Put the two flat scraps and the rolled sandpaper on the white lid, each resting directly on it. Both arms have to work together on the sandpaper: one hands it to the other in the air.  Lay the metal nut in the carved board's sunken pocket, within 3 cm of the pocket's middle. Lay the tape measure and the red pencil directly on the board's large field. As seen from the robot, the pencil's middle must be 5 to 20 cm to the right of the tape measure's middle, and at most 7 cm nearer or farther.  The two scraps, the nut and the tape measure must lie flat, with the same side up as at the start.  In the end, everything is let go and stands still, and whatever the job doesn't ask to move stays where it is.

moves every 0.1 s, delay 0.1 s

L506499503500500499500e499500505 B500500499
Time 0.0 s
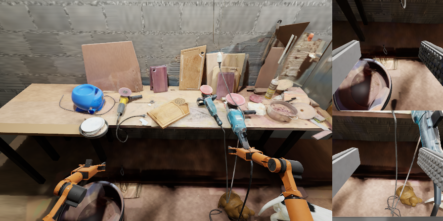C541 R597695392500568573600498502072e602651255 L398711376499570571600500500073e394654240 E500541

R501499501 L524494514498501494500e498499519
R501498501 L546488523495503490500e495498536
L565479530493504487500e493494552
L576474527491506486500e492489562
L579469520488507488500e491482569
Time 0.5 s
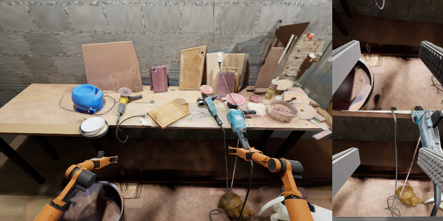C541 R597695392500568573600498502072e602651255 L421706384514576564599484497073e392652256 E500541

L573466509485508493500e491474575
L561465497483509498500e491466575
L544467487482508503500e491459572
L523469481483506508500e492455566
L502469480485504513500e492452558
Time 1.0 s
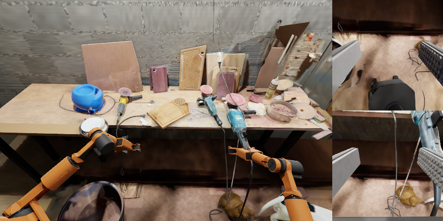C541 R597695392500568573600498502072e602651255 L453690381525591534597476492073e388637292 E500541

L487472480487502515500e493453549
L481476484490500514500e495460536
L479480490494500512500e496468526
L486487495497500507500e497480515
L495494500e499492506
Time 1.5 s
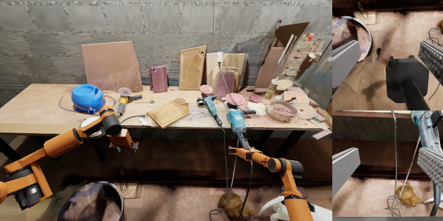C541 R597695392500568573600498502072e602651255 L446679372503599515600498493073e385617313 E500541

L499498502
hold
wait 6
R502498501e504499502
R506493500497499501500e517496508
R513486498494498503500e533490516
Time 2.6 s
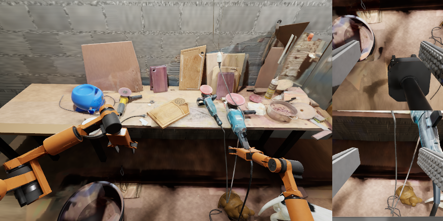C541 R598694392499569572600499502072e605650256 L445678372502599515600499493073e385616314 E500541

R521479495491498503500e546484521
R528477486488498502500e555477522
R537474477486499501500e561470520
R544475465483501500500e563464517
R550474453480502498500e562458512
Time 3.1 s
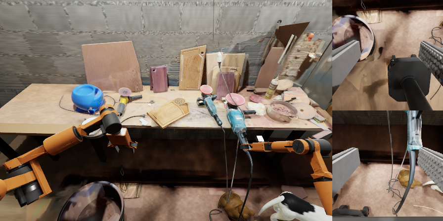C541 R611683383494583555600505504072e631639265 L445678372502599515600499493073e385616314 E500541

R552475444480503497500e556458506
R550475443481505497500e548460499
R545477447484505497500e539465496
R536482455487504497500e529473493
R521488473492503498500e516484496
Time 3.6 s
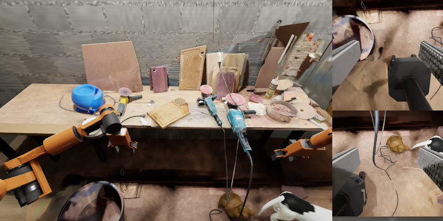C541 R635671355500597525600501495072e656620267 L445678372502599515600499493073e385616314 E500541

R509495490497501499500e507493498
R501499498
hold
hold
hold
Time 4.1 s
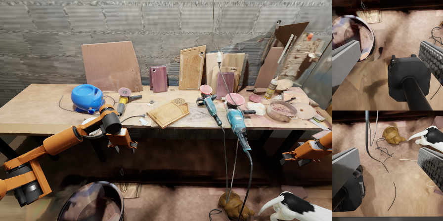C541 R639669350502598520600500494072e660616266 L445678372502599515600499493073e385616315 E500541

B505499500
B510498500
B515497501
B518496501
B519496501
B519496501
B519496501
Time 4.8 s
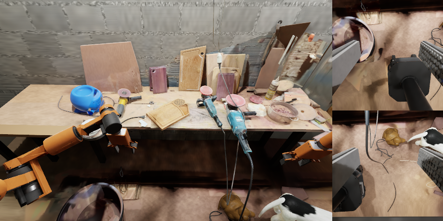C541 R641667348502598520600500494072e662614264 L448676370502599515600499493073e387613312 E500541

B520496501
B520496501
B520496501
B520496501
B520496501
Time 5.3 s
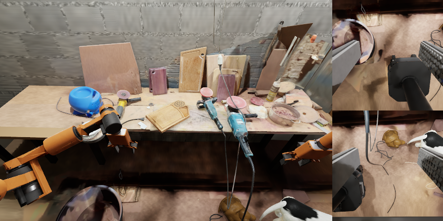C543 R642672343502598520600500492072e662619259 L449680368502599515600499492073e387618312 E500541

B520496501
B519495501
B519495501
B519495501
B520496502
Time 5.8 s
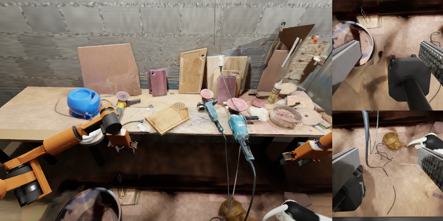C541 R642667346502598520600500493072e662614262 L448676370502599515600499492073e387613313 E500541

B520496502
B520496501
B520496501
B519496501
B519496501
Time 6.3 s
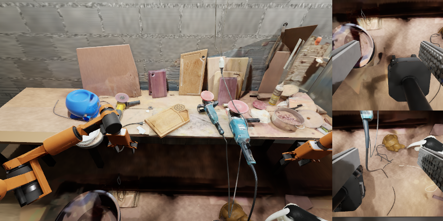C540 R641666347502598520600500493072e662613263 L448675371502599515600499492073e387613314 E500541

B519496501
B519496501
B520495501
B520495501
B520495501
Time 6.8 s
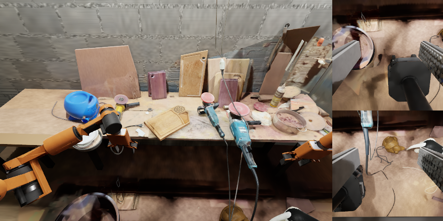C541 R641668349502598520600500494072e662615265 L447676371502599515600499493073e387614313 E500541

B520496501
B520496501
B519496501
B519496501
B519496502
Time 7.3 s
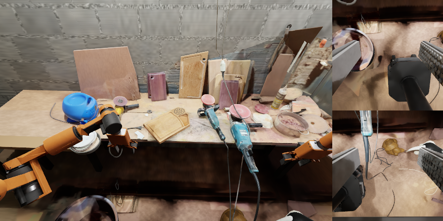C541 R642667349502598520600500494072e663614265 L448675371502599515600499493073e388613313 E500541

B520496502
B520496501
B520496501
B520495501
B520495501
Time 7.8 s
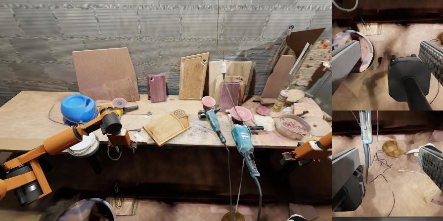C541 R640669346502598520600500493072e660617262 L446678370502599515600499492073e385616313 E500541

B519495501
B519496501
B519496501
B520496501
B520496502
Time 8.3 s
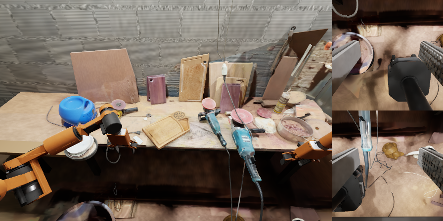C541 R644669351502598520600500494072e665616267 L450677372502599515600499493073e390615315 E500541

B520496501
B520496501
B520496501
B519495501
B519495501
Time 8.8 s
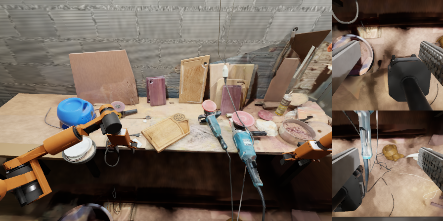C542 R642669344502598520600500492072e662617259 L449678369502599515600499491073e387616313 E500541

B519495501
B520496502
B520496502
B520496501
B520496501
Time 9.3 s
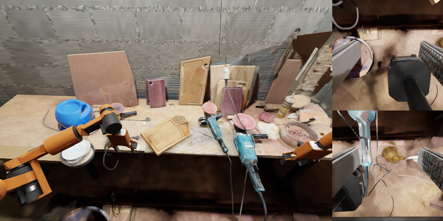C542 R643668345502598520600500493072e663615261 L449677369502599515600499492073e388615312 E500541

B519496501
B519496501
B519496501
B520496501
B520495501
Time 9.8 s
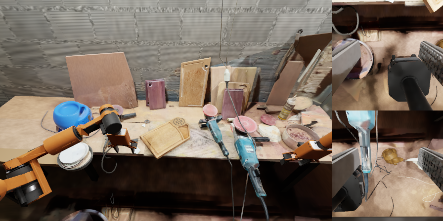C541 R642667351501598520600500495072e664615267 L448676371502599515600499494073e388614313 E500541

B520495501
B520495501
B520496501
B519496501
B519496502
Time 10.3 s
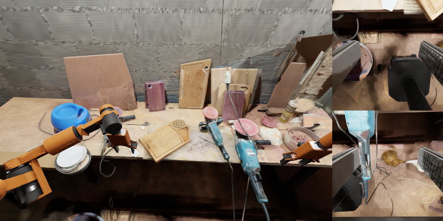C541 R641669349502598520600500493072e662617265 L448678372502599515600499493073e387616314 E500541

B519496502
B520496501
B520496501
B520496501
B520495501
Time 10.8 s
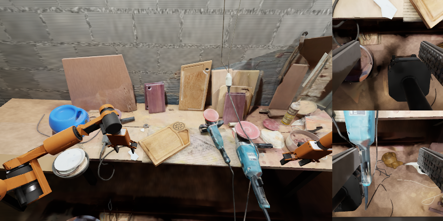C541 R642666347502598520600500494072e663614263 L448675369502599515600499493073e388613312 E500541

B519495501
B519495501
B519496501
B520496501
B520496501
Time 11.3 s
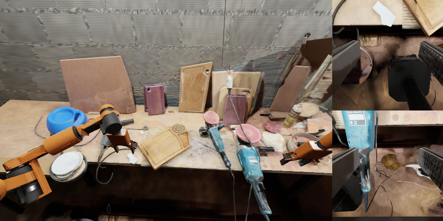C541 R640666346502598520600500492072e660613262 L447675371502599515600499492073e386613314 E500541

B520496501
B520496502
B519496501
B519495501
B519495501
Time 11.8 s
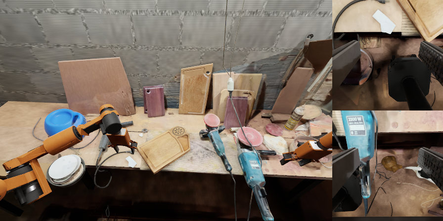C542 R642670345502598520600500493072e663617261 L448679368502599515600499493073e387617311 E500541

B520495501
B520496501
B520496501
B520496501
B520496501
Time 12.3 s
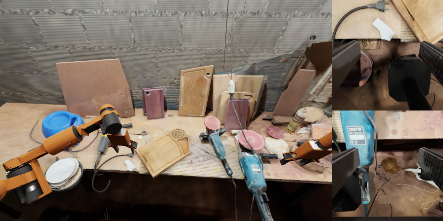C541 R643667348502598520600500494072e665614264 L450676370502599515600499493073e389614312 E500541

B519496502
B519496502
B519496501
B520495501
B520495501
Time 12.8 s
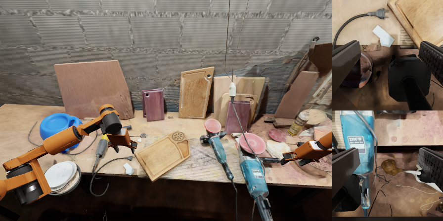C542 R641671350502598520600500494072e662619266 L448680372502599515600499493073e387618314 E500541

B520495501
B520496501
B519496501
B519496501
B519496501
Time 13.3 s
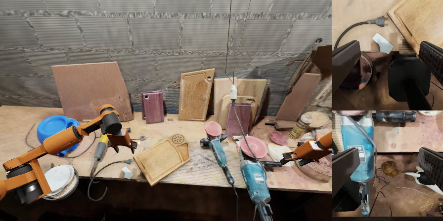C541 R642668349502598520600500494072e663616265 L448677371502599515600499493073e387615314 E500541

B520496501
B520496501
B520495502
B520495502
B520495501
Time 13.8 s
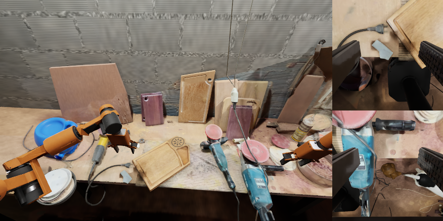C541 R642668348502598520600500494072e663616264 L449677371502599515600499493073e388615313 E500541

B519496501
B519496501
B519496501
B519496501
B520496501
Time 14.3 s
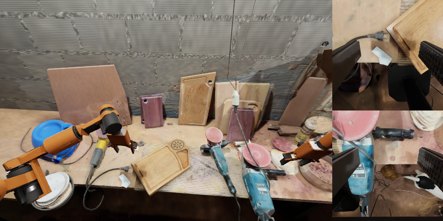C541 R640667344502598520600500493072e661615261 L446676367502599515600499493073e386614310 E500541

B520495501
B520495501
B520495501
B520496501
B519496501
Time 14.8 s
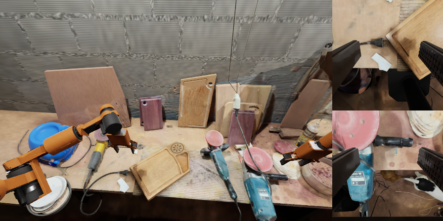C541 R645666347502598520600500494072e667614263 L452675369502599515600499493073e391613311 E500541

B519496502
B519496502
B519496501
B520496501
B520495501
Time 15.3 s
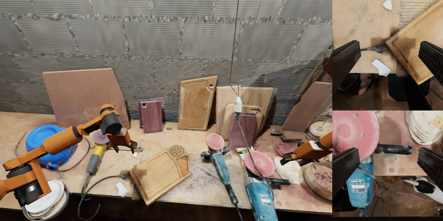C541 R643666350502598520600500493072e664614266 L450675373502599515600499493073e389613316 E500541

B520495501
B520495501
B520496501
B519496501
B519496501
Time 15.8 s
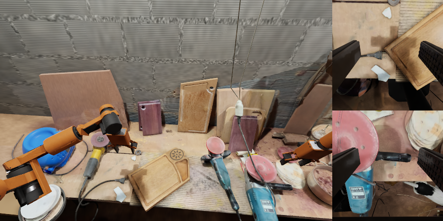C542 R643667348501598520600500496072e666615265 L449676366501599515600499495073e390614308 E500541

B519496501
B519496501
B520496501
B520495502
B520495501
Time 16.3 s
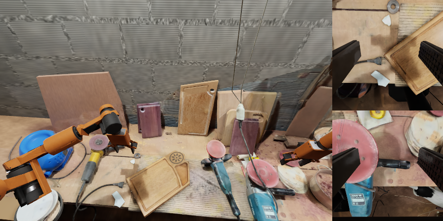C541 R643666344502598520600500494072e664613260 L450675366502599515600499493073e389613309 E500541

B520495501
B519496501
B519496501
B519496501
B519496501
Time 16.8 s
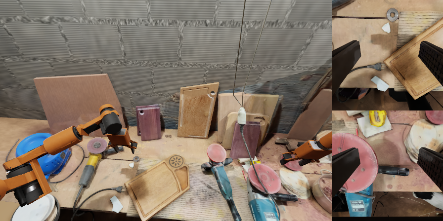C541 R646668349501598520600500494072e667616265 L452677370502599515600499494073e392615312 E500541

B520496501
B520496501
B520495501
B520495502
B519495502
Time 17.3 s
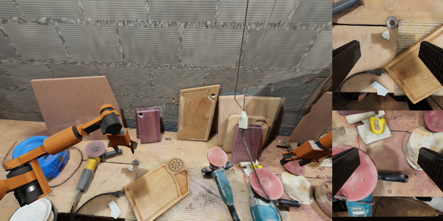C541 R644668349501598520600500494072e665615265 L450677370502599515600499494073e390615312 E500541

B519496501
B519496501
B520496501
B520496501
B520496501
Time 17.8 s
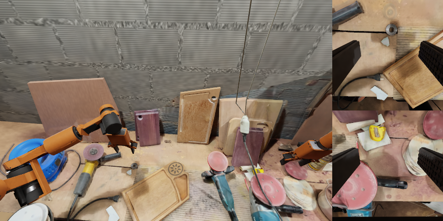C541 R641668350502598520600500494072e663615266 L448676371502599515600499493073e387614314 E500541

B520495501
B519495501
B519495501
B514497501
B510498501
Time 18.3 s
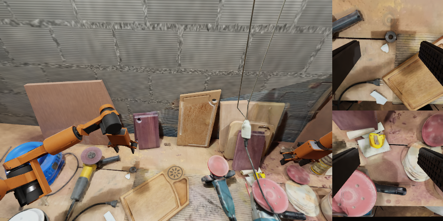C540 R644667350501598520600500495072e666614266 L450676370501599515600499494073e390613311 E500541

B505498501
hold
hold
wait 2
L501505500500502500500e500501499
L503519500500508500500e498504497
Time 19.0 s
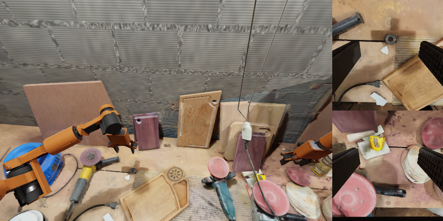C541 R636666348502598520600500493072e657613264 L443675371502599515600499492073e382613313 E500541

L505536501500514499500e496507493
L505549500500518499500e494510490
L504556498501521499500e493511489
L501556495502522499500e492512488
L498553494502520500500e493511488
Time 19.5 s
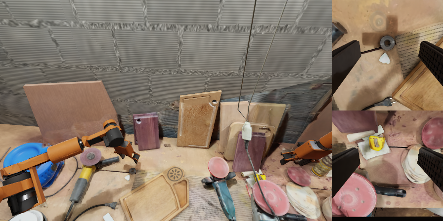C541 R636666348502598520600500493072e657613264 L446697371509599514592498460073e379616310 E500541

L497541494502516500500e496508491
L498526495501510500500e497505494
L499509498e499502498
hold
hold
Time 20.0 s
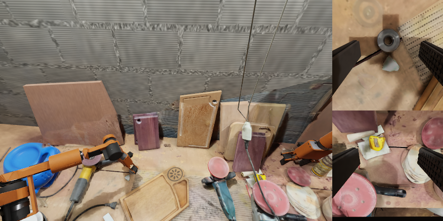C541 R636666348502598520600500493072e657613264 L444712368511598514582499442073e377620306 E500541

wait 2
L500505502500500500486
L501510503501500500486
L502511503501500500490e513516489
L502512503e517519486
L502512501
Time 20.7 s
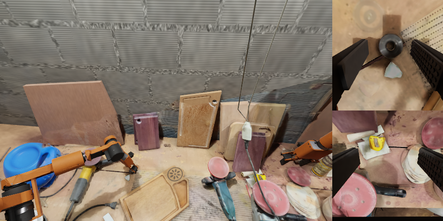C541 R636666348502598520600500493072e657613264 L445716371511598516581500442057e380623304 E500541

L502511499
L500508500e511512490
L500506500e512513488
L501504498500499500473
L501501498499499500473
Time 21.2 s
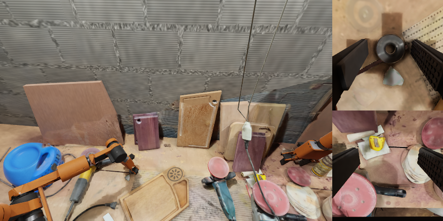C541 R636666348502598520600500493072e657613264 L445720371511598516582500442053e385629299 E500541

L500500500500500500482
L500500501500500500492
L500501500500500500492
L500500500500500500492
L500494500
L500488500
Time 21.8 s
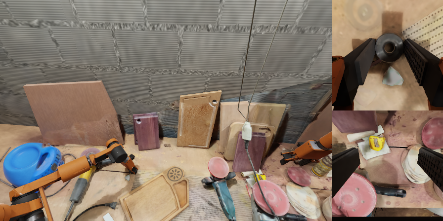C541 R636666348502598520600500493072e657613264 L445721370511598515582500443040e386629299 E500541

L499487500
L499486501e501503497
L500486500e502504496
L500487500
L500487500
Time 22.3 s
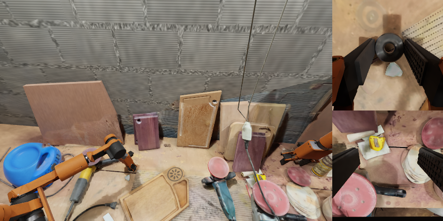C541 R636666348502598520600500493072e657613264 L445713371510598515582500443040e385629299 E500541

L500486500
L500492500
L500498500
hold
hold
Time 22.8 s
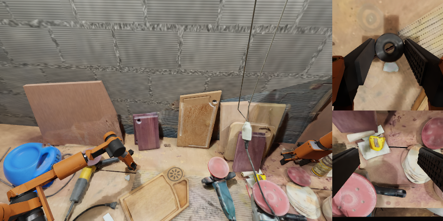C541 R636666348502598520600500493072e657613264 L445709370511598515582500442040e387628300 E500541

hold
L517502495499505499490e509501502
L560504480498518499490e533502505
L607502462498532498490e561501508
L632494448499540497490e577496507
L633482444502541497490e581489505
L611476452504535497490e570486501
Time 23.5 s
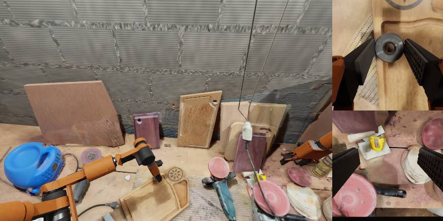C541 R636666348502598520600500493072e657613264 L490708352519598506544497410040e409628302 E500541

L567482470503522498490e544489500
L527491488501509499490e518494500
L505498498
hold
hold
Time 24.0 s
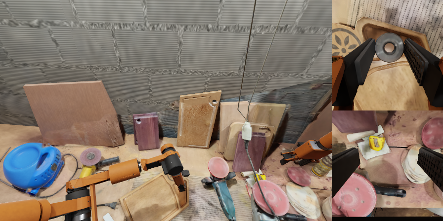C541 R636666348502598520600500493072e657613264 L515703340522597503516499401040e427624302 E500541

hold
L500506500
L500512500
L500513500e509510484
L500514500e511512481
L500511499
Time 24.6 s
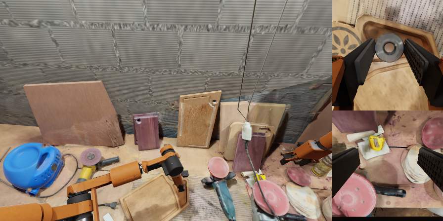C541 R636666348502598520600500493072e657613264 L514707341522597504516500401040e429626299 E500541

L500509500
L500511500
L500511500e508505489
L501510500e509505488
L502510498
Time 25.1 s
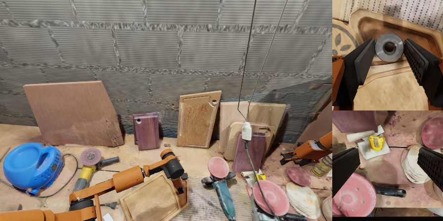C541 R636666348502598520600500493072e657613264 L514713341522597503516500401040e431628295 E500541

L501508499
L500504500
L500503500
L500505500
L500504500500499500514
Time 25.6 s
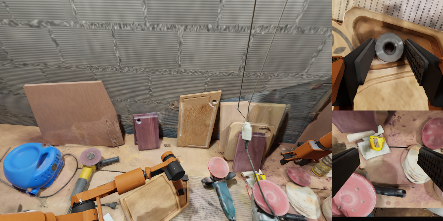C541 R636666348502598520600500493072e657613264 L515716341522597503517500401040e433629293 E500541

L500501500500499500510
L500500500500500500507
hold
hold
hold
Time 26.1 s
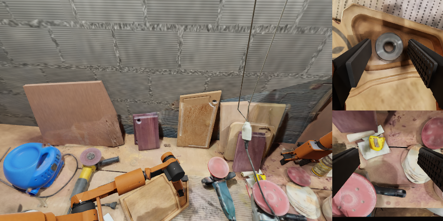C541 R636666348502598520600500493072e657613264 L515717341522597504517500401049e433629293 E500541

L500494500
L500488500
L500491500
L500491500500500500524e502501497
L500489500500500500524e502501497
L500493500500500500517
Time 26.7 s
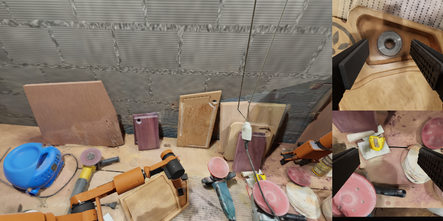C541 R636666348502598520600500493072e657613264 L514712341522598504517500402062e433629293 E500541

hold
hold
hold
L500499500500498500500e500501499
L500497498498494499500e500504494
L498494495496488497500e499509488
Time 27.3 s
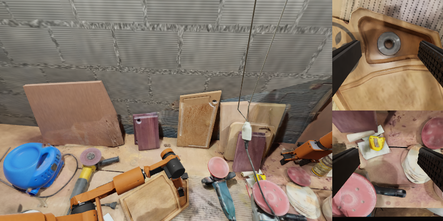C541 R636666348502598520600500493072e657613264 L514711341522598503520499402072e433630292 E500541

L495491493495481496500e498513481
L488491493493476496500e498516476
L481491494491471496500e498517472
L471493494490466496500e498518467
L460496493489463497500e497518463
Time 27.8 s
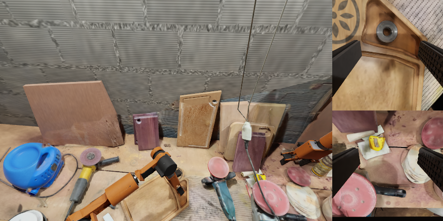C541 R636666348502598520600500493072e657613264 L508706338528596502559484421072e432637280 E500541

L448499491488459499500e498517460
L436504486487456501500e498515458
L427508477486455503500e498513456
L421510470486455504500e499511456
L420511462486456505500e499508457
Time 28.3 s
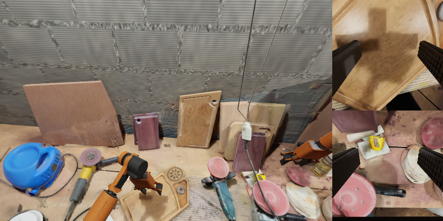C541 R636666348502598520600500493072e657613264 L475707331525597501597475494072e431645259 E500541

L421510455486457507500e499506459
L428507453488461508500e500503464
L435505452489466508500e500502467
L448503457491473506500e500500475
L462501466493479505500e500500480
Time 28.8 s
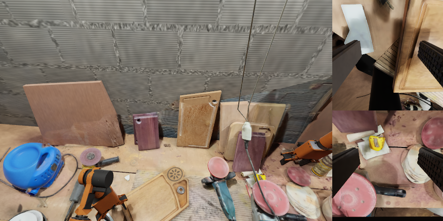C541 R636666348502598520600500493072e657613264 L436711309514599494577493564072e430647240 E500541

L479500479496487503500e500500489
L492499493499496501500e500500496
L497500498
hold
hold
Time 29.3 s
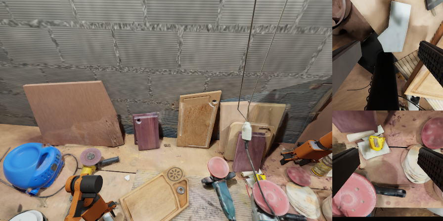C541 R636666348502598520600500493072e657613264 L428711302511599491566499575072e429647235 E500541

hold
L500505500
L500512500500500501500
L500513500e477507497
L499512500e470508498
L498511500500502500500
L499510500
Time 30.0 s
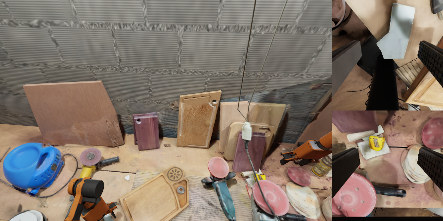C541 R636666348502598520600500493072e657613264 L428716302511599491566500575072e422649234 E500541

L500509500e478504501
L500508500e472505502
L498506500
L499506500
L500503500500500501466e488502502
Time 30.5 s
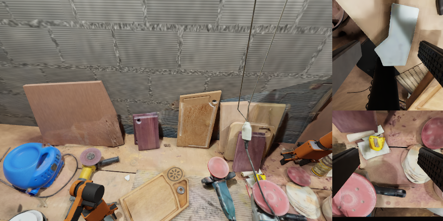C541 R636666348502598520600500493072e657613264 L428720302511599491567500574072e414651234 E500541

L500501500500500501466e489502503
L499500500500501500476
L500500500500500500490
L500500500500500500490
L500500500500500500490
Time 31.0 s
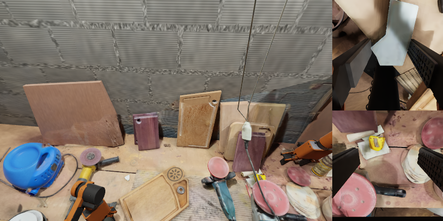C541 R636666348502598520600500493072e657613264 L428721302510599491567500574049e411651234 E500541

L500494500
L500488500
L500486500
L500486500e487502507
L500492500e486502505
hold
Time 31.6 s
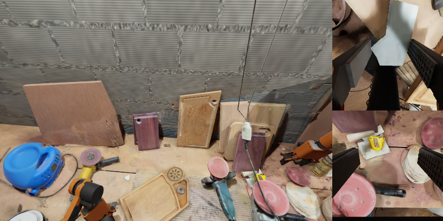C541 R636666348502598520600500493072e657613264 L428716301510599490567500574049e409651235 E500541

hold
hold
L496500501500499499490e497500502
L484498506500497497490e489500504
L469495512500495494490e480500507
L458489518502493492490e472499509
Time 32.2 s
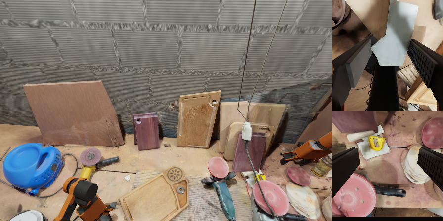C541 R636666348502598520600500493072e657613264 L423715303514599490565498576049e405652237 E500541

L451480526506491491490e466498509
L448471530509491491490e465496510
L449464532511492491490e467495510
L457463530511493492490e472495509
L466467525510495494490e478495508
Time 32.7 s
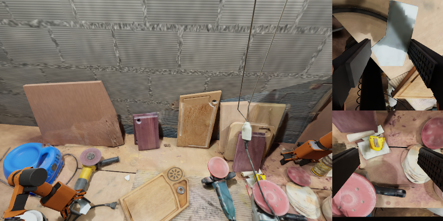C541 R636666348502598520600500493072e657613264 L398701317531595506551478583049e389650242 E500541

L479479515507497497490e487497504
L492491506503499499490e495499501
L498498501
hold
hold
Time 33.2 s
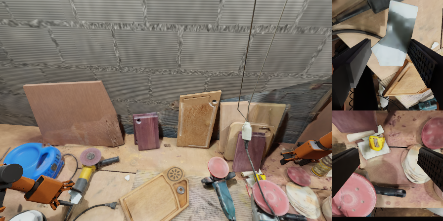C541 R636666348502598520600500493072e657613264 L391694323535593516547469583049e383649243 E500541

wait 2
L483508487497498502490e492499490
L441522454490493506490e470493469
L397528420484489510490e447483449
L376518405483487512490e437471441
L387500415486489512490e443466449
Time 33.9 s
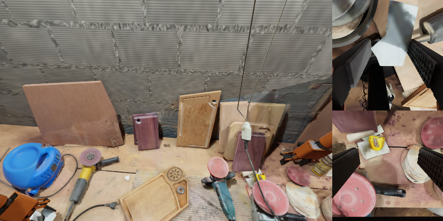C541 R636666348502598520600500493072e657613264 L360701301523597504539487591049e370644231 E500541

L427493445491493509490e464475468
L472495480497497504490e486489488
L495499496
hold
hold
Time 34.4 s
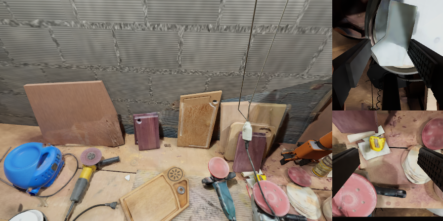C541 R636666348502598520600500493072e657613264 L334700282513599495532500595049e355636218 E500541

hold
L500505501
L501510501
L501510501
L501510501
L501508501
L501507501
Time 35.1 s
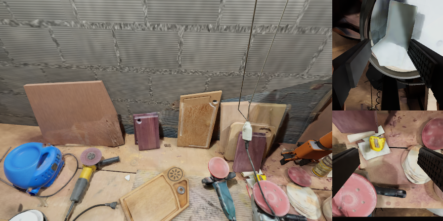C541 R636666348502598520600500493072e657613264 L334704283513599496532500595049e356636218 E500541

L500506500
L500503500500500499514e505503504
L500501500500500499512e504503504
L500500501500500500509
hold
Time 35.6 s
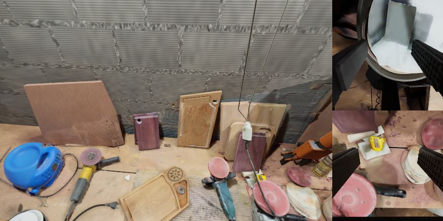C541 R636666348502598520600500493072e657613264 L335706283514599496532500595059e357637219 E500541

hold
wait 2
L500494500
L500488500
L500488500
L500489500500500500489
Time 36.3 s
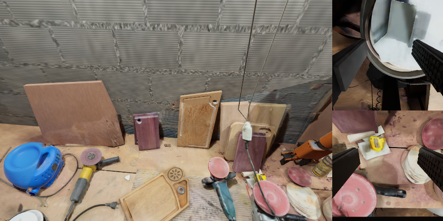C541 R636666348502598520600500493072e657613264 L335704282514599495532500595060e357637219 E500541

L500489500500500500489
L500493501500500500493
L500498501e503502503
Le504503502
hold
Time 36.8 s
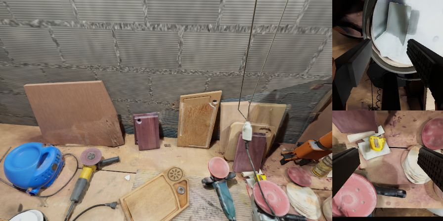C541 R636666348502598520600500493072e657613264 L335700283514599495532500595048e356637220 E500541

hold
hold
L505500509502504499500e500501505
L519497533505514497500e500504519
L536492561509526496500e499506538
L549485582514535496500e499505551
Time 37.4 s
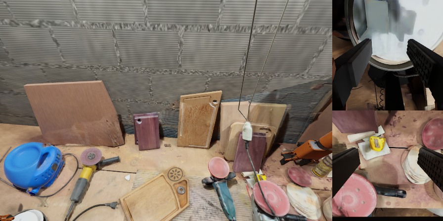C541 R636666348502598520600500493072e657613264 L340699292516599498546495589048e356638227 E500541

L557476590516539497500e499502558
L558469586516540498500e499498560
L553467574515537500500e500495555
L544469557513529501500e501493544
L527480533508517501500e501495526
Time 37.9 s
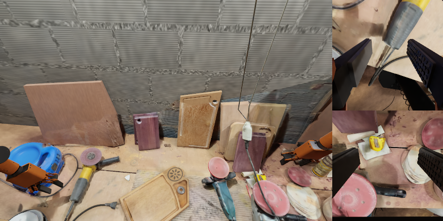C541 R636666348502598520600500493072e657613264 L370686334523597510591474533048e356638254 E500541

L510491513503506500500e500498511
L502498503
hold
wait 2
L506506502500503500500e504502503
L524523508498510501500e517506512
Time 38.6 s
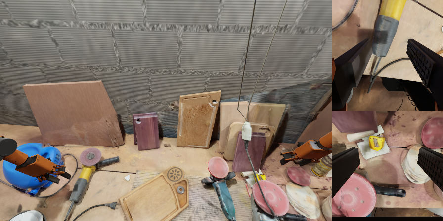C541 R636666348502598520600500493072e657613264 L375683340525596513594473521048e358637261 E500541

L548542516497519502500e533510526
L570551522497529504500e548510536
L585551524498537506500e558506543
L589544524500541509500e562500544
L587531525503543512500e563494542
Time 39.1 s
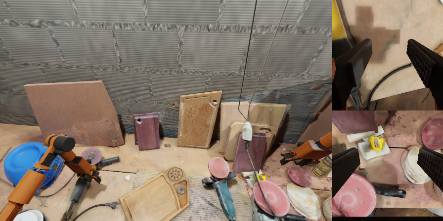C541 R636666348502598520600500493072e657613264 L408706348519598497594481472048e379640276 E500541

L579516527506541512500e559490537
L560505524506534510500e547488528
L537499515504520506500e528491516
L514498507502507503500e511496507
L503499502
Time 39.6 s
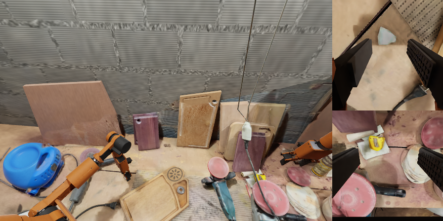C541 R636666348502598520600500493072e657613264 L439713358501600499565499424048e403637290 E500541

hold
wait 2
L500506501
L499511502
L499512502
L500511502500501499500
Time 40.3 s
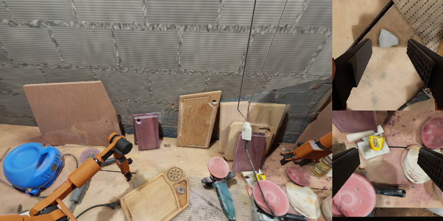C541 R636666348502598520600500493072e657613264 L439716359500600499564499423048e403636291 E500541

L500506501
L500506500
L500508500
L500506500
L500505500
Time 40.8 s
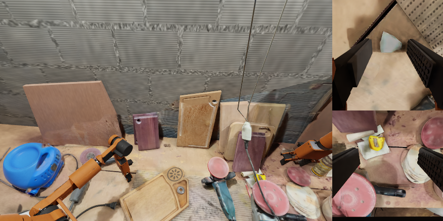C541 R636666348502598520600500493072e657613264 L439720359500600499564499423048e403636291 E500541

L500506500e495498503
L500503500500500500473e495498503
L499501500500500501474
L500500500500500500483
L500500500500500500492
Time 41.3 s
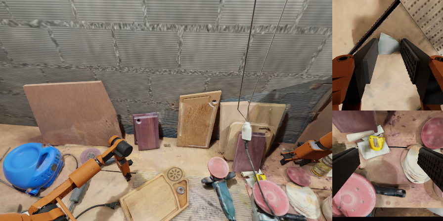C541 R636666348502598520600500493072e657613264 L438721360500600500564500423031e402636292 E500541

L500500500500500500491
L501500500500500500491
L500494500
L500488500
L500487500
L500486500
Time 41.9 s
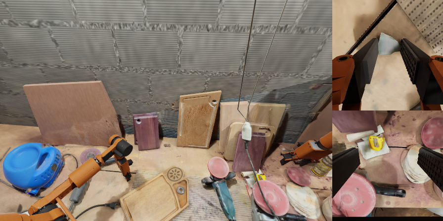C541 R636666348502598520600500493072e657613264 L439719359500600499564499423031e402636291 E500541

L500492500
hold
hold
hold
L496499497500498498490e496502496
L486498491498493494490e487508487
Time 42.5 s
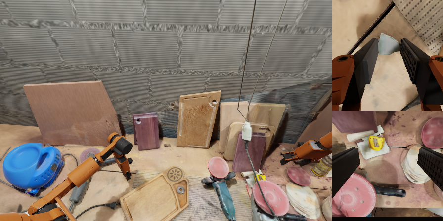C541 R636666348502598520600500493072e657613264 L439716359501600499564499423031e401636290 E500541

L472496484497487490490e477513476
L455491479498482488490e468516464
L440484476500480488490e462516455
L430476476503480489490e460513452
L428469478505481492490e463509453
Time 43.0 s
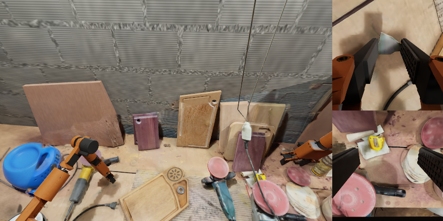C541 R636666348502598520600500493072e657613264 L417709351521598501581483444031e387642276 E500541

L432468477506485495490e468504458
L446472480506489498490e475502466
L468484487503494500490e486500481
L487495495e495499494
L498499500
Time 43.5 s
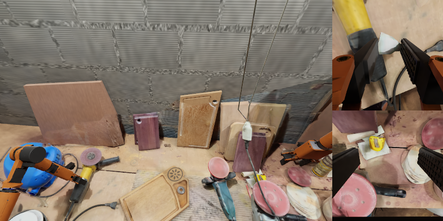C541 R636666348502598520600500493072e657613264 L389696343525596514590482461031e373644258 E500541

L500500500
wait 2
L469508477496494503490e489499483
L403519425488482512490e466494447
L359514387483475520490e451485423
L413504427489485513490e469487452
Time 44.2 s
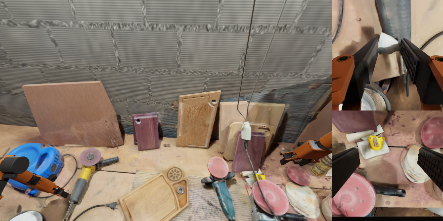C541 R636666348502598520600500493072e657613264 L363701322513599507597489479031e366643247 E500541

L451496456494492508490e482490472
L473496477497496505490e491494484
L491499493
hold
hold
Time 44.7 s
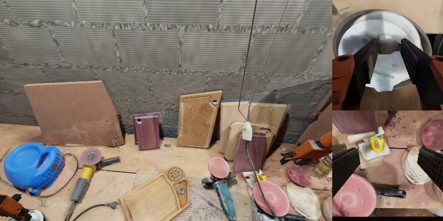C541 R636665348502598520600500493072e657613264 L341700305500600498600500491031e356639233 E500541

hold
R501500500500500500461 L501504501
R501500500500500500461 L502509501
R500500500500500500471 L502510501
R500500500500500500490 L501509502501500499490
L501508502
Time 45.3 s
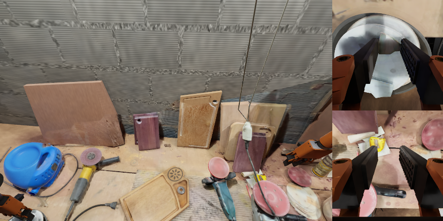C541 R636665348502598520600500493030e657613264 L342703306500600500600500491031e357640233 E500541

L501505501e508504502
L501504500e509504502
L501505500
L500503500500500500514
L500501500500500500512
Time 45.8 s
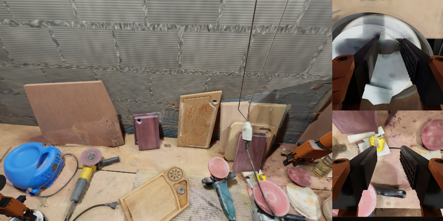C541 R636665348502598520600500493031e657613264 L343706306501600500600499491031e360641233 E500541

L500500500500500500509
hold
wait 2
L500498501
L500496500
L500495500
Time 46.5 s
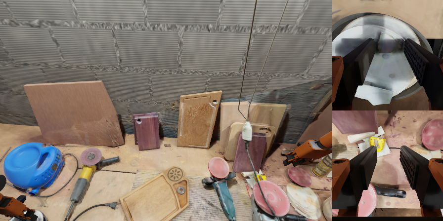C541 R636665348502598520600500493031e657613264 L343706306501600500600499491041e360641233 E500541

L500495500
L500496501
L500496501e506503504
L500495500e507503504
L500495500
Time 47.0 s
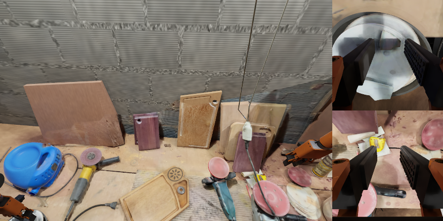C541 R636665348502598520600500493031e657613264 L343704306501600499600499491041e360641234 E500541

L500496500
L500496500
L500496501
L500496501
L500496500e506503504
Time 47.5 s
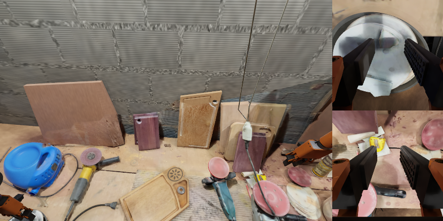C541 R636665348502598520600500493031e657613264 L343702306501600499600499491041e361641235 E500541

L500498500e506503504
hold
hold
hold
R498500504501503501500e497503501
R492502517503510505500e488511506
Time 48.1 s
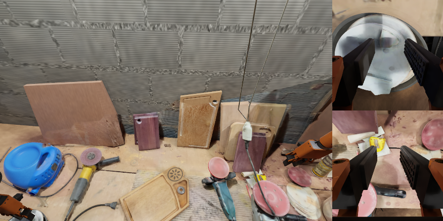C541 R636665348502598520600500492031e656614265 L343701306501600499600499491041e362642236 E500541

R484506530505519509500e474521512
R477512537506527513500e462529515
R472522536504533517500e451534515
R470532528500537520500e443535513
R467544516495539522500e439534508
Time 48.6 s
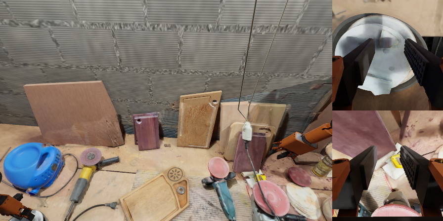C541 R627672365492595529582523448031e639626271 L343701306501600499600499491041e362642236 E500541

R463555502491537521500e438530503
R461560489487534519500e441525498
R460557480486528517500e449519496
R464546479488521513500e459513495
R477529485492512507500e475507496
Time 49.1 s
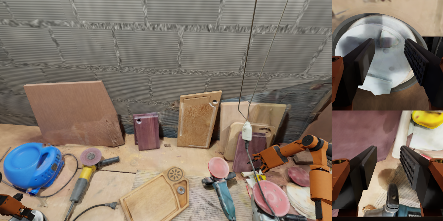C541 R608701362475594521524527407031e610639273 L343701306501600499600499491041e362642236 E500541

R491511494497504503500e490503498
R498502499
hold
hold
hold
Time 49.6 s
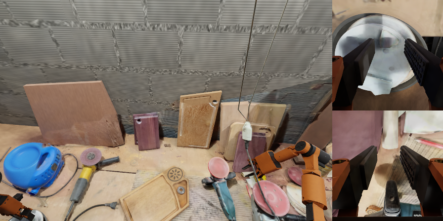C541 R604706360472594518516523404031e604641272 L343701306501600499600499491041e362642236 E500541

R503509502500501499500
R505519503
R503519502
R501516500
R500511500
R500507500
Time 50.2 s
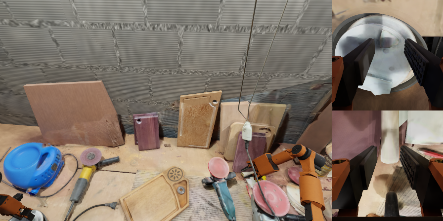C541 R605714361473594519515524404031e604641272 L343701306501600499600499491041e362642236 E500541

R500503500500501500478
R500501499500501500478
R500500500500500500485
hold
R500500500500500500495
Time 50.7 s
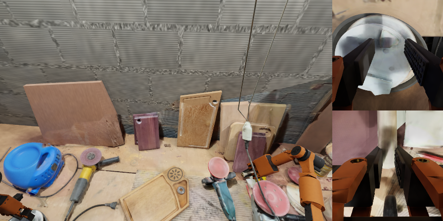C541 R606715361473594519514524404014e604641272 L343701306501600499600499491041e362642236 E500541

R500500499500500500495
R500487500500500500505
R500474500
R500482500
R500496500
hold
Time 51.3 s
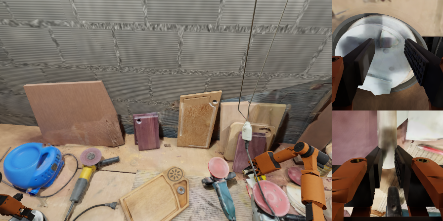C541 R605708361473594520515524404014e605641272 L343701306501600499600499491041e362642236 E500541

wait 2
R503498499501500500500e503501497
R509490498504500500500e509502490
R517479495507499500500e517503482
R522470489509497500500e524503474
R522460483511495500500e531502466
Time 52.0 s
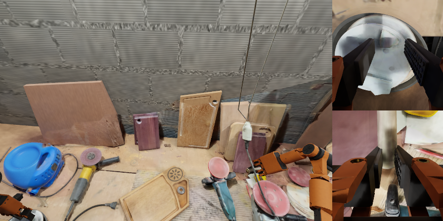C541 R610702360473593526516531406014e610642266 L343701306501600499600499491041e362642236 E500541

R517452477512492499500e535499461
R508448468512487497500e538496457
R496446457511483496500e540491453
R483449446509479496500e540487452
R473455437507475495500e539482453
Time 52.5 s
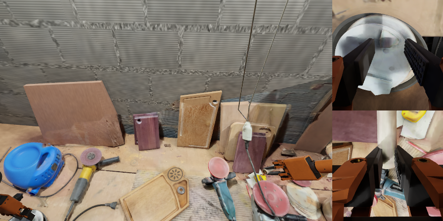C541 R613674343468586540537550421014e628640244 L343701306501600499600499491041e362642236 E500541

R466461431505474495500e536479458
R463471427502474495500e531478463
R465479426499475496500e528477468
R473485435498478497500e523479475
R480491447498483497500e516483481
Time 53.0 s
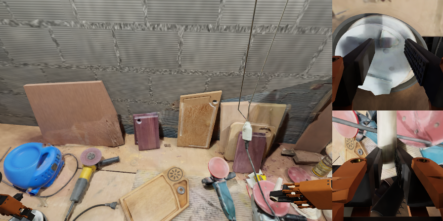C541 R594657307459587527571549450014e644630225 L343701306501600499600499491041e362642236 E500541

R488495468499491498500e509490489
R496499487499496499500e503496495
hold
hold
hold
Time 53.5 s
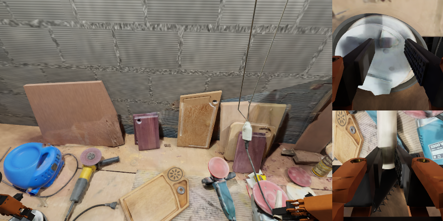C541 R589656295458589519579546459014e647626221 L343701306501600499600499491041e362642236 E500541

hold
R492504501499501502500e494505500
R468514504497501507500e478520506
R437524507495500511500e458536516
R409526508493498514500e440543526
R389521505493494514500e429542532
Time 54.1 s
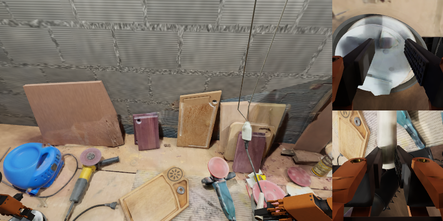C541 R571663297448584514573552456014e636635225 L343701306501600499600499491041e362642236 E500541

R381512502494491513500e424535536
R388503495496490510500e429525533
R411496493498491507500e443514526
R443495494499494504500e463507517
R478497497e486502507
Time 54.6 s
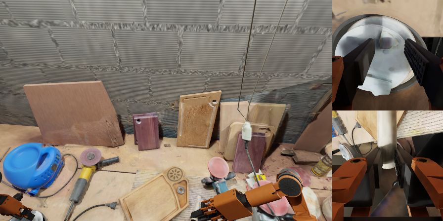C541 R518667296433574498569562462014e603650241 L343701306501600499600499491041e362642236 E500541

R496499500
hold
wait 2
L524501518502502495500e504502511
L579499555506507483500e512505536
L618489576508511475500e518505554
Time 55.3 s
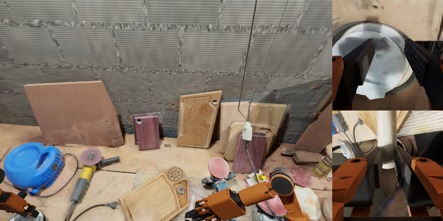C541 R514667296432573497569562462014e600650243 L352701312508600502599493489041e363642239 E500541

L597482559506510480500e516502546
L543489525502505491500e507500522
L508497505
hold
hold
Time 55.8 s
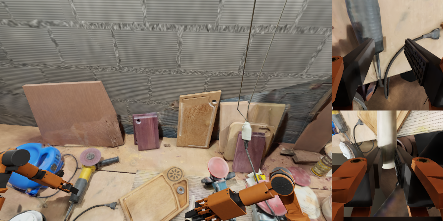C541 R515667296432573497569562462014e600650243 L384696331531595506593471477041e371644255 E500541

hold
L520503502499500496500e507502504
L573508506494501486500e525505516
L638505507487503474500e546507533
L686486502481506467500e565503546
L616484499489505480500e542500529
L618469489487508482500e545495530
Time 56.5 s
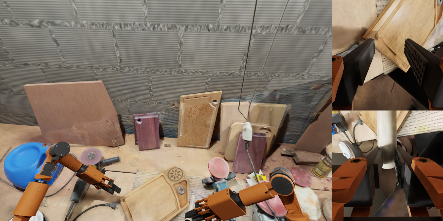C541 R515667296432573497569562462014e600650243 L440696331562577485576437484041e389645268 E500541

L666443473478512477500e568486544
L605458480487510486500e545489528
L584457476489510491500e540486523
L595446464485511491500e547481526
L568456472491509493500e536485518
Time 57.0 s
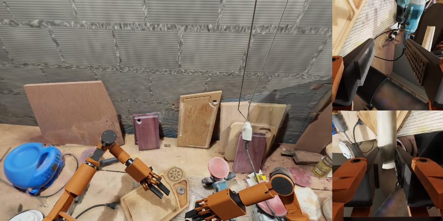C541 R515667296432573497569562462014e600650243 L500673317573550454554416495041e412640282 E500541

L526482489497504498500e515493508
L505496498
hold
hold
hold
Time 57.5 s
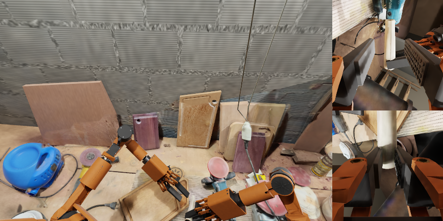C541 R515667296432573497569562462014e600650243 L512665312573544448550414497041e421637286 E500541

L503502498
L506504496
L506504495e488501504
L506503496e483500506
L504504496
L504503497
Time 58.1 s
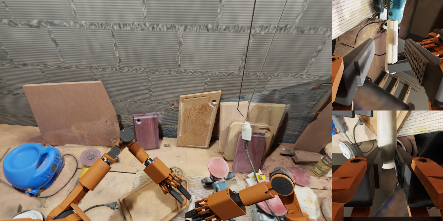C541 R515667296432573497569562462014e600650243 L515667311572545448551414496041e417637287 E500541

L504502497e490499504
L504502497499500499500e487498507
L502503498
L502501499
L502501499
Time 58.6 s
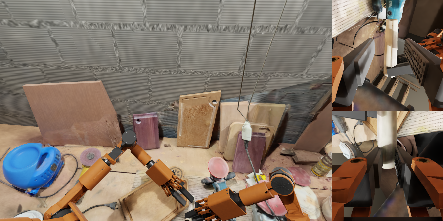C541 R515667296432573497569562462014e600650243 L517668309573544447550414497041e414637288 E500541

L503501498e490498506
L503502498e488497507
L502502498
L502502498
L503502498
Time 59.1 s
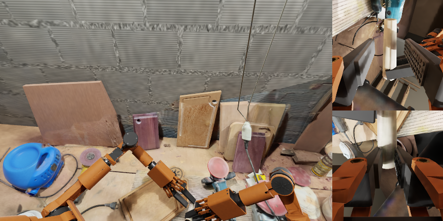C541 R515667296432573497569562462014e600650243 L518668308573544447550413497041e412636290 E500541

L504501498e494498505
L503502497e491497506
L502502499
L501501500500500500469
L500500500500500500469
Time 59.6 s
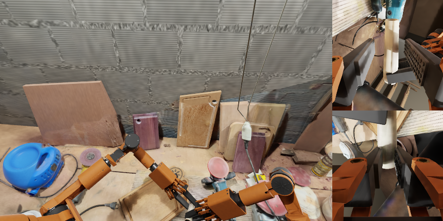C541 R515667296432573497569562462014e600650243 L520669307573544447550413497036e410636291 E500541

L500500500500500500480
L500499500500500500488
L500499500500500500488
L500500500500500500488
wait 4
R499500500501500500517
R500500500500500500517
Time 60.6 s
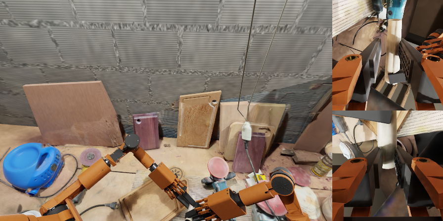C541 R515667296432573497569562462016e600650243 L519670307573544447550414497023e410636291 E500541

R500500500500500500513
hold
hold
hold
hold
R505494500500500500523
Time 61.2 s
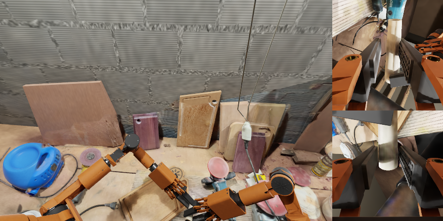C541 R514667296432573498568562462029e601650243 L519670307573544447550414497023e410636291 E500541

R511488501500500500523
R513486501500500500537
R513486501500500500525
R507493501500499500516
R501499500500499500505
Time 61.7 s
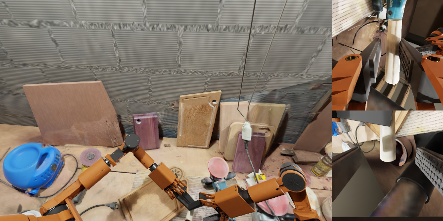C541 R520661297432573498568562462069e603649245 L519670307573544447550414497023e410636291 E500541

hold
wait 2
L493504503499498501490e494503496
L472515510494492504490e479509488
L442529518489484508490e460516475
L413541521486477512490e443518462
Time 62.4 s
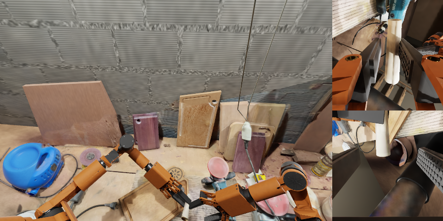C541 R520661297432573498568562462071e603649246 L512673310575544451553416507023e403637287 E500541

L386549520484472516490e430516451
L366548514484471519490e424507446
L351541505486471521490e422496442
L344530497488471523490e423486441
L351514491490474524490e431477446
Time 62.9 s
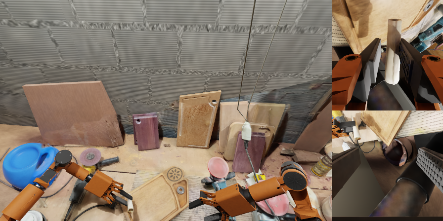C541 R520661297432573498568562462071e603649246 L444696319577561479560445558023e367641263 E500541

L364501486493478523490e439471454
L388491487496483520490e451470463
L420488489497488515490e465474476
L453490494499493510490e479483486
L483496497499498504490e492493495
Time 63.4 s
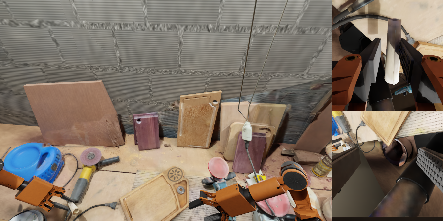C541 R520661297432573498568562462071e603649246 L386694316555583495550471582023e340628243 E500541

L497499499
hold
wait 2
L468509491498494507490e495495488
L398522469493481524490e485484465
L349519449489473536490e478473453
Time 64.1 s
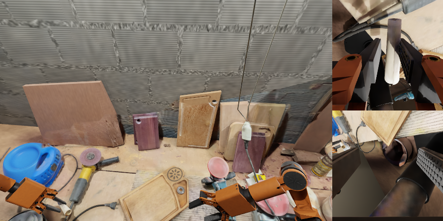C541 R520661297432573498568562462071e603649246 L372696312546589497545479587023e337625239 E500541

L376505454492480529490e482475464
L445498477496492513490e492488484
L490499494499498503490
hold
hold
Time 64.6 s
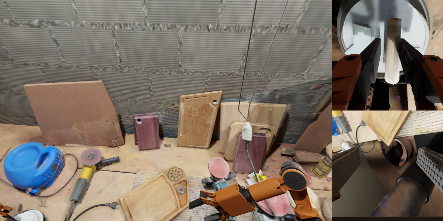C541 R520661297432573498568562462071e603649246 L332699298515599495527500596023e331618226 E500541

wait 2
L501506501
L501512501
L502512502500501499490
L501510502
L501506501
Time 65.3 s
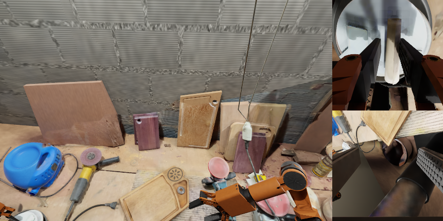C541 R520661297432573498568562462071e603649246 L333703299516599496527500596023e332619226 E500541

L501504500
L500505500
L500503501500500500514
L500501501500500500510
L500500500500500500508
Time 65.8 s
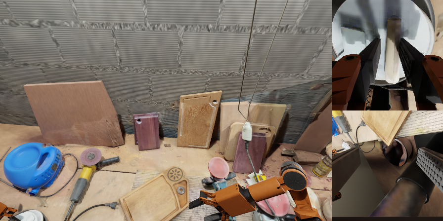C541 R520661297432573498568562462071e603649246 L333705299516599496527500596028e332620227 E500541

hold
hold
hold
L500494501
L500488500
L500486500
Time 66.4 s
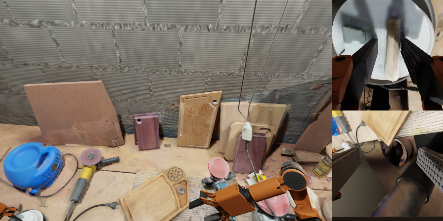C541 R520661297432573498568562462071e603649246 L333704299516599496527500596032e332619227 E500541

L500486500
L500487500500500500524
L500488500500500500524
L500493500500500500517
hold
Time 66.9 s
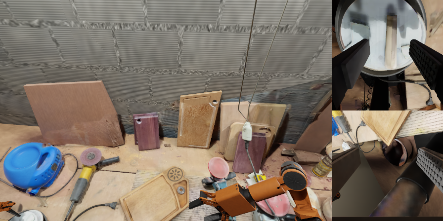C541 R520661297432573498568562462071e603649246 L333698299516599496527500596054e330617227 E500541

hold
hold
L499496510e495497511
L496485534500502499500e485487534
L490470556e476474555
L482458562e474463561
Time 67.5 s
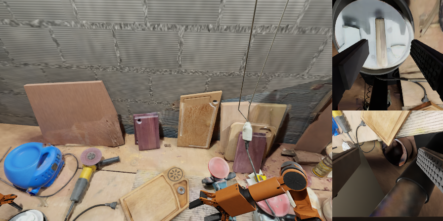C541 R520661297432573498568562462071e603649246 L332693308517598495529500596056e327614235 E500541

L477454555501499501500e477459552
L482466534e486470531
L492485513e495487512
L499496503
hold
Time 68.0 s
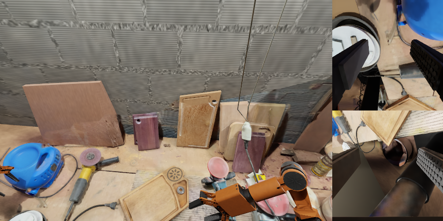C541 R520661297432573498568562462071e604649246 L324677327516599496528499596056e319600254 E500541

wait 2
R516502509501502499500e510498499
R559504531504506496500e535491497
R609500551508510493500e563481495
R641486558513512490500e579469492
R650468552515512488500e581460489
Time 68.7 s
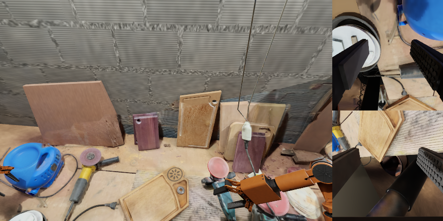C541 R552660312438578511569561462071e620644245 L324677327516599496528499596056e319600254 E500541

R628458538515510489500e567459489
R581466521511506493500e541471491
R531486507504502497500e516488497
R506497501
hold
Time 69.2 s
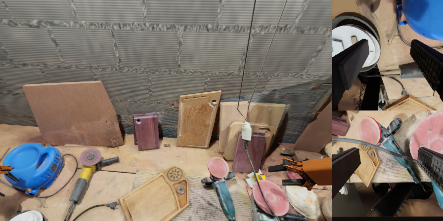C541 R598647324451581532573558464071e645630241 L324677327516599496528499596056e319600254 E500541

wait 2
R501504504e499501502
R504516516499501498500e496503507
R508533530499501495500e493504515
R512549540499499492500e490506521
R516563543498497488500e487506527
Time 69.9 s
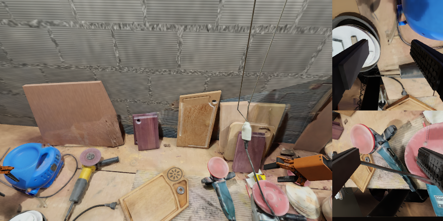C541 R600657333456584531576553463071e643631245 L324677327516599496528499596056e319600254 E500541

R521572541496495484500e487505531
R527577536496493480500e486503532
R532574528495491478500e487501530
R536563523495490477500e488499530
R536550516495489479500e489499525
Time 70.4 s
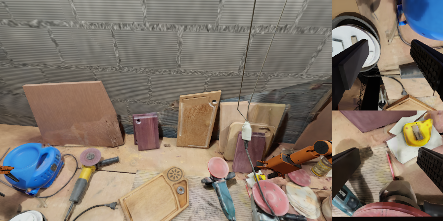C541 R615696351484597519594521472071e637633260 L324677327516599496528499596056e319600254 E500541

R530535511496490484500e492498519
R517519506498495491500e496499510
R507506503500498496500e498499504
hold
hold
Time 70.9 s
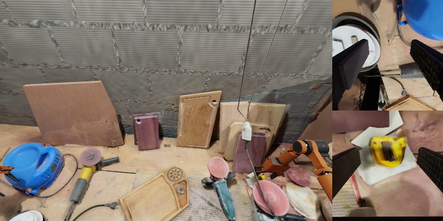C541 R626710355502599513599500483071e633632268 L324677327516599496528499596056e319600254 E500541

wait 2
R500510502
R501519503499499500500
R500523502
R500523500
R499516500
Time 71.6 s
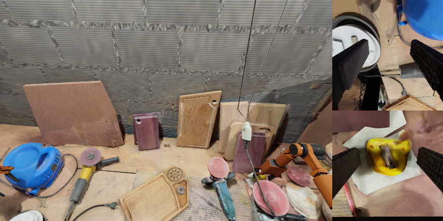C541 R626717356502599513599500484071e632633268 L324677327516599496528499596056e319600254 E500541

R499509500
R500506500
R500503500500500500474
R500501500500500500474
R500500500500500500481
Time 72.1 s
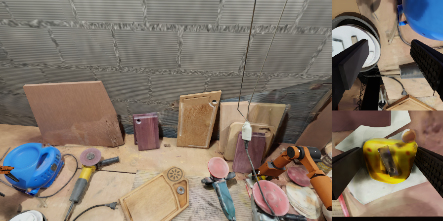C541 R626721356502599513599500484063e630634269 L324677327516599496528499596056e319600254 E500541

R499500500500500500485
R500500500500500500485
R500500500500500500484
R499487500
R500474500
R500482501
R501496500
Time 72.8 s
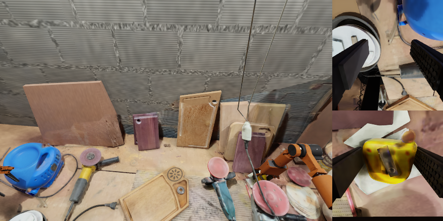C541 R626716356502599513599500485061e631633268 L324677327516599496528499596056e319600254 E500541

hold
hold
R498496500501500501490e502500497
R493486499502500504490e507499493
R488473498504499508490e512497488
R484460495506497511490e518495483
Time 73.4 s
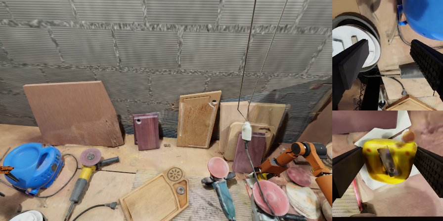C541 R623711356498599515599505485061e634632266 L324677327516599496528499596056e319600254 E500541

R481447490507495512490e522492479
R478437483507493512490e525490477
R476430476508490512490e526487475
R476429466507487511490e527485473
R474430456507484508490e527482474
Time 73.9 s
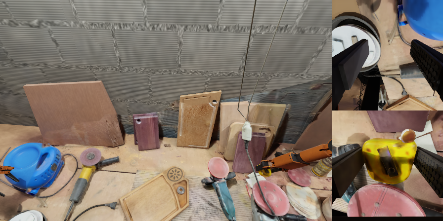C541 R611678348473592527596528501062e646627254 L324677327516599496528499596056e319600254 E500541

R475437448506483505490e525481474
R476444445504482503490e522481478
R481457445503483501490e519482481
R486468450502485499490e516484483
R490478459501488498490e512487488
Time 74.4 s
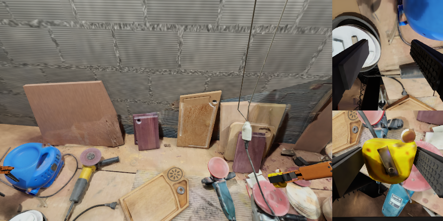C541 R598648320458588523588534533062e657618243 L324677327516599496528499596056e319600254 E500541

R495488476501493499490e507492493
R499496491e503497496
hold
hold
hold
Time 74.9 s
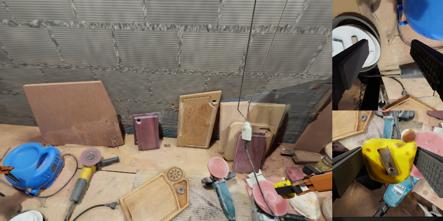C541 R596644311457588520585532541062e659617239 L324677327516599496528499596056e319600254 E500541

hold
R492507501499500501490e495506503
R469524504497499505490e483520507
R439544505494498509490e467536510
R411559499492496511490e451546512
R388564490492493512490e439550510
R375559478493491511490e431546508
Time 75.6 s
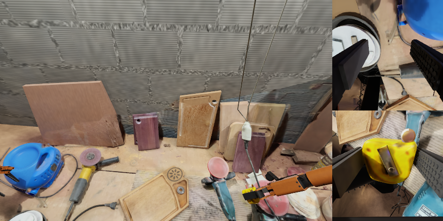C541 R567665312445583510579547541062e644630243 L324677327516599496528499596056e319600254 E500541

R370548468495490510490e428540507
R379533462497489508490e433530504
R407520465499490506490e447520503
R442509476500494504490e467511500
R477503490e487504500
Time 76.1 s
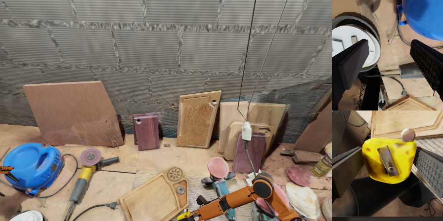C541 R508684297433574494562560550062e613647247 L324677327516599496528499596056e319600254 E500541

R495500499
hold
hold
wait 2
R497502502e497500502
R490509509500500498490e487502510
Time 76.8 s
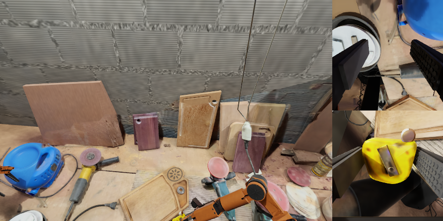C541 R505685296433574494562560551062e609648248 L324677327516599496528499596056e319600254 E500541

R480517517500500496490e475503520
R469522524500499494490e462502529
R462526527501497491490e452499535
R456527527502496489490e444495539
R456529525503495487490e442489538
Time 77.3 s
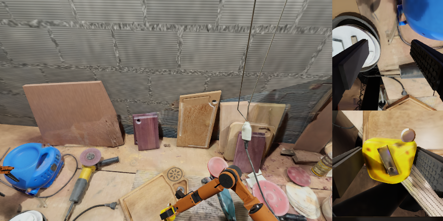C541 R492697308442581493568552552062e592648260 L324677327516599496528499596056e319600254 E500541

R458527525505493485490e439483538
R464523524507492483490e439478535
R468515524510492482490e440474530
R477511523511492482490e446472524
R482504522511492484490e451472519
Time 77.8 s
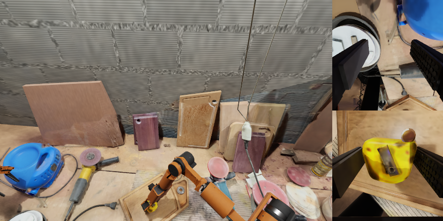C541 R474709321471596498572524565062e562638278 L324677327516599496528499596056e319600254 E500541

R489500521510494486490e460475513
R495499517508496489490e471481508
R496497511505497493490e482488504
R498498504502499498490e493495502
hold
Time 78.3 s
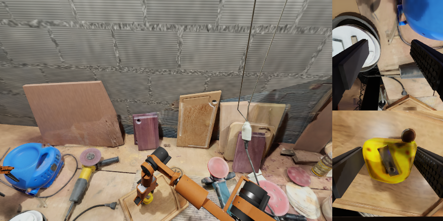C541 R469710329490599509569500573062e545628284 L324677327516599496528499596056e319600254 E500541

hold
hold
hold
R500510500
R500521500
R500516500
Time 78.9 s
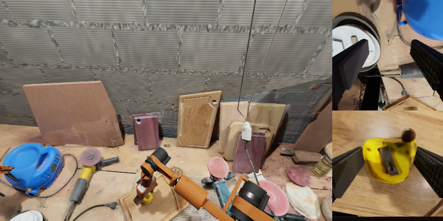C541 R469712330490599510569500573062e545628284 L324677327516599496528499596056e319600254 E500541

R500508500
R499503499500500499514
R500501500500500499512
R500500500500500500510
R500500500500500500505
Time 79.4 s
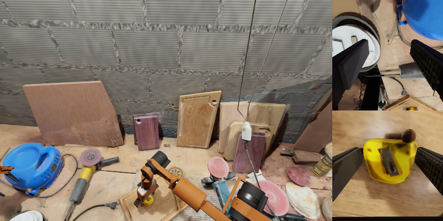C541 R470716329491599509569500573069e544628283 L324677327516599496528499596056e319600254 E500541

hold
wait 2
R500482500
R500464499
R500468501500500500460
R500476501500500500460
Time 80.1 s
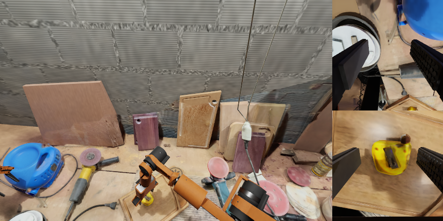C541 R469707329490599510568499573066e545628285 L324677327516599496528499596056e319600254 E500541

R501488500500500500460e504496509
R500498500500500500478e503497506
hold
hold
hold
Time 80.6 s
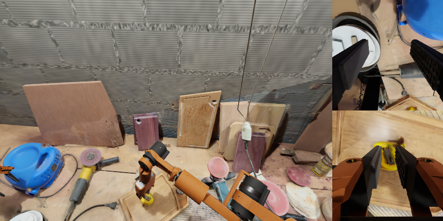C541 R469702330490599510568499573018e547627287 L324677327516599496528499596056e319600254 E500541

hold
R500500497499500501500e503502500
R501499489496500504500e511507498
R504498480492501509500e522515494
R509496473489501512500e533522490
R515492467487501514500e542525485
R522486464487502516500e549527480
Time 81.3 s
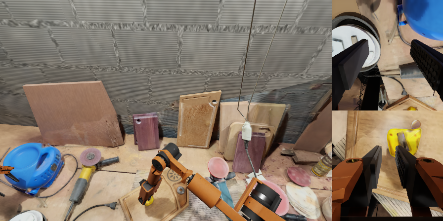C541 R471700320476597498568519571018e557634284 L324677327516599496528499596056e319600254 E500541

R530481462489502517500e556528473
R537477461490500516500e559525468
R542472461493499515500e558520465
R546471459495499514500e558516462
R547473459497498511500e555510463
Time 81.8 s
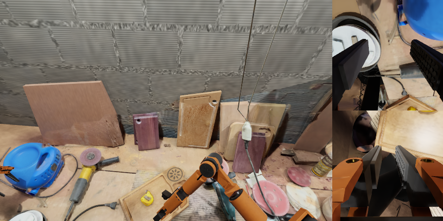C541 R488687299447583482557550565018e585646269 L324677327516599496528499596056e319600254 E500541

R544475460498497508500e548505466
R538479464499496506500e539501471
R528485471500497504500e529499477
R517493483e517499487
R507498494e506499496
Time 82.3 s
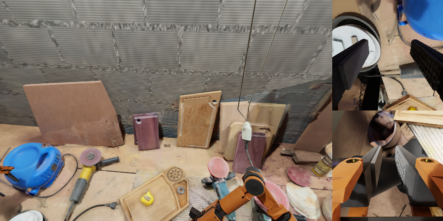C541 R506676281439576477546558567018e606648253 L324677327516599496528499596056e319600254 E500541

hold
hold
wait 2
R510500508499501499500e506498502
R537500528499506497500e523493505
R573496551499513495500e544484506
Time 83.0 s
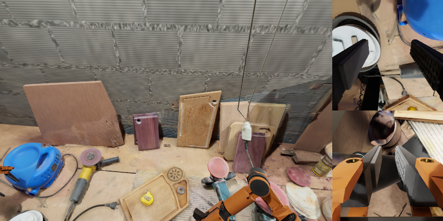C541 R511675282439576478548558566018e611646252 L324677327516599496528499596056e319600254 E500541

R602486566499518494500e559475506
R622470571501521493500e567466505
R629454566504521494500e568458502
R622441552506519496500e563455497
R608434538507517496500e555454494
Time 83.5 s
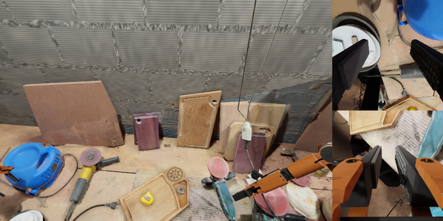C541 R569660315443582500573551545018e640632254 L324677327516599496528499596056e319600254 E500541

R581442523507512497500e541462493
R548462511505507498500e524476494
R518485504502503499500e509491497
R504497501
hold
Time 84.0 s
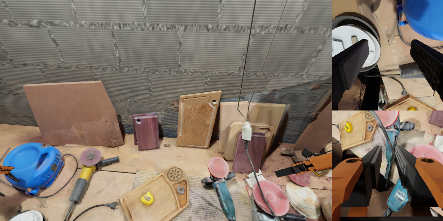C541 R599639323447583516581545538018e656617252 L324677327516599496528499596056e319600254 E500541

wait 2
R500503503e498502501
R501512512498503500500e494505506
R502524523494507500500e488509513
R502536530491509499500e482513521
R501548534489510498500e476515526
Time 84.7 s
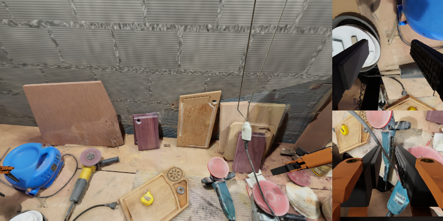C541 R600647329448584514584546529018e653620256 L324677327516599496528499596056e319600254 E500541

R500557533487510496500e472515529
R497566529484510493500e468513534
R496570522483508490500e466511536
R496569514483505488500e463508537
R498565505483503485500e463505536
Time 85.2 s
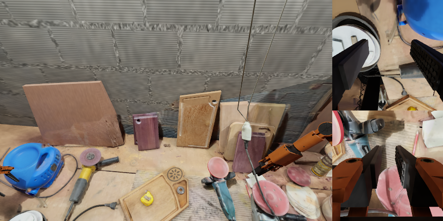C541 R600681344461592497592539501018e637626273 L324677327516599496528499596056e319600254 E500541

R501557499484501483500e464501534
R504547494485500483500e465498532
R507534494488499484500e469497527
R509525494490498485500e474496523
R509515495493498489500e481496516
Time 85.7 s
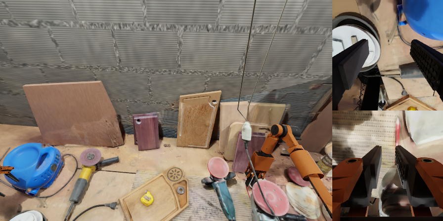C541 R603707342489595470599509493018e620627289 L324677327516599496528499596056e319600254 E500541

R505508497496498493500e488497509
R501503499499499497500e496499503
hold
hold
hold
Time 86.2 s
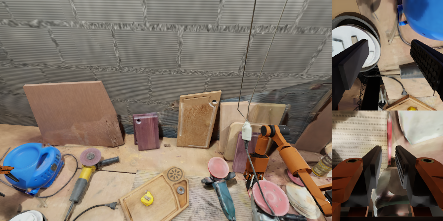C541 R604711341498594465600500495018e615626293 L324677327516599496528499596056e319600254 E500541

hold
R501512496
R501522492
R501523490499499501500
R500515494
R500508497
R500506498
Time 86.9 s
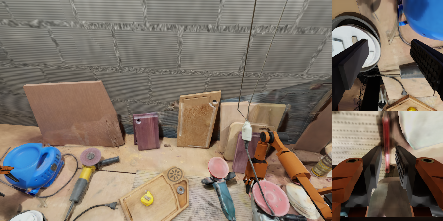C541 R605719338498594465600500495018e615628292 L324677327516599496528499596056e319600254 E500541

R500503499500500500481
R500501500500500500482
R500500500500500499490
hold
hold
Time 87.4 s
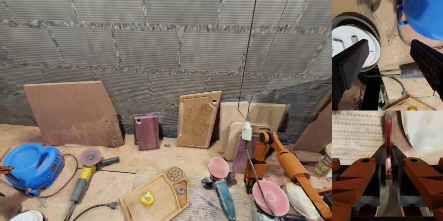C541 R605720338498594465600500495005e614628292 L324677327516599496528499596056e319600254 E500541

hold
R500488504
R500476509
R500484506
R501496502
hold
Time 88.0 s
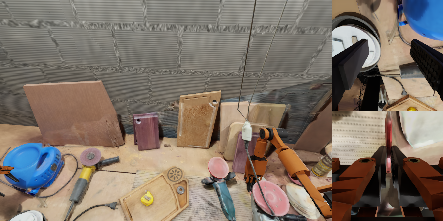C541 R604715340499594465600500496005e615627293 L324677327516599496528499596056e319600254 E500541

hold
hold
R497497501501499502496e503501497
R492492505504498507496e508502493
R487484510507497513496e515502488
R484473514511494517496e521502484
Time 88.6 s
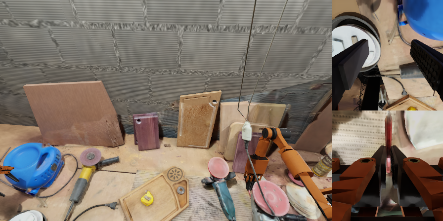C541 R602712342492595469600507498005e618627290 L324677327516599496528499596056e319600254 E500541

R484460517515492519496e527502478
R486447516519490520496e530501475
R490434512522487521496e533500470
R494425506525484518496e534497469
R499419496527482515496e535494467
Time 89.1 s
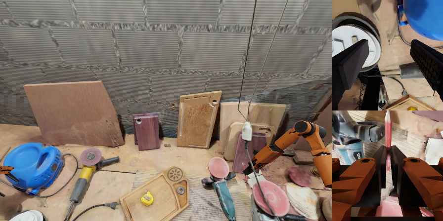C541 R594684350461592497588539527005e632627278 L324677327516599496528499596056e319600254 E500541

R500418486526481511496e533492468
R500422476525480507496e532489470
R499430469524480504496e529488471
R498442466521481501496e524488475
R498456467516484499496e519489480
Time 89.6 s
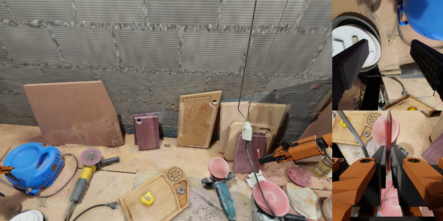C541 R593643339443580520563526573005e648623262 L324677327516599496528499596056e319600254 E500541

R498470474511488499496e514491486
R498483484507493499496e508494491
R499494494502498500496e503498497
hold
hold
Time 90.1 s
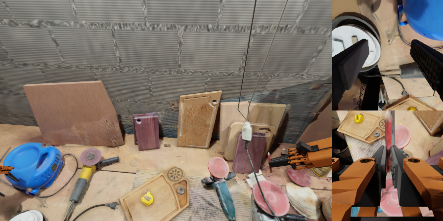C541 R592632329441578523551514585005e652620256 L324677327516599496528499596056e319600254 E500541

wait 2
R488513496501496498496e494506500
R455544482503486494496e478523497
R414572460506475492496e458541490
R387575438510467493496e444549482
R380555426514465497496e439546476
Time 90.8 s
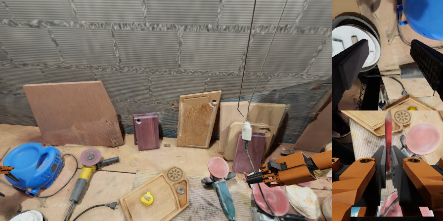C541 R567653318444582513526503596005e642630253 L324677327516599496528499596056e319600254 E500541

R397528431515471502496e446535473
R430510450510481503496e464521479
R472502480504493502496e486508492
R495500497
hold
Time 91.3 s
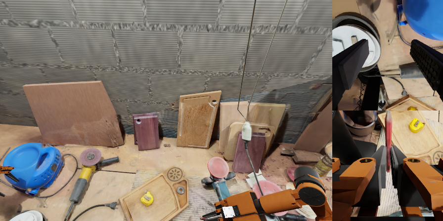C541 R530664294440580506490485598005e622644245 L324677327516599496528499596056e319600254 E500541

hold
hold
R497503502500499499496e496501503
R489511507501496498496e488504509
R477522513504492497496e477507515
R468532517506488494496e467508521
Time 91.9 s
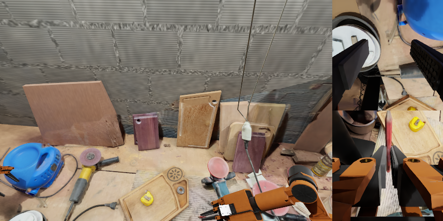C541 R527668297442581505486483597005e618645248 L324677327516599496528499596056e319600254 E500541

R459540518507484490496e456508529
R454546517510479487496e449505533
R453549517513474484496e446501534
R458548517515472481496e444497534
R464544519517469479496e444492532
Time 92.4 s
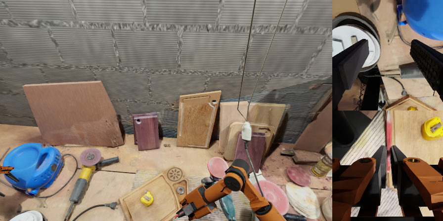C541 R506693306462593502444476580005e594647263 L324677327516599496528499596056e319600254 E500541

R471536525519468477496e445488531
R480527530520471476496e450485527
R484515534520473477496e454484523
R489506534517477480496e462484517
R494501527513483484496e473488512
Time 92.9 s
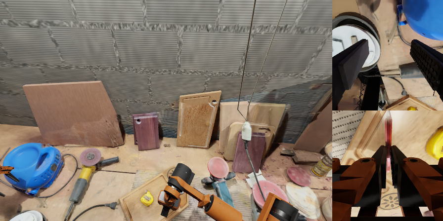C541 R495708321498597524405491530005e569641277 L324677327516599496528499596056e319600254 E500541

R496497517508490491496e484492507
R497498507503497497496e494497502
hold
hold
hold
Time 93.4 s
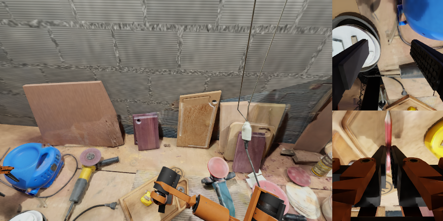C541 R494708327506594533401501517005e562638280 L324677327516599496528499596056e319600254 E500541

hold
R500510500
R500518500
R500513500e496508482
R500508500e495509479
R500506498
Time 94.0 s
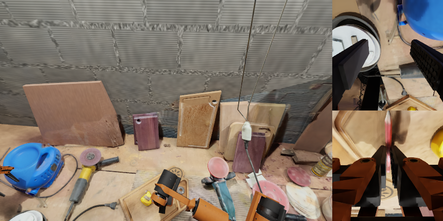C541 R494713328507594534401501517005e562640277 L324677327516599496528499596056e319600254 E500541

R500503499500500500514
R500501500500500500512
R500501499500500500510
hold
hold
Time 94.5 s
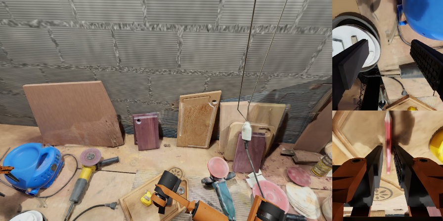C541 R493714328506594534401500517015e561641274 L324677327516599496528499596056e319600254 E500541

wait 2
R500495498
R499491497
R499488496500500500540e495503489
R499485495500500500540e495503488
R499492495500500500530
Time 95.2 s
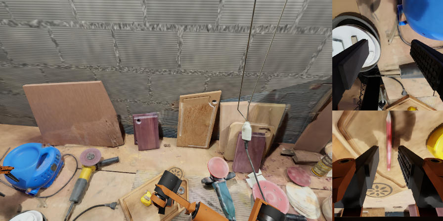C541 R493710326506594534401501517035e560641272 L324677327516599496528499596056e319600254 E500541

R500498499500500500511
hold
hold
hold
R498494498500499500500e499501497
R496481494501497501500e495503487
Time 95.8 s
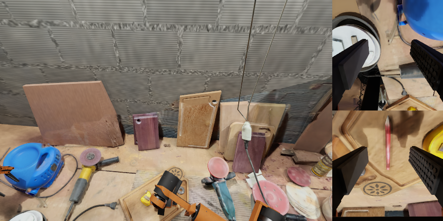C541 R493708326506594534401500516054e559642270 L324677327516599496528499596056e319600254 E500541

R496465491502495502500e492506476
R505455489501496501500e488506468
R518451489e486505462
R530455489500503500500e487504461
R539464488499506500500e489502464
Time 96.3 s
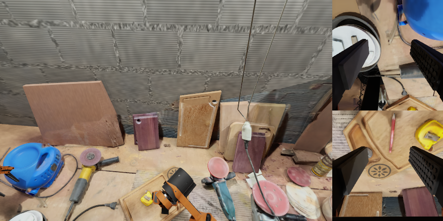C541 R497687321503593536401499510054e554644257 L324677327516599496528499596056e319600254 E500541

R537474488498505500500e492501472
R526487491498504499500e495500483
R510496496e497500493
R502499499
hold
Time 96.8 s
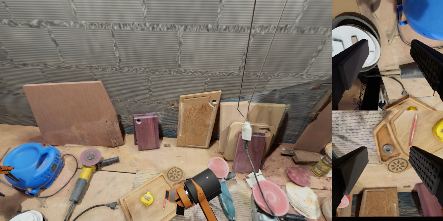C541 R510678317506594534401501517054e550645246 L324677327516599496528499596056e319600254 E500541

hold
hold
hold
hold
hold
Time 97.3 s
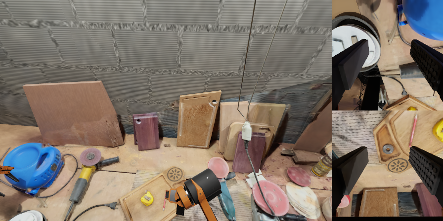C541 R510678317506594534401501517054e550645246 L324677327516599496528499596056e319600254 E500541

hold
hold
hold
hold
hold
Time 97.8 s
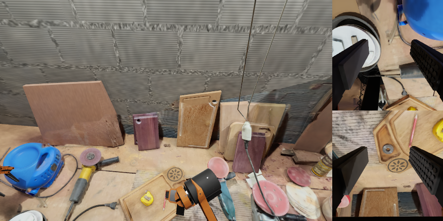C541 R510678317506594534401501517054e550645246 L324677327516599496528499596056e319600254 E500541

hold
hold
hold
hold
hold
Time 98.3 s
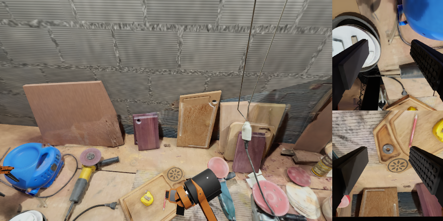C541 R510678317506594534401501517054e550645246 L324677327516599496528499596056e319600254 E500541

done
